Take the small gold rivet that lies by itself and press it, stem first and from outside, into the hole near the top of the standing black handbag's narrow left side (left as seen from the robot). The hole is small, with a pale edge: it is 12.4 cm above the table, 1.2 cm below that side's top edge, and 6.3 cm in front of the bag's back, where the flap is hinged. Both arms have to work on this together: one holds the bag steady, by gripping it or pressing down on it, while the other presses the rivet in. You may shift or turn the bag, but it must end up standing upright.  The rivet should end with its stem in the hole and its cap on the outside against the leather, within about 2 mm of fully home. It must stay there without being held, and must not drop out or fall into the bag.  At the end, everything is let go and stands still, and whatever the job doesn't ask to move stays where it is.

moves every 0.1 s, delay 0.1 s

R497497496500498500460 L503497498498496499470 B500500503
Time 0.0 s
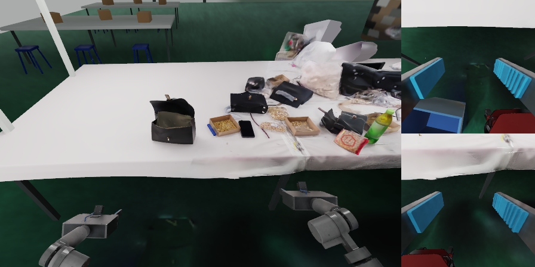C539 R594673366501569573600500498074e600631247 L408687352501568573600502497074e404634232 E500539

R497496490499497500460 L506493497497491498470
R496495488500497500481 L508492497496490498488
R497498489500498500494e524497494 L506494497497492499500
R497498489499497499500e530495496 L506493497497492499500
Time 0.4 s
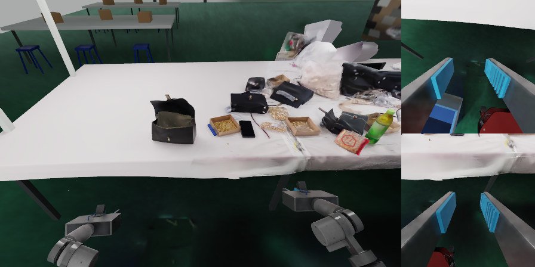C539 R590670364497568574600502503035e603631245 L411685350494572569600500509046e412634233 E500539

R499496488499496498500 L507492496496491498500
R497495488499497500500 L507491497496490498500e510499510
R497497490499497500500e520495497 L505494497497492498500e500500509
R497497491500497500500e525493498 L505493497497493499500
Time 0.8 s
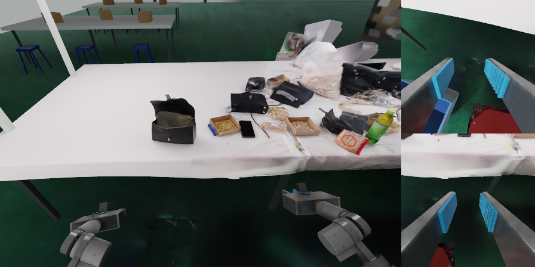C539 R588667360493568573600501509034e610630243 L414683348488576564598498520046e418634236 E500539

R498496489500497499500 L507492496496491498500
R498494489500497499500 L508492496496490498500e506498514
R498496490499497499500e517493498 L506494497497492499500e495499513
R498496491499497500500e521491500 L505493497497493499500
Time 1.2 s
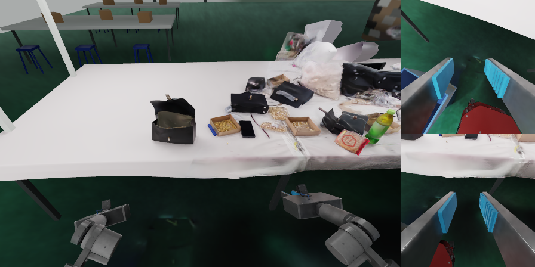C539 R584664356488568573599501515034e617627242 L417679347482580558594497533046e422633242 E500539

R498495490500497499500 L507492496496491498500
R497494490500497499500 L508492496496490498500e505496518
R497496491500497500500 L506493497497492499500e495498517
R498496491500497500500e516492499 L505493497497492499500
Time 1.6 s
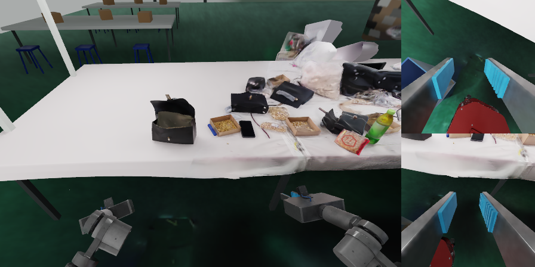C539 R582661353484567573598501521034e623625242 L420676345477583551589497545046e424632248 E500539

R497495490499497499500e518491500 L507493496496490498500
R497494490500496499500 L509492496496490498500e503494520
R498495491 L507493497497492498500e494496519
R498496491500498500500 L506494497497493499500
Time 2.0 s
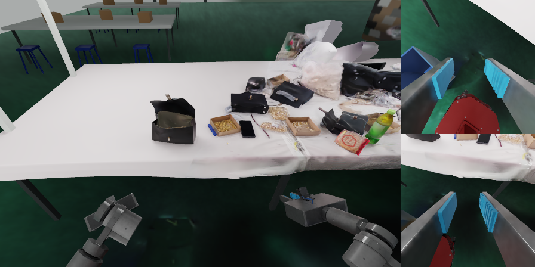C539 R579657349480566572597501526034e628622241 L423674344473586543582497556046e426629255 E500539

R496495491500497500500e512492500 L508493496496491498500
R496494490500496499500e514491501 L509493496496490498500e504492519
R498495492500497499500 L507494497497492498500e495493519
R498495492500497500500 L506495497497493499500
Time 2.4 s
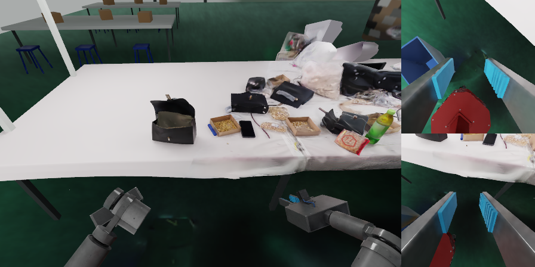C539 R576655346476566571595501531034e632620240 L426672342471589535575498566046e427627260 E500539

R497494491500497499500 L508494496497491498500
R496493490500497499500 L509494496497490497500
R497495492500497500500e510492501 L507495497498492498500e496493515
R498495492500497500500e512491501 L507495497499492498500e491495515
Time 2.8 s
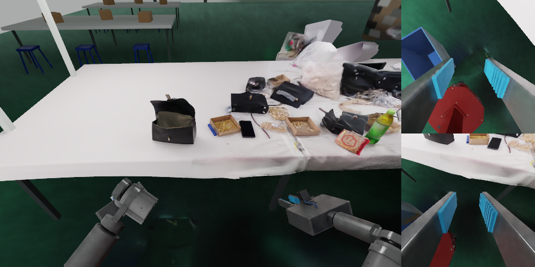C539 R573652342472566570593501537034e634618240 L430669341470591527565499576046e430623266 E500539

R497494491500497499500 L507496496499491497500
R496493491500497499500 L508496496499490497500
R498495493500497500500 L508496497499492497500e499494511
R497495492500497500500 L507496497499492497500e495494512
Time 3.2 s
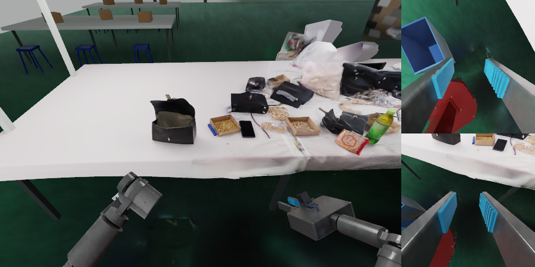C539 R571649338468566568591501542034e638616240 L433668339470593522555498584046e430621270 E500539

R496493491500497499500 L507496496499491498500
R496493491500497499500e509492502 L509496496499490497500
R497495493500497500500e509491501 L508497497499491497500e498494510
R497494493500497500500 L507497497499491497500e494494511
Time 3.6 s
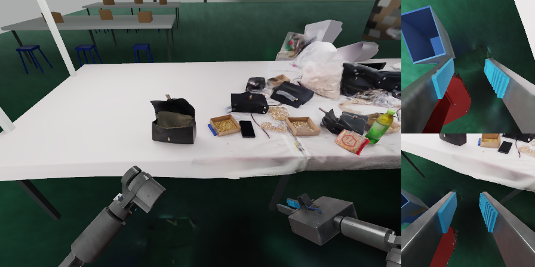C539 R569646335465566567589501546034e640614240 L436667338471594517545497589046e431619273 E500539

R496493491500497500500 L507496496499491497500
R496493491501497499500 L509496496499490497500
R497495493500497499500 L508497497499492498500
R497495493500497500500e507492502 L508497497499492497500e495494510
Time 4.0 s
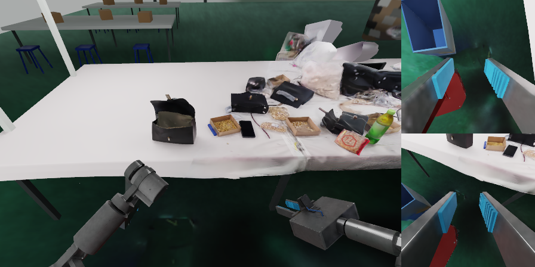C539 R565643331460565565586501552034e642611241 L440666336473595512531497595046e431616277 E500539

R497493492500497500500 L509497496499491497500e492494511
R497493492500497499500 L508497496499492498500
R496494493501497500500 L508498496499492497500
R497495494 L507498497499492497500
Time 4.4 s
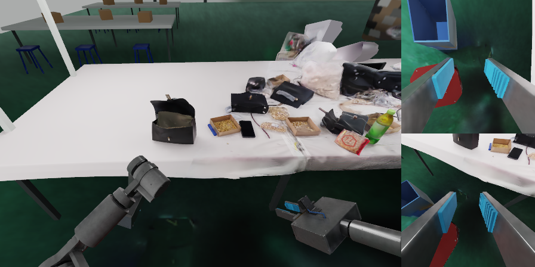C539 R563639328457565563583501555034e644609242 L442665335475596508520497598046e430614280 E500539

R498496494500498499500 L507498497499493498500e493495509
R498496495e506493503 L507497497500494498500e489495510
R498496496500498500500e506493502 L504497498500495498500
R499496496 L504498498499495498500
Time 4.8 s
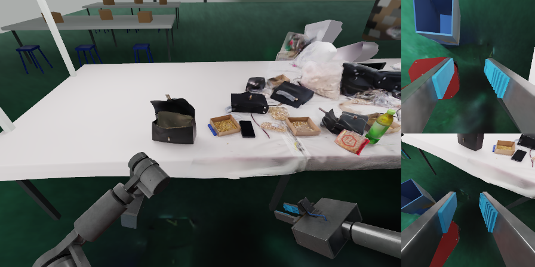C539 R561638325455565561581501559034e645608242 L445664334477597504510498599046e429612282 E500539

R500497496500499500500 L505499498499495499500
R500498497 L504499499500496499500e492496507
R501498498500499499500 L503498499500497499500e488496509
R500498498 L502498499500497499500
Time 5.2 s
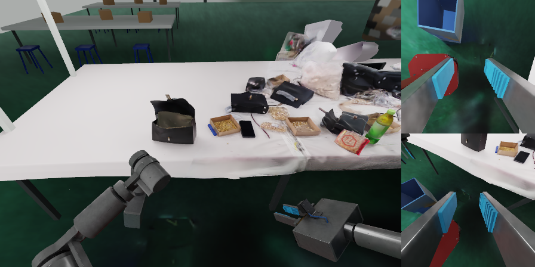C539 R560636324453565560579501561034e646607242 L446664333479598502503499600046e428611283 E500539

R499498498500499500500 L504499499500497499500
R499499497 L503499499500497499500
R501499498e484518490 L503498499500497499500e492496506
R500500497500500500500 L503499499500497499500e490495508
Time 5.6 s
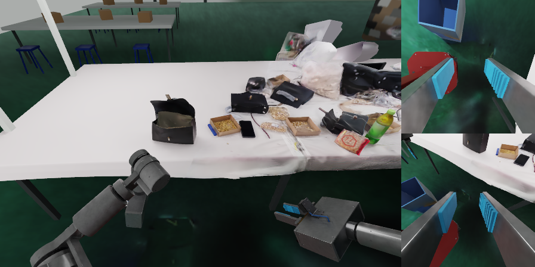C539 R559635323452564560578500562034e640614240 L448664332480598500498499600045e427610285 E500539

R501500498e485514492 L502499499
R500500498e485513494 L502499499499498499500
R501499498500500500500e495502496 L503499499499497499500
R501499498 L503498499
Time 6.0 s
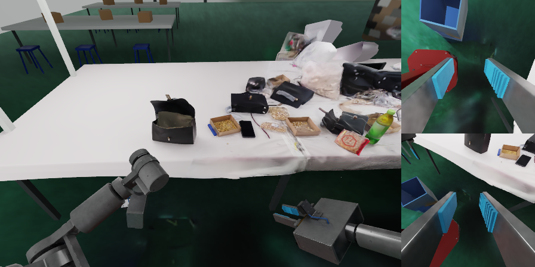C539 R558634322451564560577500564034e634619237 L449664332481598499495500600045e424609287 E500539

R501499498499500500500e504494498 L503498499500498499500e492493505
R501499498 L503497499500497499500e491493506
R502499498500499499500 L502497500500498499500
R501498498 L502498500500498499500
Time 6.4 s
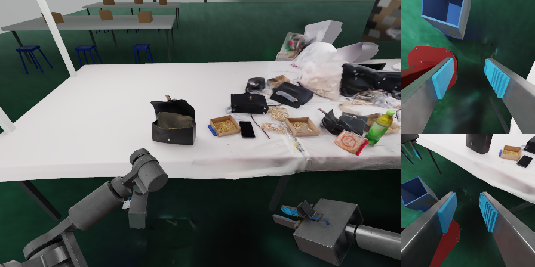C539 R557635321450564559576500565034e633619237 L450664332482598499492500600045e423608288 E500539

R503499499 L502498500
R503501500 L501498500
R503501500
R502501500
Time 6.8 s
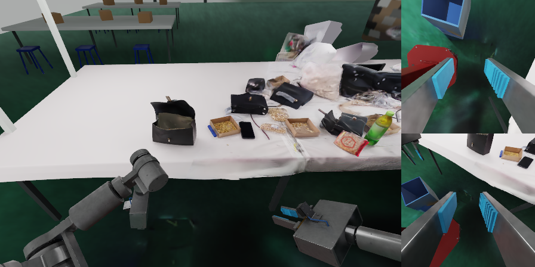C539 R557635321450564558576500565034e634619236 L450665332483598499491500600045e423608288 E500539

R503501500
hold
hold
hold
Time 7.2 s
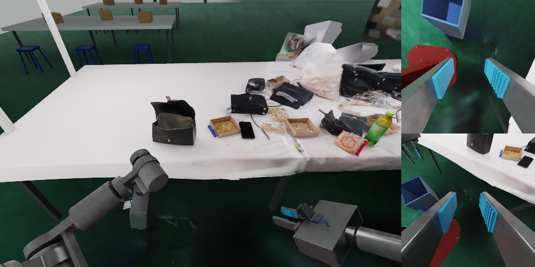C539 R557636320450564558576500565034e634619236 L450665332483598499491500600045e424608288 E500539

hold
B505498499
B509495498
B513493498
B516492498
B517491498
B517491497
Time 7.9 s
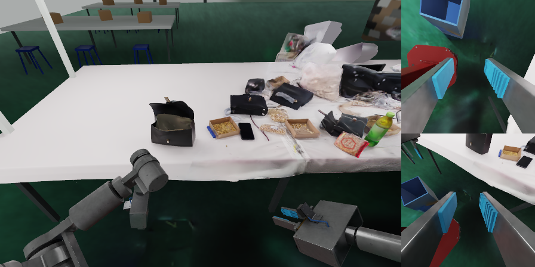C539 R557636320450564558576500565034e634619236 L450665332483598499491500600045e423608288 E500539

B517491497
B516491497
B516491498
B516491498
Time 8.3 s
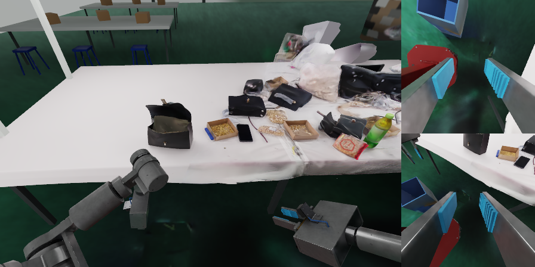C539 R557636320450564558576500565034e634619236 L450665332483598499491500600045e423608288 E500539

B516491498
B517491497
B517491497
B517491497
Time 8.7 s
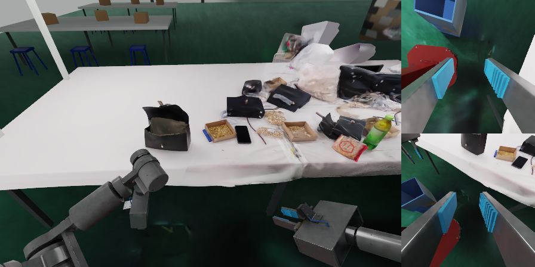C539 R557636320450564558576500565034e634619236 L450665332483598499491500600045e423608288 E500539

B516491497
B516491497
B516491498
B516491498
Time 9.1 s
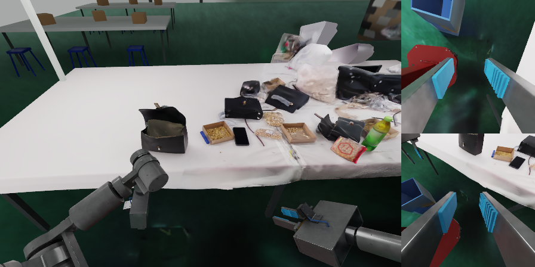C539 R557636320450564558576500565034e634619236 L450665332483598499491500600045e423608288 E500539

B517491497
B517491497
B517491497
B517491497
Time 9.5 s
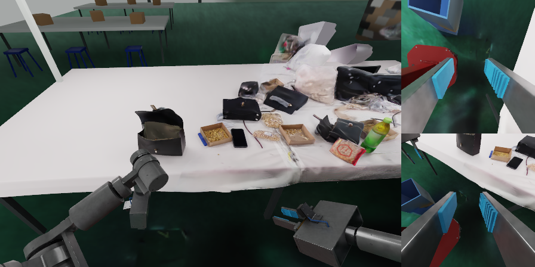C539 R557636320450564558576500565034e634619236 L450665332483598499491500600045e423608288 E500539

B516491498
B516491498
B516491498
B516491497
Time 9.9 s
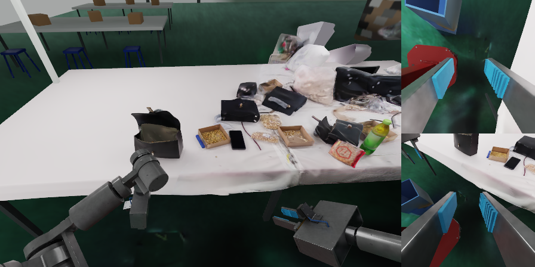C539 R557636320450564558576500565034e634619236 L450665332483598499491500600045e423608288 E500539

B517491497
B517491497
B517491497
B517491497
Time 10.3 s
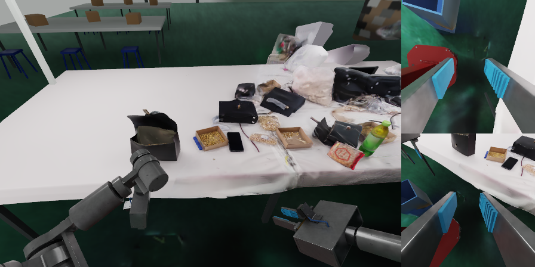C539 R557636320450564558576500565034e634619236 L450665332483598499491500600045e423608288 E500539

B516491498
B516491498
B516491497
B516491497
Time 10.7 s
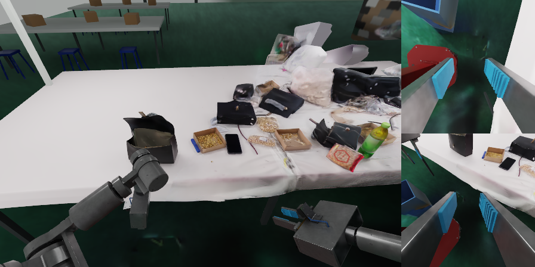C539 R557636320450564558576500565034e634619236 L450665332483598499491500600045e423608288 E500539

B517491497
B517491497
B517491497
B517491497
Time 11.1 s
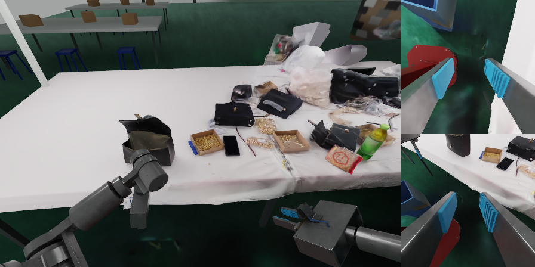C539 R557636320450564558576500565034e634619236 L450665332483598499491500600045e423608288 E500539

B516491498
B516491498
B516491497
B516491497
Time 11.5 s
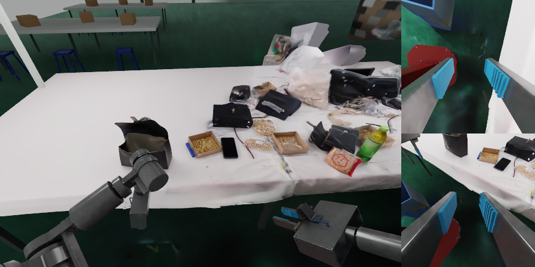C539 R557636320450564558576500565034e634619236 L450665332483598499491500600045e423608288 E500539

B517491497
B517491498
B517491497
B517491497
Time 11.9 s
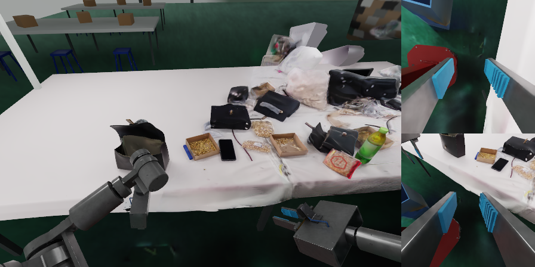C539 R557636320450564558576500565034e634619236 L450665332483598499491500600045e423608288 E500539

B516491497
B516491498
B516491498
B516491497
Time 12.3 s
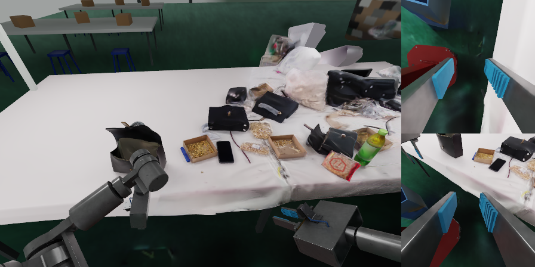C539 R557636320450564558576500565034e634619236 L450665332483598499491500600045e423608288 E500539

B517491497
B517491497
B517491497
B517491498
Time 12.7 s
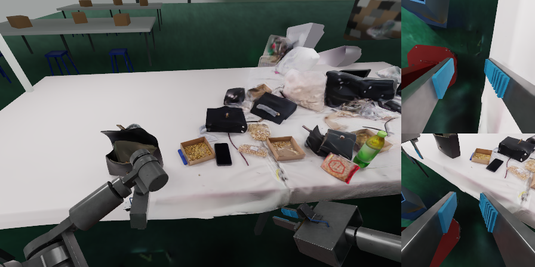C539 R557636320450564558576500565034e634619236 L450665332483598499491500600045e423608288 E500539

B516491498
B516491498
B516491497
B516491497
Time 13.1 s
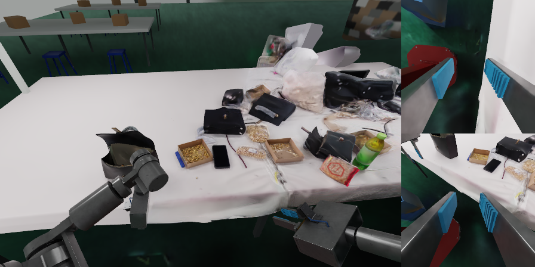C539 R557636320450564558576500565034e634619236 L450665332483598499491500600045e423608288 E500539

B517491497
B517491497
B517491498
B517491497
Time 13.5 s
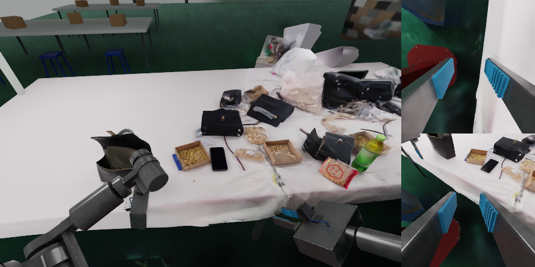C539 R557636320450564558576500565034e634619236 L450665332483598499491500600045e423608288 E500539

B516491497
B516491497
B516491498
B517491498
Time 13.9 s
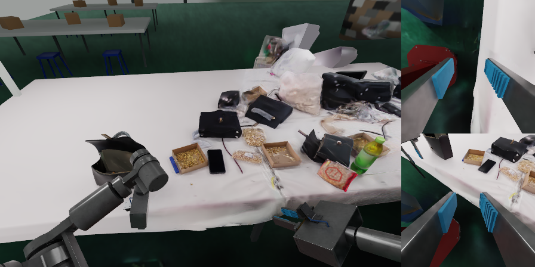C539 R557636320450564558576500565034e634619236 L450665332483598499491500600045e423608288 E500539

B517491497
B517491497
B517491497
B516491498
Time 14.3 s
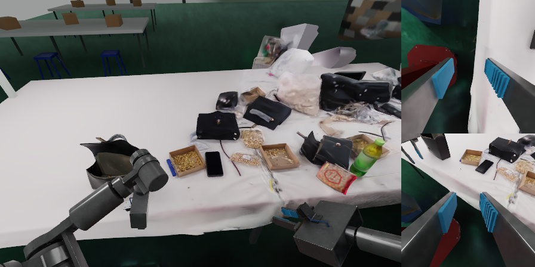C539 R557636320450564558576500565034e634619236 L450665332483598499491500600045e423608288 E500539

B516491498
B516491497
B516491497
B517491497
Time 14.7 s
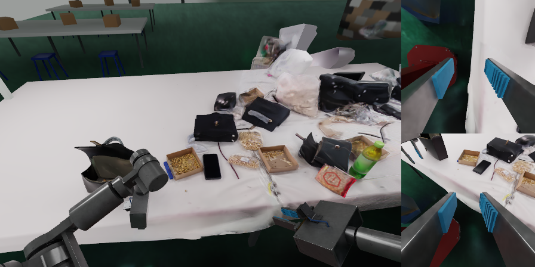C539 R557636320450564558576500565034e634619236 L450665332483598499491500600045e423608288 E500539

B517491497
B517491498
B517491498
B516491497
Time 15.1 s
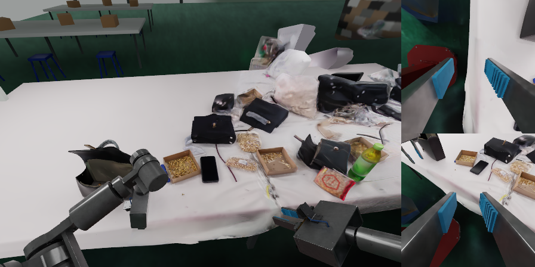C539 R557636320450564558576500565034e634619236 L450665332483598499491500600045e423608288 E500539

B516491497
B516491497
B517491497
B517491498
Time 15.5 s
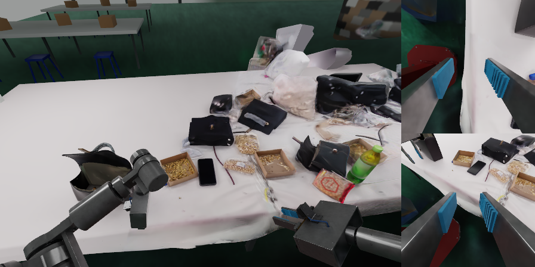C539 R557636320450564558576500565034e634619236 L450665332483598499491500600045e423608288 E500539

B517491498
B517491497
B516491497
B516491497
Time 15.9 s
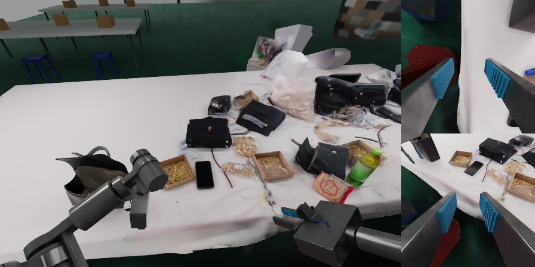C539 R557636320450564558576500565034e634619236 L450665332483598499491500600045e423608288 E500539

B516491498
B517491498
B517491498
B517491497
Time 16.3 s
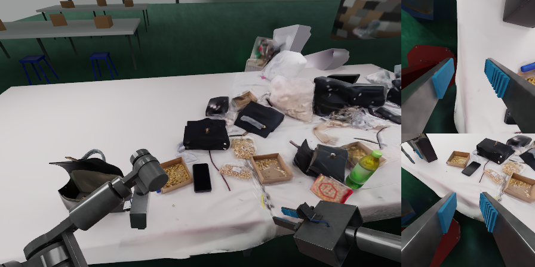C539 R557636320450564558576500565034e634619236 L450665332483598499491500600045e423608288 E500539

B517491497
B516491497
B516491497
B516491498
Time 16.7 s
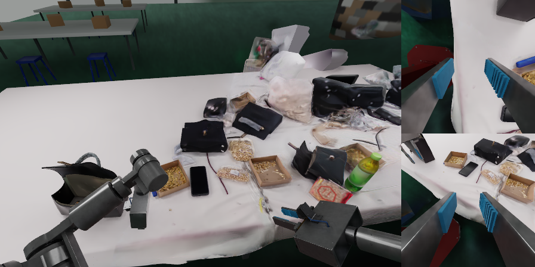C539 R557636320450564558576500565034e634619236 L450665332483598499491500600045e423608288 E500539

B517491497
B517491497
B517491497
B517491498
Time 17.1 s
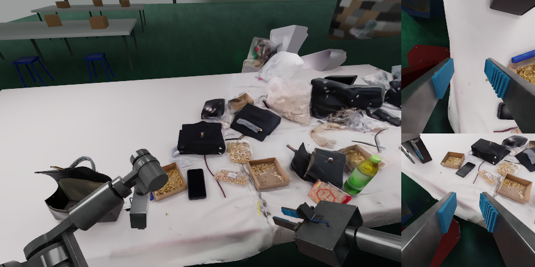C539 R557636320450564558576500565034e634619236 L450665332483598499491500600045e423608288 E500539

B516491498
B516491497
B516491497
B517491497
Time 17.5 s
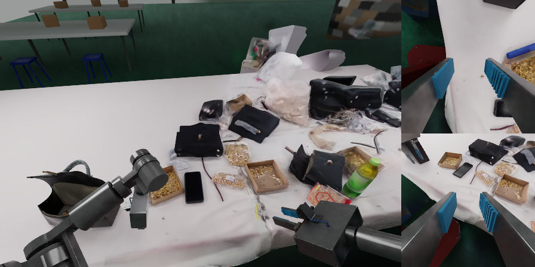C539 R557636320450564558576500565034e634619236 L450665332483598499491500600045e423608288 E500539

B517491497
B517491498
B517491498
B516491497
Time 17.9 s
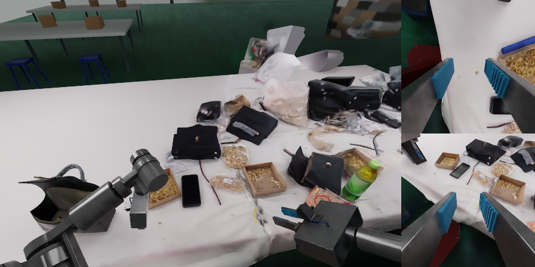C539 R557636320450564558576500565034e634619236 L450665332483598499491500600045e423608288 E500539

B516491497
B516491497
B512494498
B508496499
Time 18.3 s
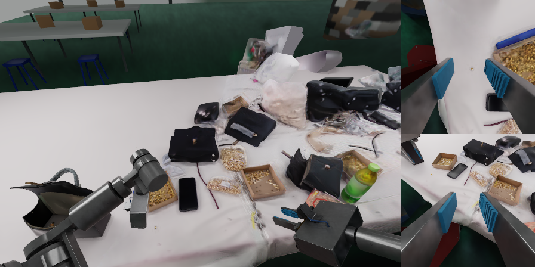C539 R557636320450564558576500565034e634619235 L450665332483598499491500600045e423608287 E500539

hold
hold
hold
hold
L501506500500499500473
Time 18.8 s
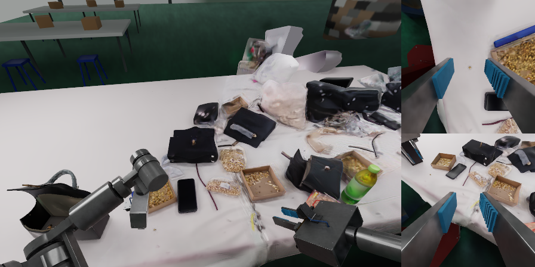C539 R557636320450564558576500565034e634619236 L450665332483598499491500600045e423608288 E500539

L503512500500498500473
L503513501500499500490
L503513501
L503513501500499500500
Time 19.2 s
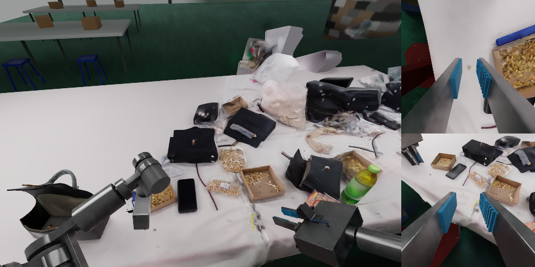C539 R557636320450564558576500565034e634619236 L451669333483599499489500599021e424608287 E500539

L503512501
L503511501
L502507501
L501506500500499500500
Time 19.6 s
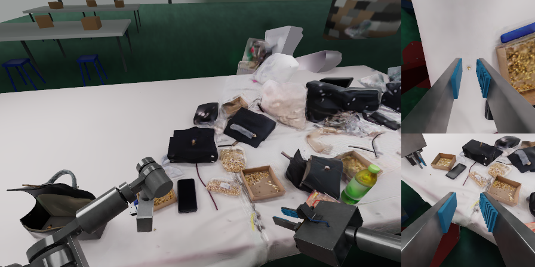C539 R557636320450564558576500565034e634619236 L452674333483599498488500599021e425609287 E500539

L502507500e497497503
L502507501e497497503
L501507501
L502506501500499500500
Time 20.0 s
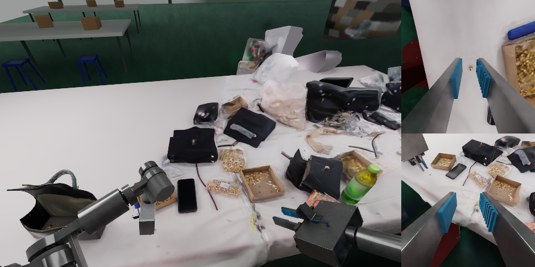C539 R557636320450564558576500565034e634619236 L453678332483599497487500599021e424609287 E500539

L501505500
L501505500
L501505501
L501504501
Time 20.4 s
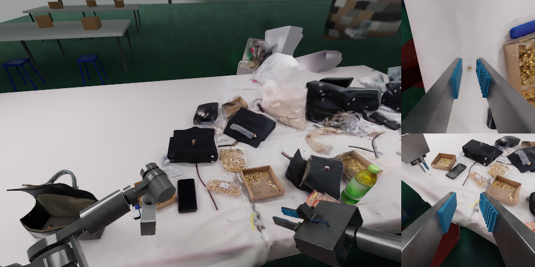C539 R557636320450564558576500565034e634619236 L453680333483599497486500599020e425609287 E500539

L501503500
L501503500
L501503500
L501502500500499500500
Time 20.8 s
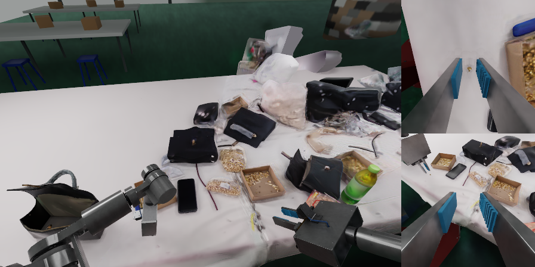C539 R557636320450564558576500565034e634619236 L454681333483599498486500599020e426609287 E500539

L501503500
L501503501
L501503501
L501502500
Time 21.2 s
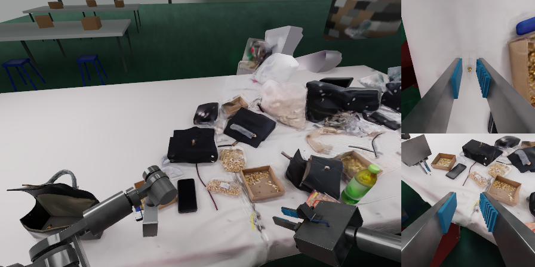C539 R557636320450564558576500565034e634619236 L454683333483599497485500599020e426608287 E500539

L500502500
L500503500
L501503500
hold
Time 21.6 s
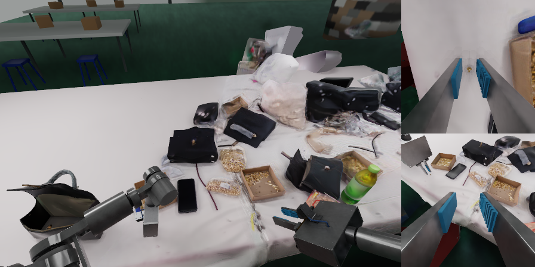C539 R557636320450564558576500565034e634619236 L454684333483599497485500599020e426608287 E500539

Le497497503
Le497497503
hold
hold
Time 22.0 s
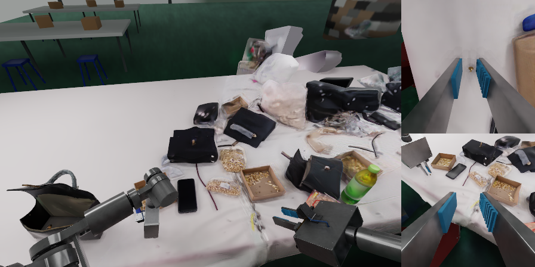C539 R557636320450564558576500565034e634619236 L455685333483599497486500599020e426608287 E500539

hold
hold
L500501501
L500502501
L499502501500501500500
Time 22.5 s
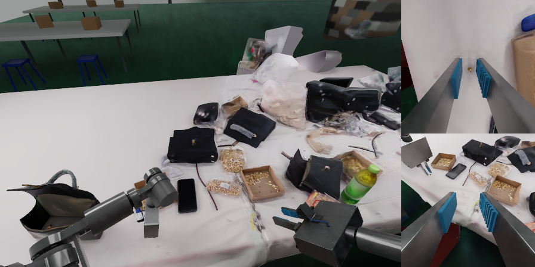C539 R557636320450564558576500565034e634619236 L454685333483599497485500599020e426608287 E500539

L500502501
L500503501
L500502501
L500502500
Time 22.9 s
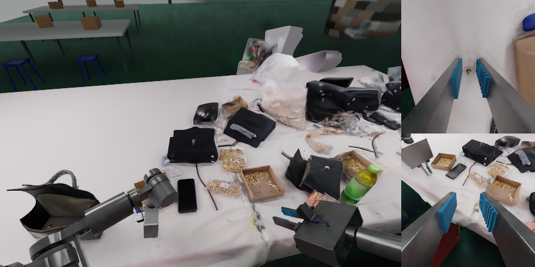C539 R557636320450564558576500565034e634619236 L454686334483598497486500599020e426608287 E500539

hold
L500501500
hold
hold
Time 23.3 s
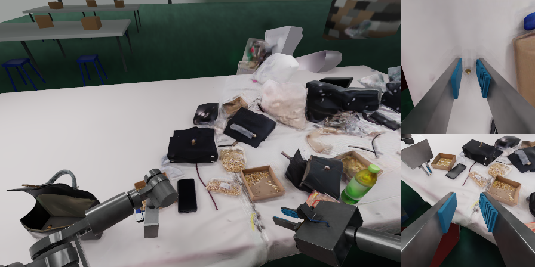C539 R557636320450564558576500565034e634619236 L454687334483599498486500599020e426608287 E500539

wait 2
L500501500
L500502499
L500502499
hold
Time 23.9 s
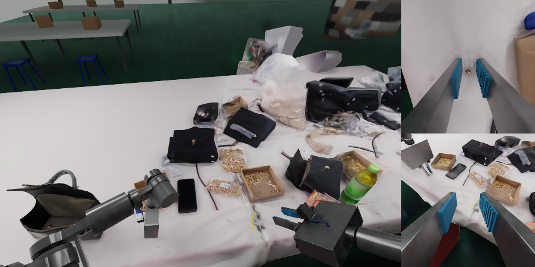C539 R557636320450564558576500565034e634619236 L454687334483599498486500599020e426608287 E500539

hold
hold
L500500500500501500494
L500500500500501500494
L500500500500500500490
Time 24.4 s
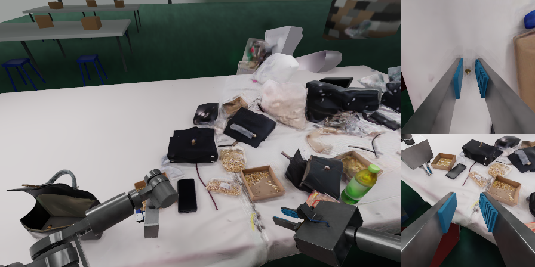C539 R557636320450564558576500565034e634619236 L454687334483599498487500599016e426608287 E500539

L500500500500500500491
L500500500500500500494
L500500500500500500495
L500500500500500500495
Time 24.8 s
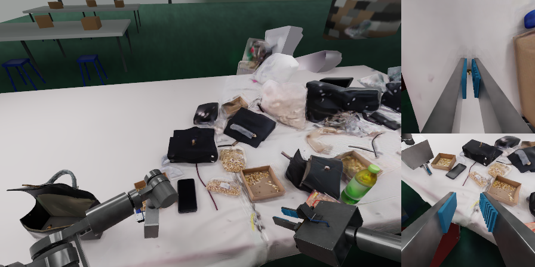C539 R557636320450564558576500565034e634619236 L454687334483599498487500599007e426608287 E500539

L500500500500500500495
L500500500500500500504
hold
hold
hold
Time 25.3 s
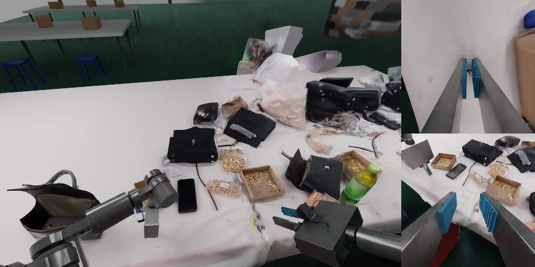C539 R557636320450564558576500565034e634619236 L454687334483599498487500599007e426608287 E500539

hold
R496499499500499500500 L500493500
R492499499500498500500 L500487500
R491499499500498501500e507493508 L499486500
R490499498500497501500e509492508 L499486499
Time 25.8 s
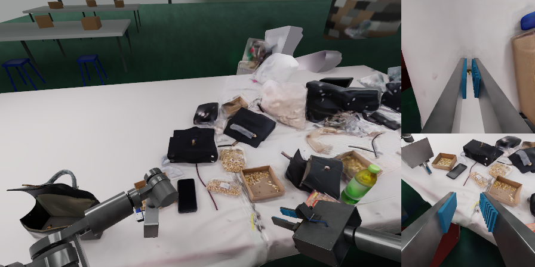C539 R555636320449564557575501566034e634619237 L454684333483598498487500599007e426608287 E500539

R492499499 L499485499
R491499499501498500500 L499485500
R490499498501497500500 L499486500
R491500498e507492509 L499487500
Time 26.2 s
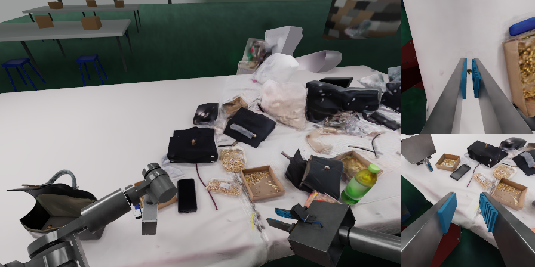C539 R552635319447563556572500569034e635617240 L454678333483598498488500599007e424608288 E500539

R491499499500498500500e510490511 L496488498501502499500
R491499499500497500500 L494488497502504499500
R489498499500497501500 L492489496502504499500
R488499498500497501500 L492488496502504499500
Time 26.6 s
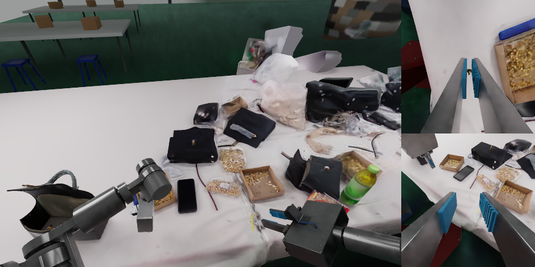C539 R547636319444563554570500572034e637615244 L452673333484599501491497600007e421609287 E500539

R488499498501497500500e509489515 L492489496502504499500
R488499498501497500500e512486517 L492489496502504499500
R494500499 L494492497
R493499499500498500500 L493493497501503499500
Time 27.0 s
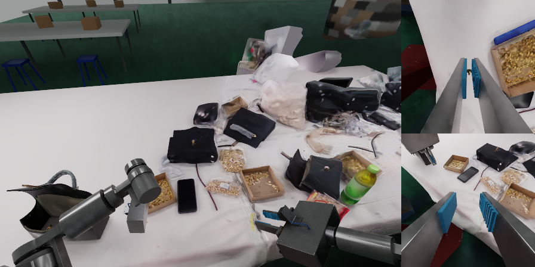C539 R543636318442563552567500574034e638613248 L449669332486599505496495600007e416611286 E500539

R490499499500497501500 L491492495502505498500
R488499498500497501500e504493513 L489492495502505498500e489511490
R488499498500497500500e505491515 L489492495502505498500e490510490
R490498499501497500500 L489492495503504498500
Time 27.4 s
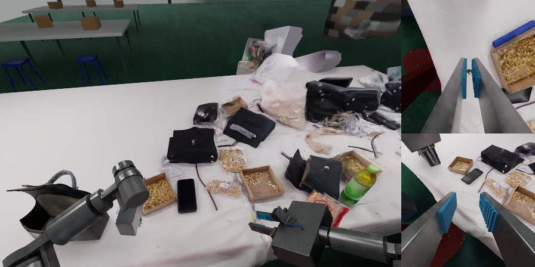C539 R538635317440562550564501577034e638612251 L446665330490599509504492600007e411614283 E500539

R489498499501497501500 L489493494503505499500
R491499498 L491494496502504499500
R492500498500498500500e502494512 L491494496502503499500
R490499498500497500500e502492515 L490492495502504498500
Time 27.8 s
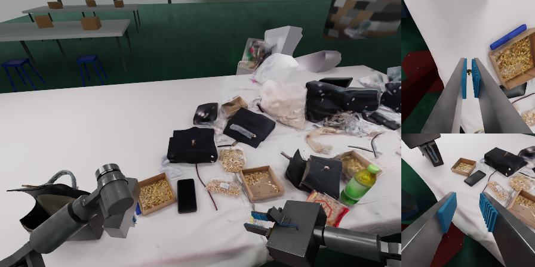C539 R534635316437561548561501579034e637611254 L442662328492599513509488599007e406616281 E500539

R490499499501497500500 L489492495502505498500
R489499498500497500500 L490492495502505499500
R488499498500497500500 L490492495502505499500
R488499499500497501500 L489492495503505498500
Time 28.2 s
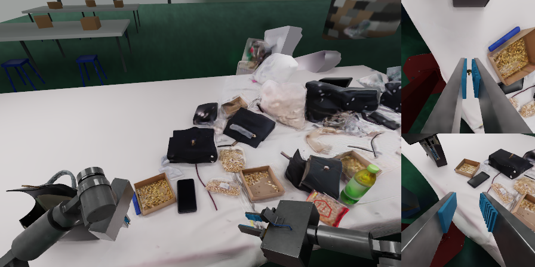C539 R530635315435561545558501582034e637610259 L438659326495599516516485597007e401617279 E500539

R491499499e501494510 L491493496502504498500
R491499498501498500500e501493512 L491494496502504499500
R490499499501497500500 L490492495502504499500
R489499498500497500500 L489492494502505499500
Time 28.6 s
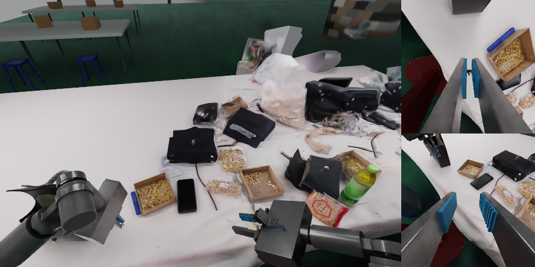C539 R526635315434561543555501584034e635608262 L434656324499598520522481596007e395617276 E500539

R489499498500497500500 L490492495503505498500
R489499498501497501500 L490492495503505498500e490504492
R489499498501497501500 L490492495502505498500e491503492
R491499498e498494511 L491493496501503499500
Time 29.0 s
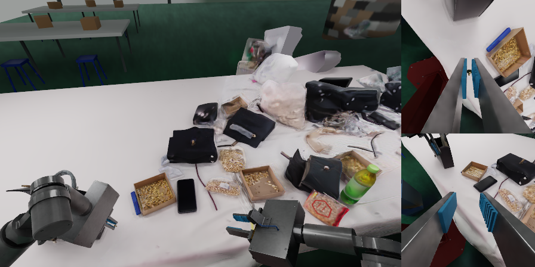C539 R522635314431560541551500586034e633608265 L430653322503597524529476593007e391618273 E500539

R491499499500497500500e499486507 L491493496502503499500
R490498499500496500500 L491492495503505498500
R489497498500497501500 L490490494503505497500e646519452
R488498497500497501500 L490491491503503497500e673499467
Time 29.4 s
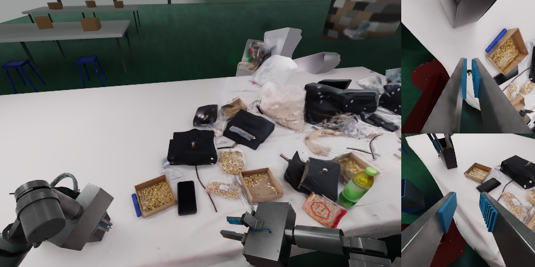C539 R517639313429559538547500588034e632608267 L426654322507596527538472588007e404624265 E500539

R489499498e496488508 L487496481500502497500e629481477
R489499498500497500500e497479506 L486500473495503497500e581469481
R493497499 L493502477497501497500e536472479
R496497499 L497498491501500498500
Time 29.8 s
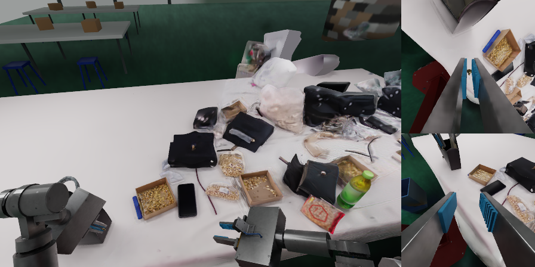C539 R513644313428559535544501590034e630609268 L422656320511595529540470586007e435626257 E500539

R493498498500499500500 L494493495503503499500
R489498497500497501500e496476504 L491491494503504498500
R488497497500497501500e495474507 L490490494503504498500
R490497499501497500500 L490489494503504498500
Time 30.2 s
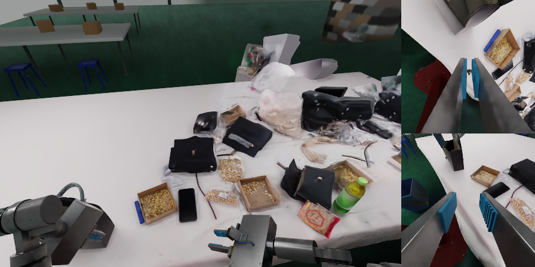C539 R509655311426559533541501591034e628611267 L419664317514594530544467584007e436627250 E500539

R491498499501497500500 L491490494503504498500
R490497498 L491491495503504498500
R491497498500498500500 L492492495502504499500
R494499498e498489511 L495495497
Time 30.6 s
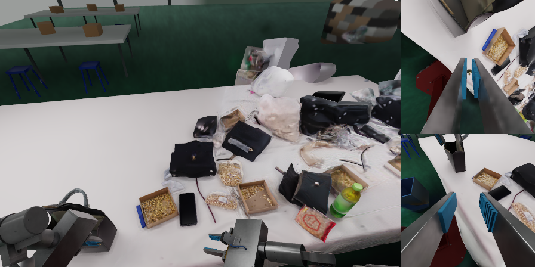C539 R505663311425558531538500593034e625613268 L415670315519592533549462578007e436629246 E500539

R495498499500498500500e498489510 L496495498501502499500e505492504
R494499500 L495495497501503499500e506493509
R494499499500499501500 L495494498502502498500
R494499499 L495495497
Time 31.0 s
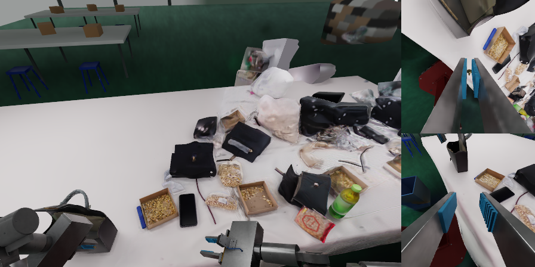C539 R503665311424558529536500593034e623612271 L413670314522592534551460576007e436628247 E500539

R495499499500498500500e497492508 L495495497501502499500e501494504
R495499499e498493510 L496496498
R496498500 L496496499501502499500
R496499499500499500500 L497496498
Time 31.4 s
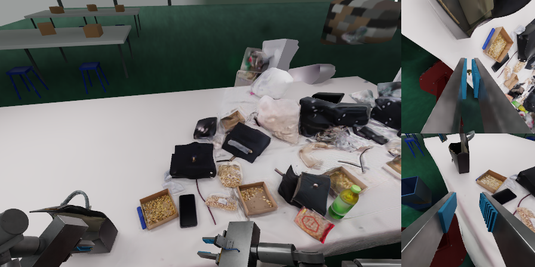C539 R501665310423558528534500594034e622611273 L411669312524591534553458574007e437626249 E500539

R496500499 L497497498501501500500
R497499500 L497497499
R497499500500499500500 L498497499501501500500
R497499500 L498497499
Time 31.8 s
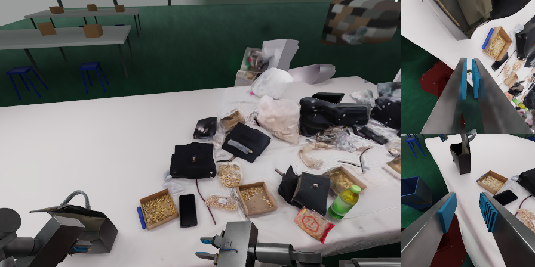C539 R499665310423558527533500594034e621611274 L409668312525591534554458573007e437626251 E500539

R498499500 L498497498501501499500
R498500499501499501500 L498497498
R497500499 L498498499501501500500
R497499499 L498498499
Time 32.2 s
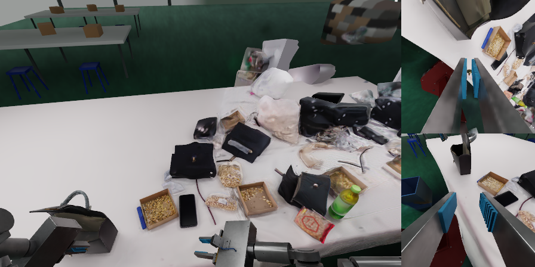C539 R499665310422557527532500595034e620611274 L409667311526590535555457572007e437625253 E500539

R497499500e498495506 L498497499501501499500
R498500500500499500500e498495506 L498497499
R498499500 L498498499501501500500
R498499500 L498498499
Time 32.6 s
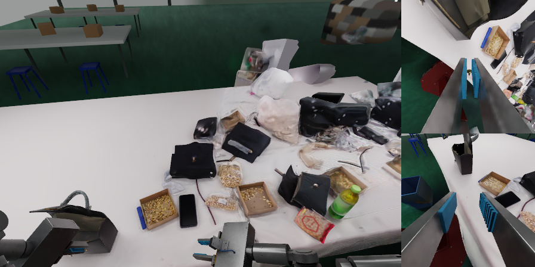C539 R497665309422557525531500595034e620610275 L408666311527589536556455570007e437624255 E500539

L499498499e495501498
Le494502497
Le494503496
Le494503495
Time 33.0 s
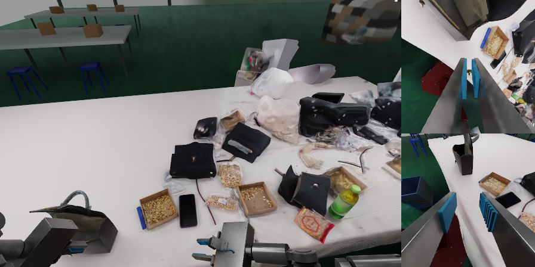C539 R497665309422557525531500595034e619610277 L408666311527589536556455570007e437624256 E500539

B504503506
B507507512
B510511517
B511514519
B512515519
B512515519
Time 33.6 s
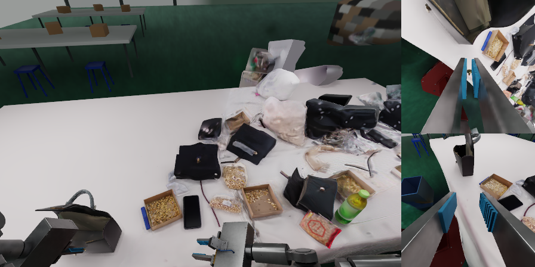C539 R497665309422557525531500595034e619610275 L408666311527589536556455570007e437624256 E500539

B512514519
B512514520
B512514520
B512514520
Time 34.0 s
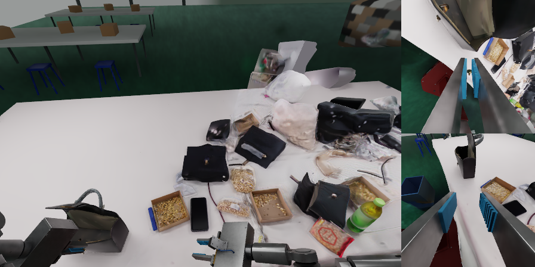C539 R497665309422557525531500595034e619610275 L408666311527589536556455570007e437624255 E500539

B512515520
B512515519
B511515519
B511515519
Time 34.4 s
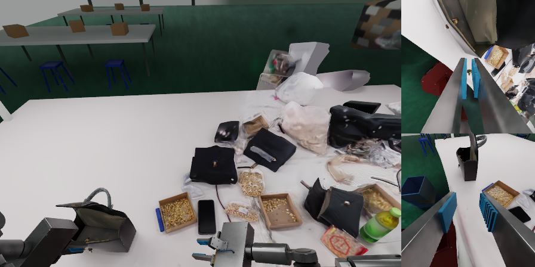C539 R497665309422557525531500595034e619610275 L408666311527589536556455570007e437624255 E500539

B511514520
B512514520
B512514520
B512514520
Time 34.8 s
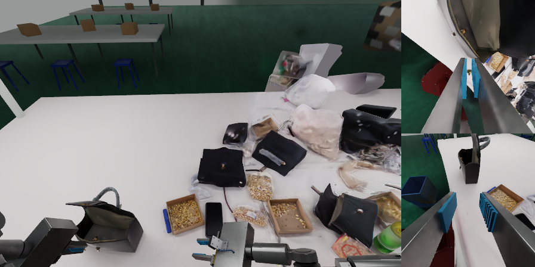C539 R497665309422557525531500595034e619610275 L408666311527589536556455570007e437624255 E500539

B512514519
B512514520
B512515520
B512515520
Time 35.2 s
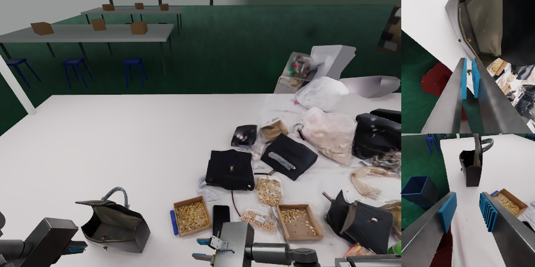C539 R497665309422557525531500595034e619610275 L408666311527589536556455570007e437624255 E500539

B512515520
B512514519
B512514519
B512514519
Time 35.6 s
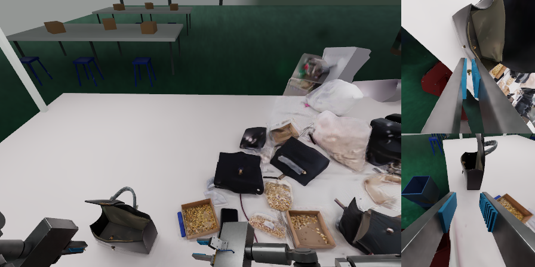C539 R497665309422557525531500595034e619610276 L408666311527589536556455570007e437624255 E500539

B512514520
B512514520
B512514520
B512514520
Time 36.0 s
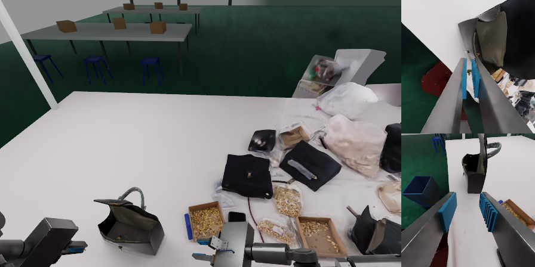C539 R497665309422557525531500595034e619610275 L408666311527589536556455570007e437624255 E500539

B512515519
B512515519
B512515519
B512514520
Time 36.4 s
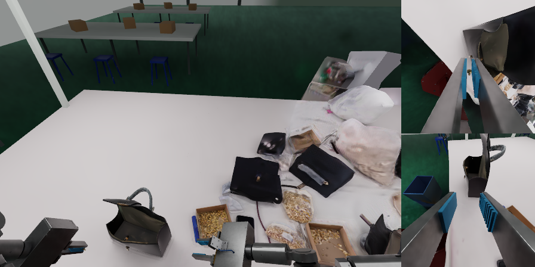C539 R497665309422557525531500595034e619610276 L408666311527589536556455570007e437624255 E500539

B512514520
B512514520
B512514520
B512514519
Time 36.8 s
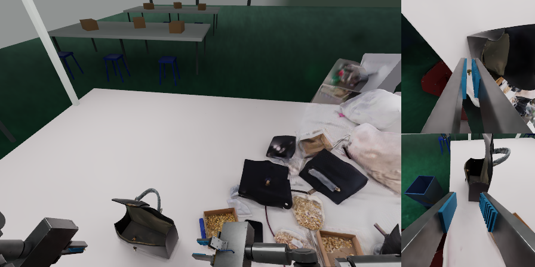C539 R497665309422557525531500595034e619610275 L408666311527589536556455570007e437624255 E500539

B512514519
B509510514
B506507508
hold
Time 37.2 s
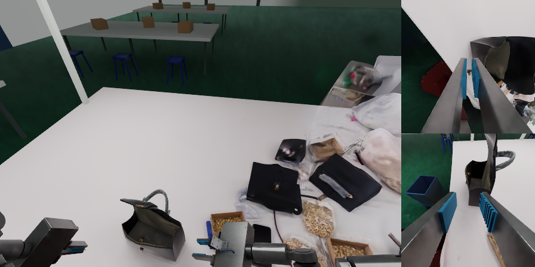C539 R497665309422557525531500595034e620610275 L408666311527589536556455570007e438624255 E500539

hold
hold
hold
R496502501500499500500 L499503506502502499500
R493503501 L499505511503503498500
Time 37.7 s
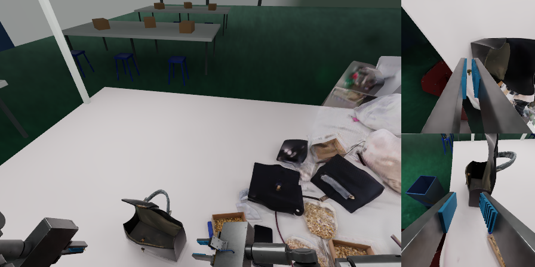C539 R497665309422557525531500595034e619610276 L408666311528589536556454569007e437624255 E500539

R492503501 L499505513504503497500
R492504501500499500500 L499506513504502497500e485507493
R491504501 L499506513504502498500e484508491
R491504501500498500500 L499506512504503498500
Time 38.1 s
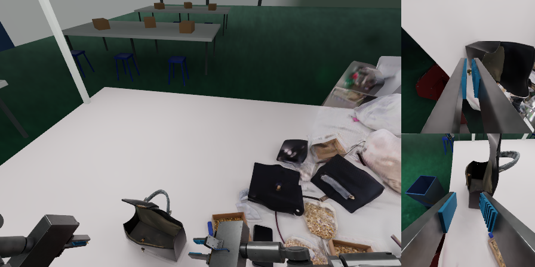C539 R493667310422557524530500596034e615610277 L407669317533585541556448564007e432626255 E500539

R492503501 L499505512504503498500
R493503502 L499505512503503498500
R492504501 L500506512503503497500e484505494
R491504501500499500500 L500506513504503497500e483506492
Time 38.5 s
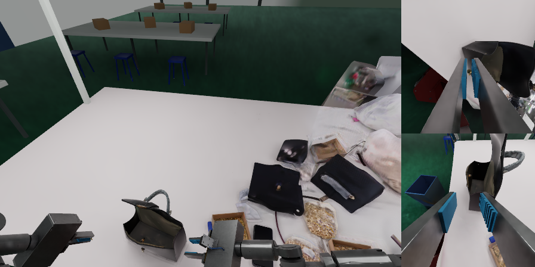C539 R490669311421557524528499596034e612610279 L407671323538582544557442558007e427628253 E500539

R491503501 L500506512504503498500
R492503502500498500500 L499505513504502498500
R492503501 L499505513504502497500
R492503501 L499505512504503498500e484504494
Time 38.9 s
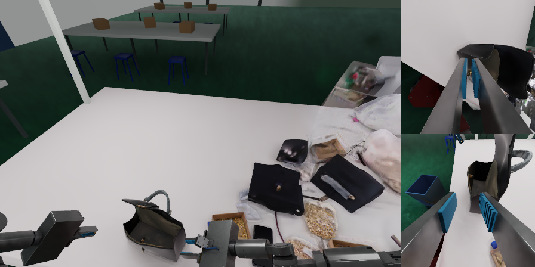C539 R487670312421557522526499597034e608611280 L407674327543578546558437553007e422629252 E500539

R492503501 L501505511504503498500e484504493
R492504501499499500500 L504505511504503498500
R492504501 L504504513504502497500
R492503502500499500500 L504504513504502497500
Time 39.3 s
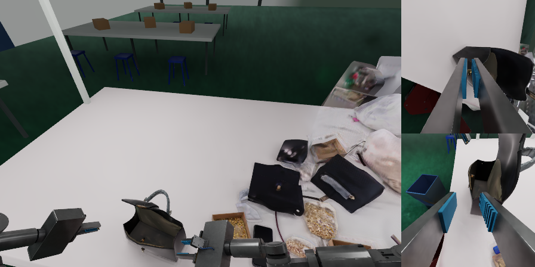C539 R483673312421558520525500597034e605610282 L408677332547574549557433547007e417630251 E500539

R492504502 L504504513504503498500e487501499
R492504501500498500500 L504504513503503498500e486501499
R492503501 L504504511503503498500
R495501501 L502502507502501499500
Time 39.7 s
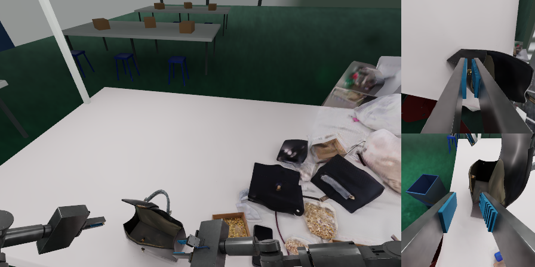C539 R480674313421558519524500597034e602610283 L409678338551570551557429541007e413630252 E500539

R496501500 L503501506502501498500
R496502501 L504502507503502498500
R495502501 L504501508503501499500
R495502501 L504501508502501499500
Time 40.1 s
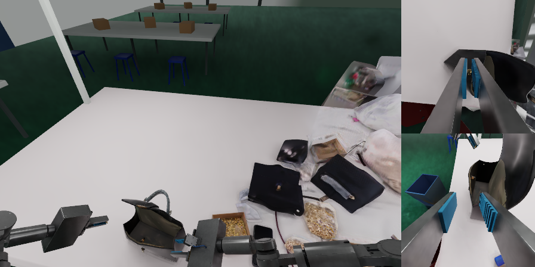C539 R478675314420558519523500597034e599610283 L410679340553567552556426538007e412630252 E500539

R496502500500499500500 L504501507501502499500
R496501500 L504501506501501499500
R497501501 L503501505502501499500e494500498
R497501501 L503501505e493500498
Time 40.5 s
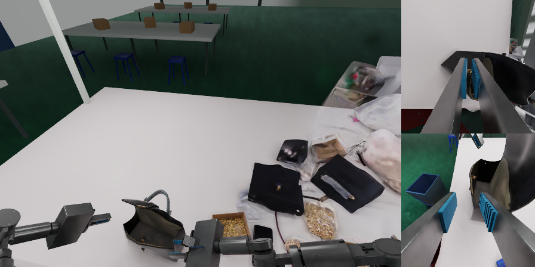C539 R477676314420558518522500597034e597610284 L412680343555565552556425535007e411629254 E500539

R497501500 L502501504501501499500
R497501500 L502501503
R498501500500499500500 L502500503501501499500
L502500504
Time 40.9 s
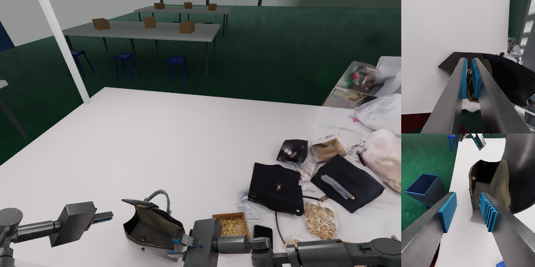C539 R476676314420558518522500597034e596610284 L413681344557564552555423533007e409629254 E500539

R498500500 L502500503501500499500
R498500500 L502500503502500499500
R498500500 L502500503
R498501500 L501500503501501500500
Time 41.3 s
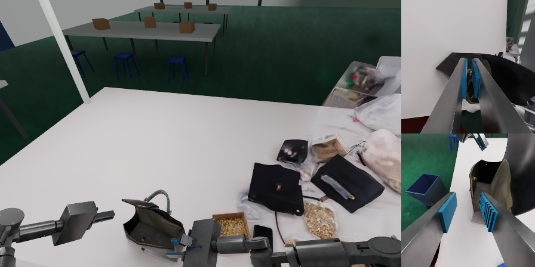C539 R475676314420558518522500598034e595609284 L414681345558562553555422531007e409629254 E500539

R498501500 L501500503
L502501503
R499500500 L502501503501501499500
R498501501 L502500503
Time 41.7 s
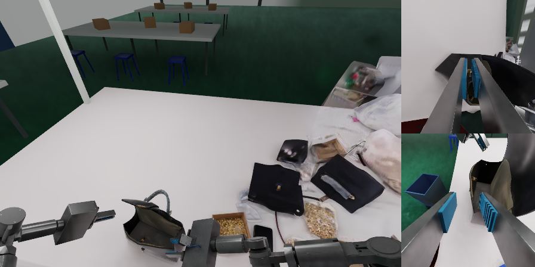C539 R474677314420558518522500598034e594609284 L415682347559561553555422529007e408629255 E500539

R498501501 L501500503
R498500500500499500500 L501500502
hold
hold
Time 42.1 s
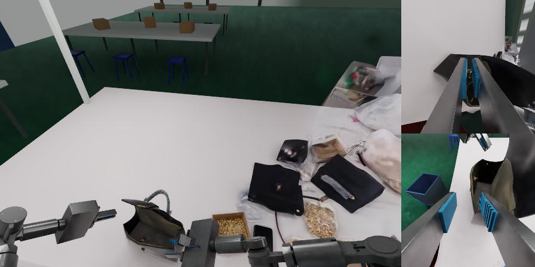C539 R474677314420558517521500598034e593609285 L415682347559561553554421529007e408629256 E500539

hold
hold
R496504502 L502501501
R493508504 L504502502500499499500
R491508503500499500500 L505503502
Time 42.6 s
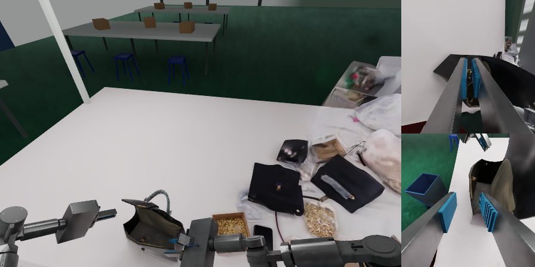C539 R472679316420558517521500598034e591609285 L416682348559560554554421529007e408629256 E500539

R494505502 L504502501
R495505502 L503502501
R494506503 L503502501500499500500
R493506502500499500500 L504502501
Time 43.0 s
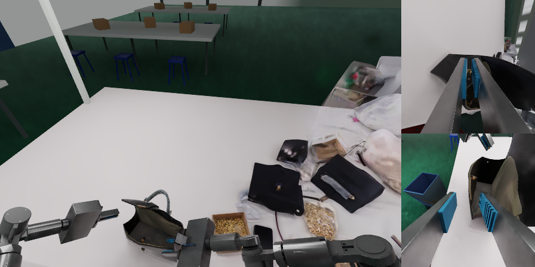C539 R470682317420558517520499598034e587609285 L417683349559560554553421530007e409629256 E500539

R493506502 L504503501500499500500
R495503502 L503502501
R496503501 L503501501499499499500
R496504502 L503502501
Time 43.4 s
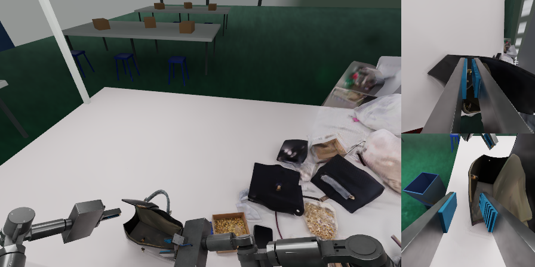C539 R468684318420558516519499598034e582609285 L419684349559560555552420530007e411629256 E500539

R496504502 L503502501
R497504501500499500500 L503502501
R497504501 L503501501500499500500
R497502501 L502501500
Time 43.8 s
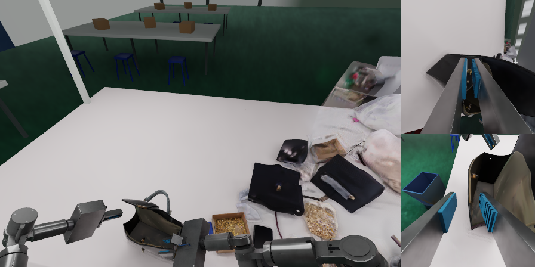C539 R466686318420558515519500598034e580608284 L420685350558560555552420531007e411629256 E500539

R498501500 L503501500e498502495
R499502500 L503502500e497502495
R499503500 L503502500
R499502500 L502501500500499500500
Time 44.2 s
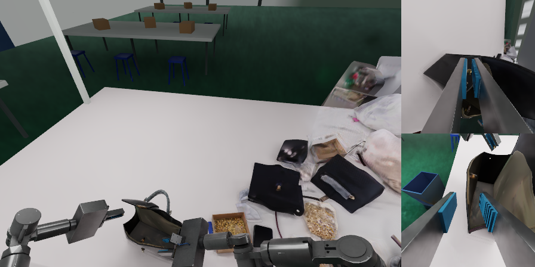C539 R466687319420558516519499598034e578608284 L421685350558560556552420531007e411629255 E500539

R499502500 L502501500
R499503500 L502501499
R499503500
L501500499
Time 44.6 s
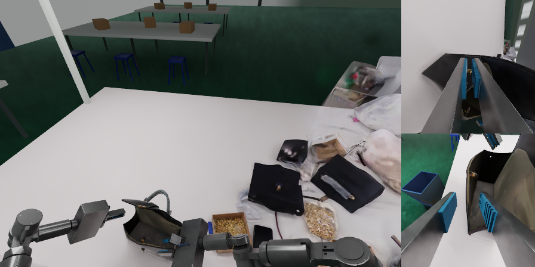C539 R465688319420558516519499598034e577609284 L422685350558559556551420532007e412629254 E500539

R500500500500500500494 L502500499
R500500500500500500494 L503501499e496501495
R500500500500500500488 L503501499e495502495
R500500500500500500488 L502501498
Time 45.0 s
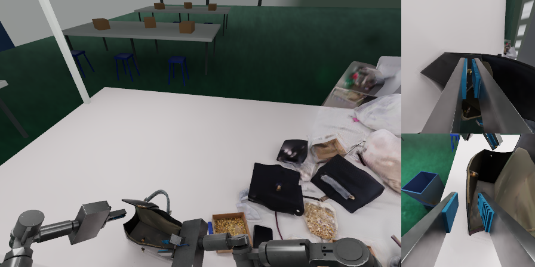C539 R465688319420558516519499598023e576609283 L423686350558560556552420532007e412630253 E500539

R500500500500500500488
R500500500500500500489 L501500499
R500500500500500500491 L501500500
R500499500500500500494 L501500500
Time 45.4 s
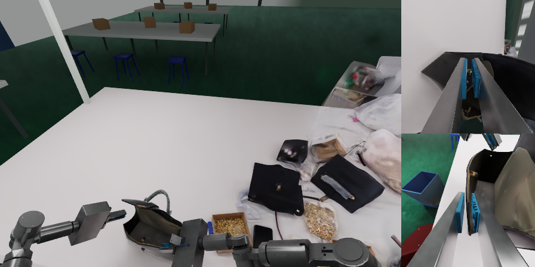C539 R465688319420558516519499598005e576609283 L423686349557560556552421532007e412630252 E500539

R500499500500500500495
hold
hold
R500500500500500500504
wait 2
L501501499
L502502498
L503502498
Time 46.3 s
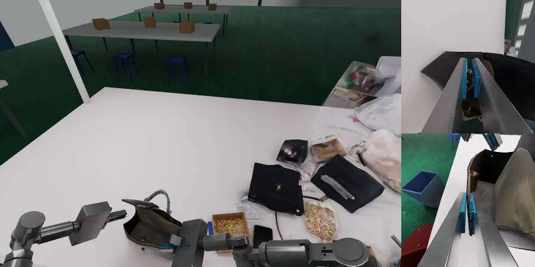C539 R465688319420558515518499598005e576609283 L423687349558560556552420532007e412630252 E500539

L502501498
L501500498
L502501498
L502502498
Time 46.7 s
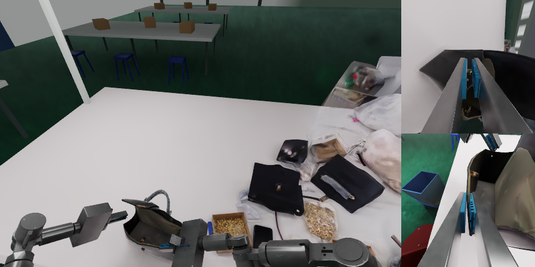C539 R465688319420558515518499598005e576609283 L424687348558559556551420532007e412630251 E500539

L501501498e495501495
L502501499e494501494
L502502498
L502501498
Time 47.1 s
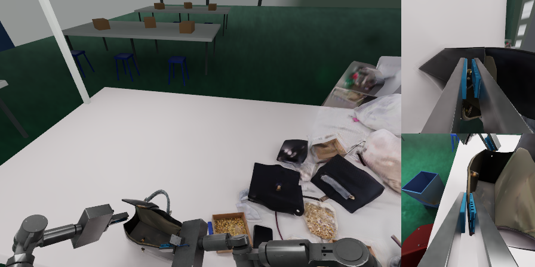C539 R465688319420558515518499598005e576609283 L425688348558560556552421532007e412631250 E500539

L501500499
L501500499
L501501499
L501500500
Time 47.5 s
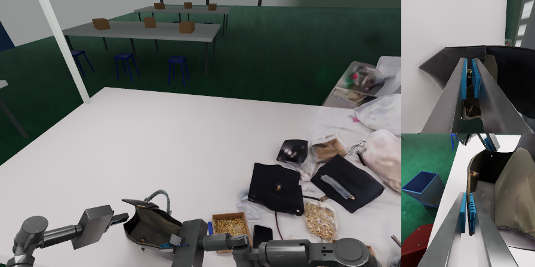C539 R465688319420558515518499598005e576609283 L426688347557560556552420532007e412631249 E500539

L501500500
Le496500497
Le495500498
hold
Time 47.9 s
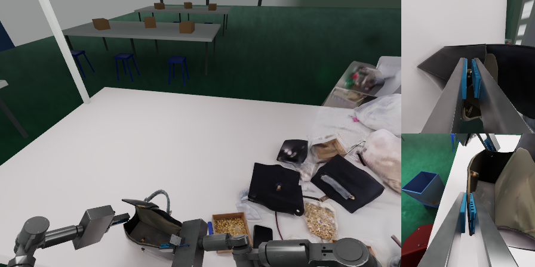C539 R465688319420558515518499598005e576609283 L426689347558560556552421532007e412631248 E500539

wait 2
L501500499
hold
L502500499
L502500499
L502500499
L502500499
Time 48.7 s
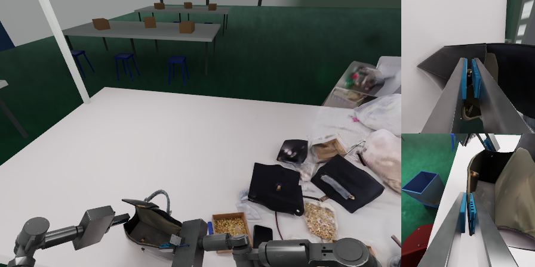C539 R465688319420558515518499598005e576609283 L427689347558560556552420532007e411632248 E500539

L502500498
L502500498e495501495
L502500499e494501495
L503501498
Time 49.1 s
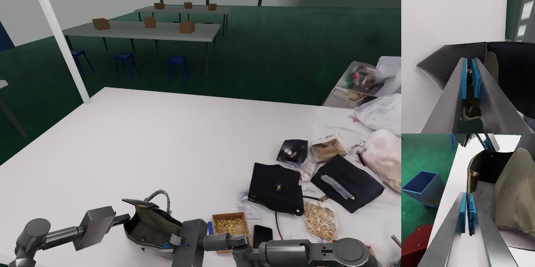C539 R465688319420558515518499598005e576609283 L427689346557560556552421532007e411632247 E500539

L502501498
L502500498
hold
hold
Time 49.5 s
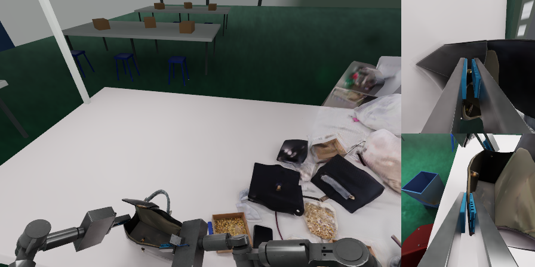C539 R465688319420558515518499598005e576609283 L428689346557560556552421532007e411632246 E500539

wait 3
L501500499
L502501498
L502500498
hold
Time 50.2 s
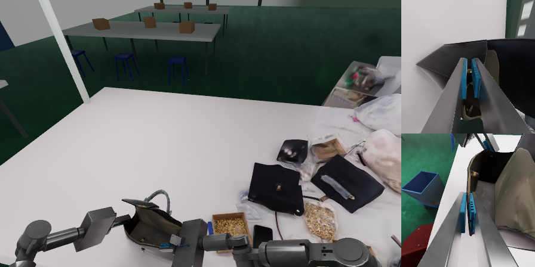C539 R465688319420558515518499598005e576609283 L428689346557560557552421531007e411632245 E500539

hold
L501500500500500499514
L501500500500500499509
hold
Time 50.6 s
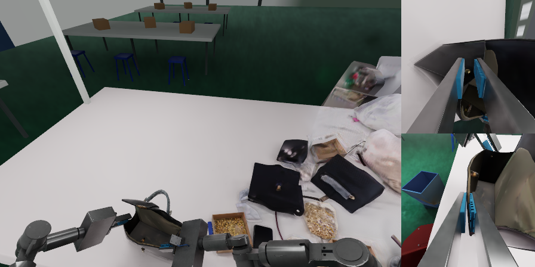C539 R465688319420558515518499598005e576609283 L428688346557559557551420531016e411632245 E500539

hold
hold
hold
hold
L498499501500500500508
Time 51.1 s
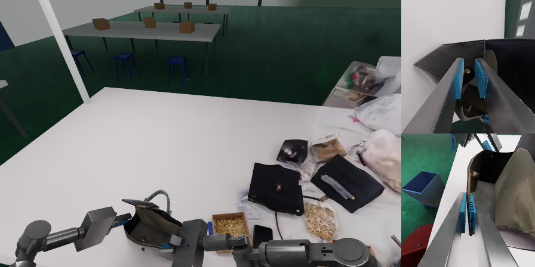C539 R465688318420558515518499598005e576609283 L428688346557559557551420531016e411632245 E500539

L497499502500500500509
L496499503
L496498503
L496498504
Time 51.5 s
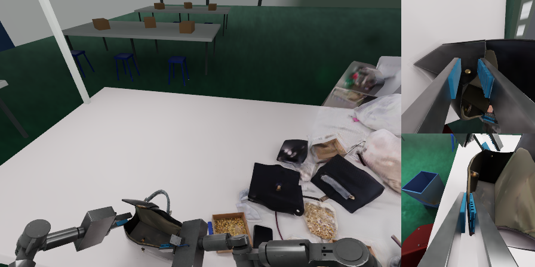C539 R465688318420558515518499598005e576609283 L428689346558559556551420531024e410632246 E500539

L497498504e492499501
L497498503e492500500
L497498503
L497498504
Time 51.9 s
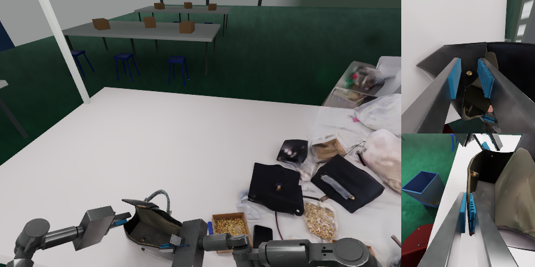C539 R465688318420558515518499598005e576609283 L427689346558559556551420532024e408632246 E500539

L497498503
L497498503
L497498503
L497498503
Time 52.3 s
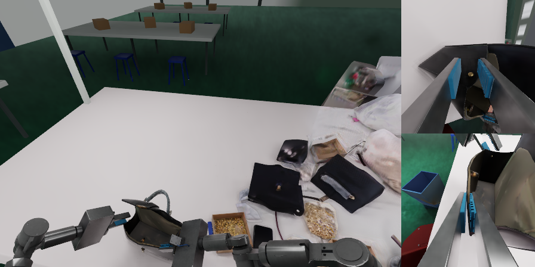C539 R465688318420558515518499598005e576609283 L426689347558560556551420532024e407632247 E500539

L497498503
L497498504
L497498503
L498498502
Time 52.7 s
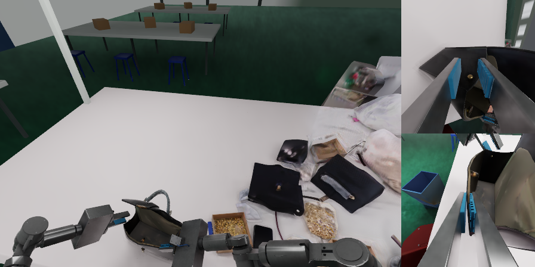C539 R465688318420558515518499598005e576609283 L425689347558560556551420532024e407631247 E500539

L499499502
L499499502
L499499501
hold
L500500501500500501494
L500500501500500501494
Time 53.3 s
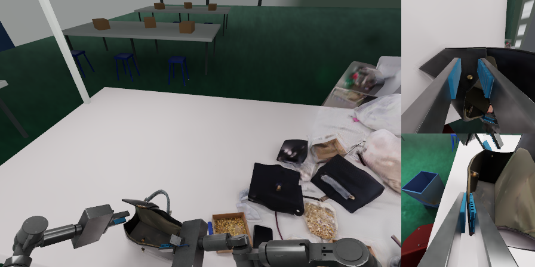C539 R465688318420558515518499598005e576609283 L425689348558560555551420532023e406631248 E500539

L501500500500500500488
L501500500500500500489
L502500499500500500492
L502501498500500500494
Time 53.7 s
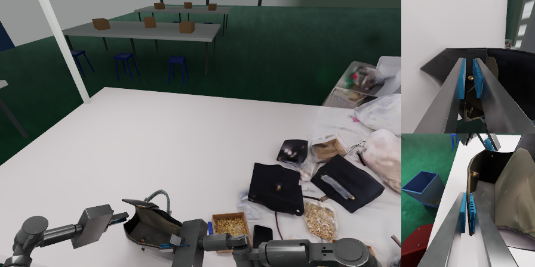C539 R465688318420558515518499598005e576609283 L425689348558560556551420532006e407631248 E500539

L503501498500500500495
L503501498
L504501497
L504501497
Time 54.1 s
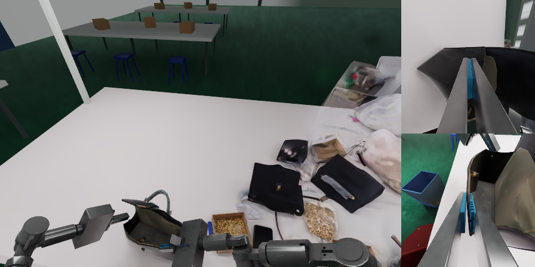C539 R465688318420558515518499598005e576609283 L426688348558559556551420532000e407632247 E500539

L503501497
L503501498500500500504
L503501498
L503500498
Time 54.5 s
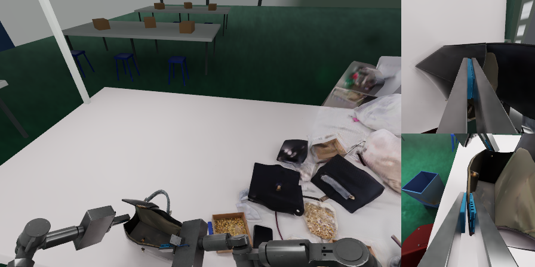C539 R465688318420558515518499598005e576609283 L427689347558559556551420532000e408632246 E500539

L503500497
L503501497
L503501498
L503501498
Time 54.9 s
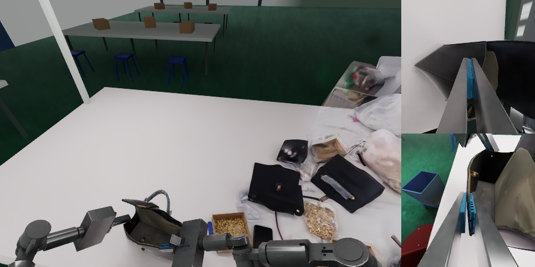C539 R465688318420558515518499598005e576609283 L428689346557559557551420531000e409632245 E500539

L502500499
hold
L499500500
L498499502
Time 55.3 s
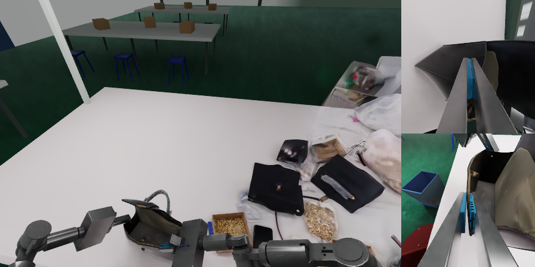C539 R465688318420558515518499598005e576609283 L428689346557559557551420531000e409632245 E500539

L497498503
L497499503
L497499503500500500524
L497499502500500500524
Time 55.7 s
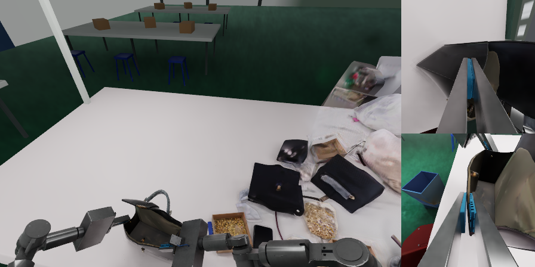C539 R465688318420558515518499598005e576609283 L427689346558560556551420532015e408632246 E500539

L498498502500500500510
L498499502
L498499502
L498499502
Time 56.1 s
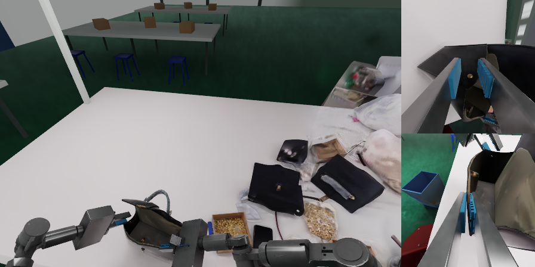C539 R465688318420558515518499598005e576609283 L426689347558560556551420532024e407632247 E500539

L498499502
L498499502
L498499502
L498499502
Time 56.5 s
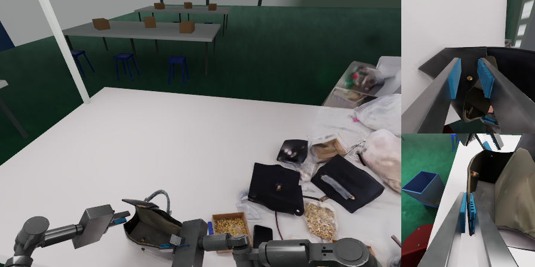C539 R465688318420558515518499598005e576609283 L426689348558560556551420532024e407631248 E500539

L498498503
L498499503
L498499502
hold
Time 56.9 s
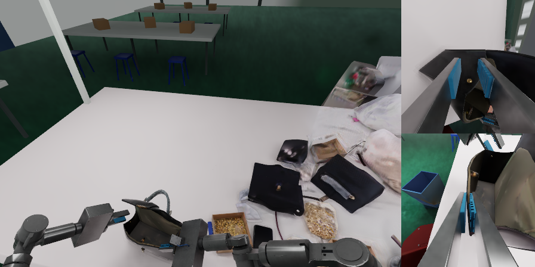C539 R465688318420558515518499598005e576609283 L424688349558560556551420532024e406631249 E500539

hold
hold
hold
R500499500500500500529 L500500500500500500520
R500499500500500500529 L500500500500500500520
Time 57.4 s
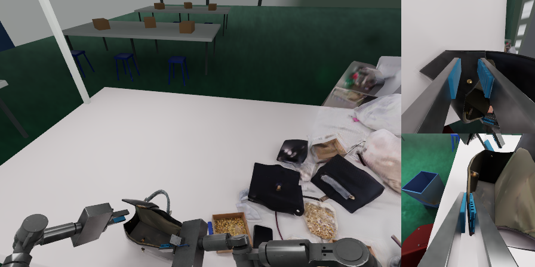C539 R465688319420558515518499598013e576609283 L424688349558560556551420532031e406631249 E500539

R499500500500499500512 L500499500500500500506
hold
hold
hold
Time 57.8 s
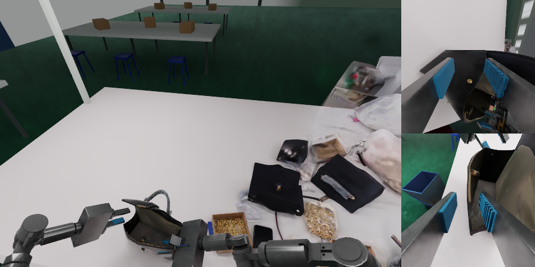C539 R465689318420558515518500598033e576609284 L424688349558560556551420532044e405631249 E500539

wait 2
R502494499 L495497499
R504488498 L491494499
R504488499 L491494500
R506490500 L491494500
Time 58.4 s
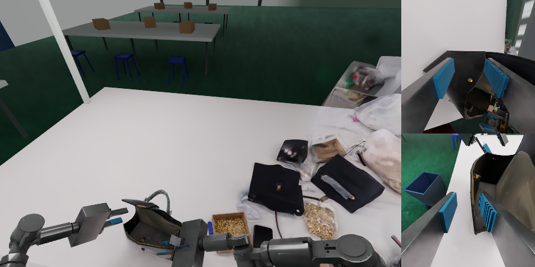C539 R466685317420558514518500598033e580608285 L422687348558560555551420532044e404631249 E500539

R507489498 L491494499
R508488499 L491494499
R505493499 L495496500
R506494499 L496497500
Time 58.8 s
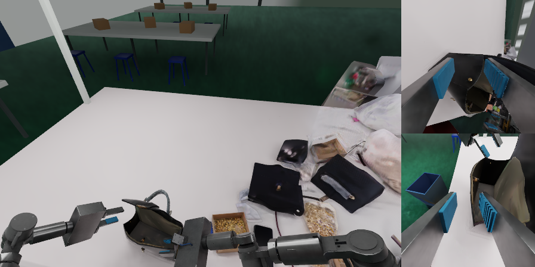C539 R468681316420558514518500598033e584607287 L419685348558560555551420532044e402631249 E500539

R508493498 L495496500
R508493499 L494496500
R507494499 L496497500
R507494498 L496497499
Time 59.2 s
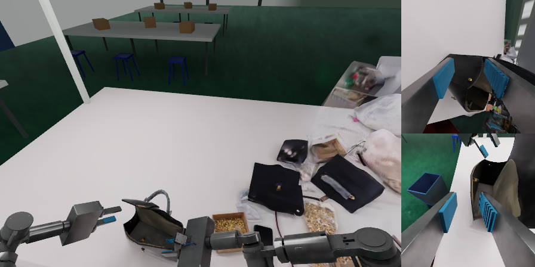C539 R471679315420558514518500598033e589606287 L417684348558560555551420532044e401630249 E500539

R506495498 L496497499
R505496499 L497498500
R504496500 L498498500
R504496499 L497498500
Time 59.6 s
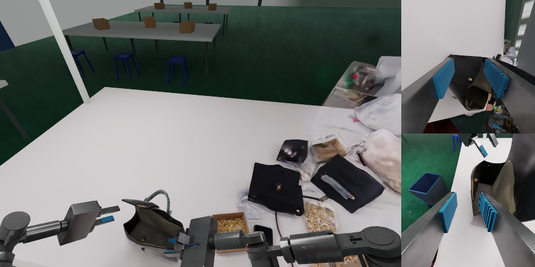C539 R473676315420558514518500598033e592606288 L416683348558560555551420532044e400630249 E500539

R504497499 L497498500
R504497499 L498498500
R504497499 L498498500
R504497500 L498498500
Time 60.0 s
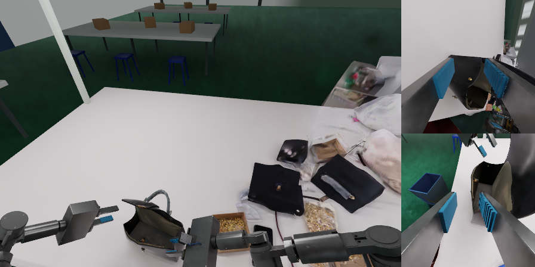C539 R475675314420558514518500598033e594605288 L415683348558560555551420532044e399630249 E500539

R503498500 L498498500
R502498499 L498498500
R502498499 L499498500
R503498500 L499499500
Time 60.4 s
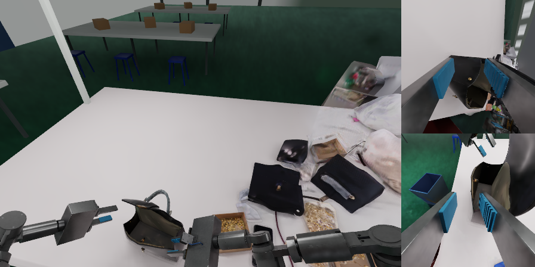C539 R476674314420558514518500598033e596605288 L414682348558560555551420532044e399630249 E500539

R503498500 L498499500
R503498499 L498499500
R502497499 L499498500
R502497499 L499498500
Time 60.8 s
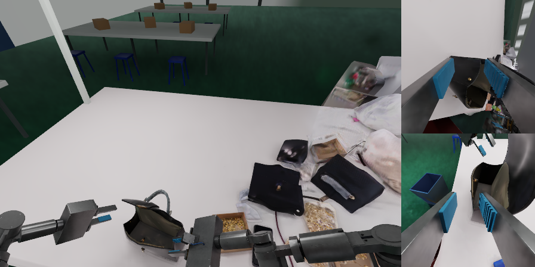C539 R477673313420558514518500598033e597604288 L413681348558560555551420532044e398630249 E500539

R503498500 L498499500
R503498500 L498499500
R502499500
R500500500
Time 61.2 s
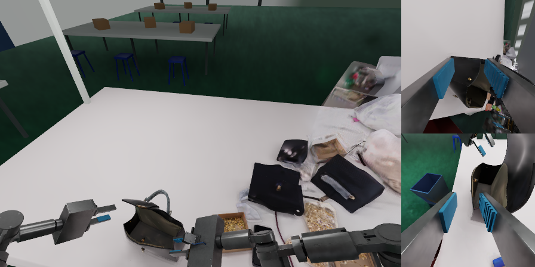C539 R478672313420558514518500598033e598604289 L413681348558560555551420532044e398630249 E500539

hold
hold
hold
hold
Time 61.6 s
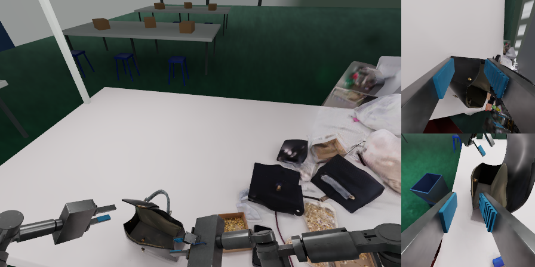C539 R478672313420558514518500598033e599604289 L413681348558560555551420532044e398630249 E500539

hold
hold
hold
hold
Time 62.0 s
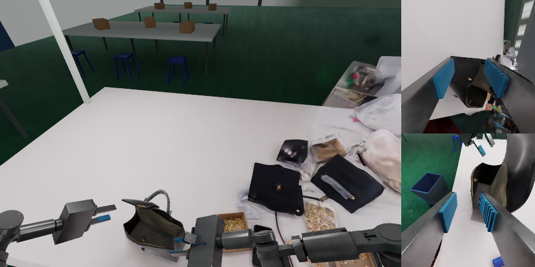C539 R478672313420558514518500598033e599604289 L413681348558560555551420532044e398630249 E500539

hold
hold
hold
hold
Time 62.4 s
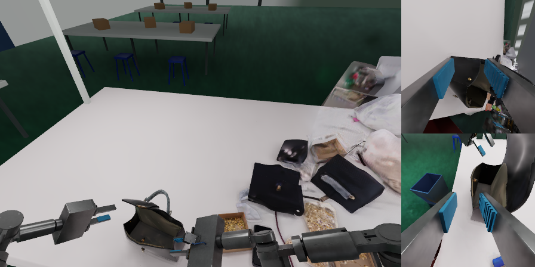C539 R478672313420558514518500598033e599604289 L413681348558560555551420532044e398630249 E500539

done
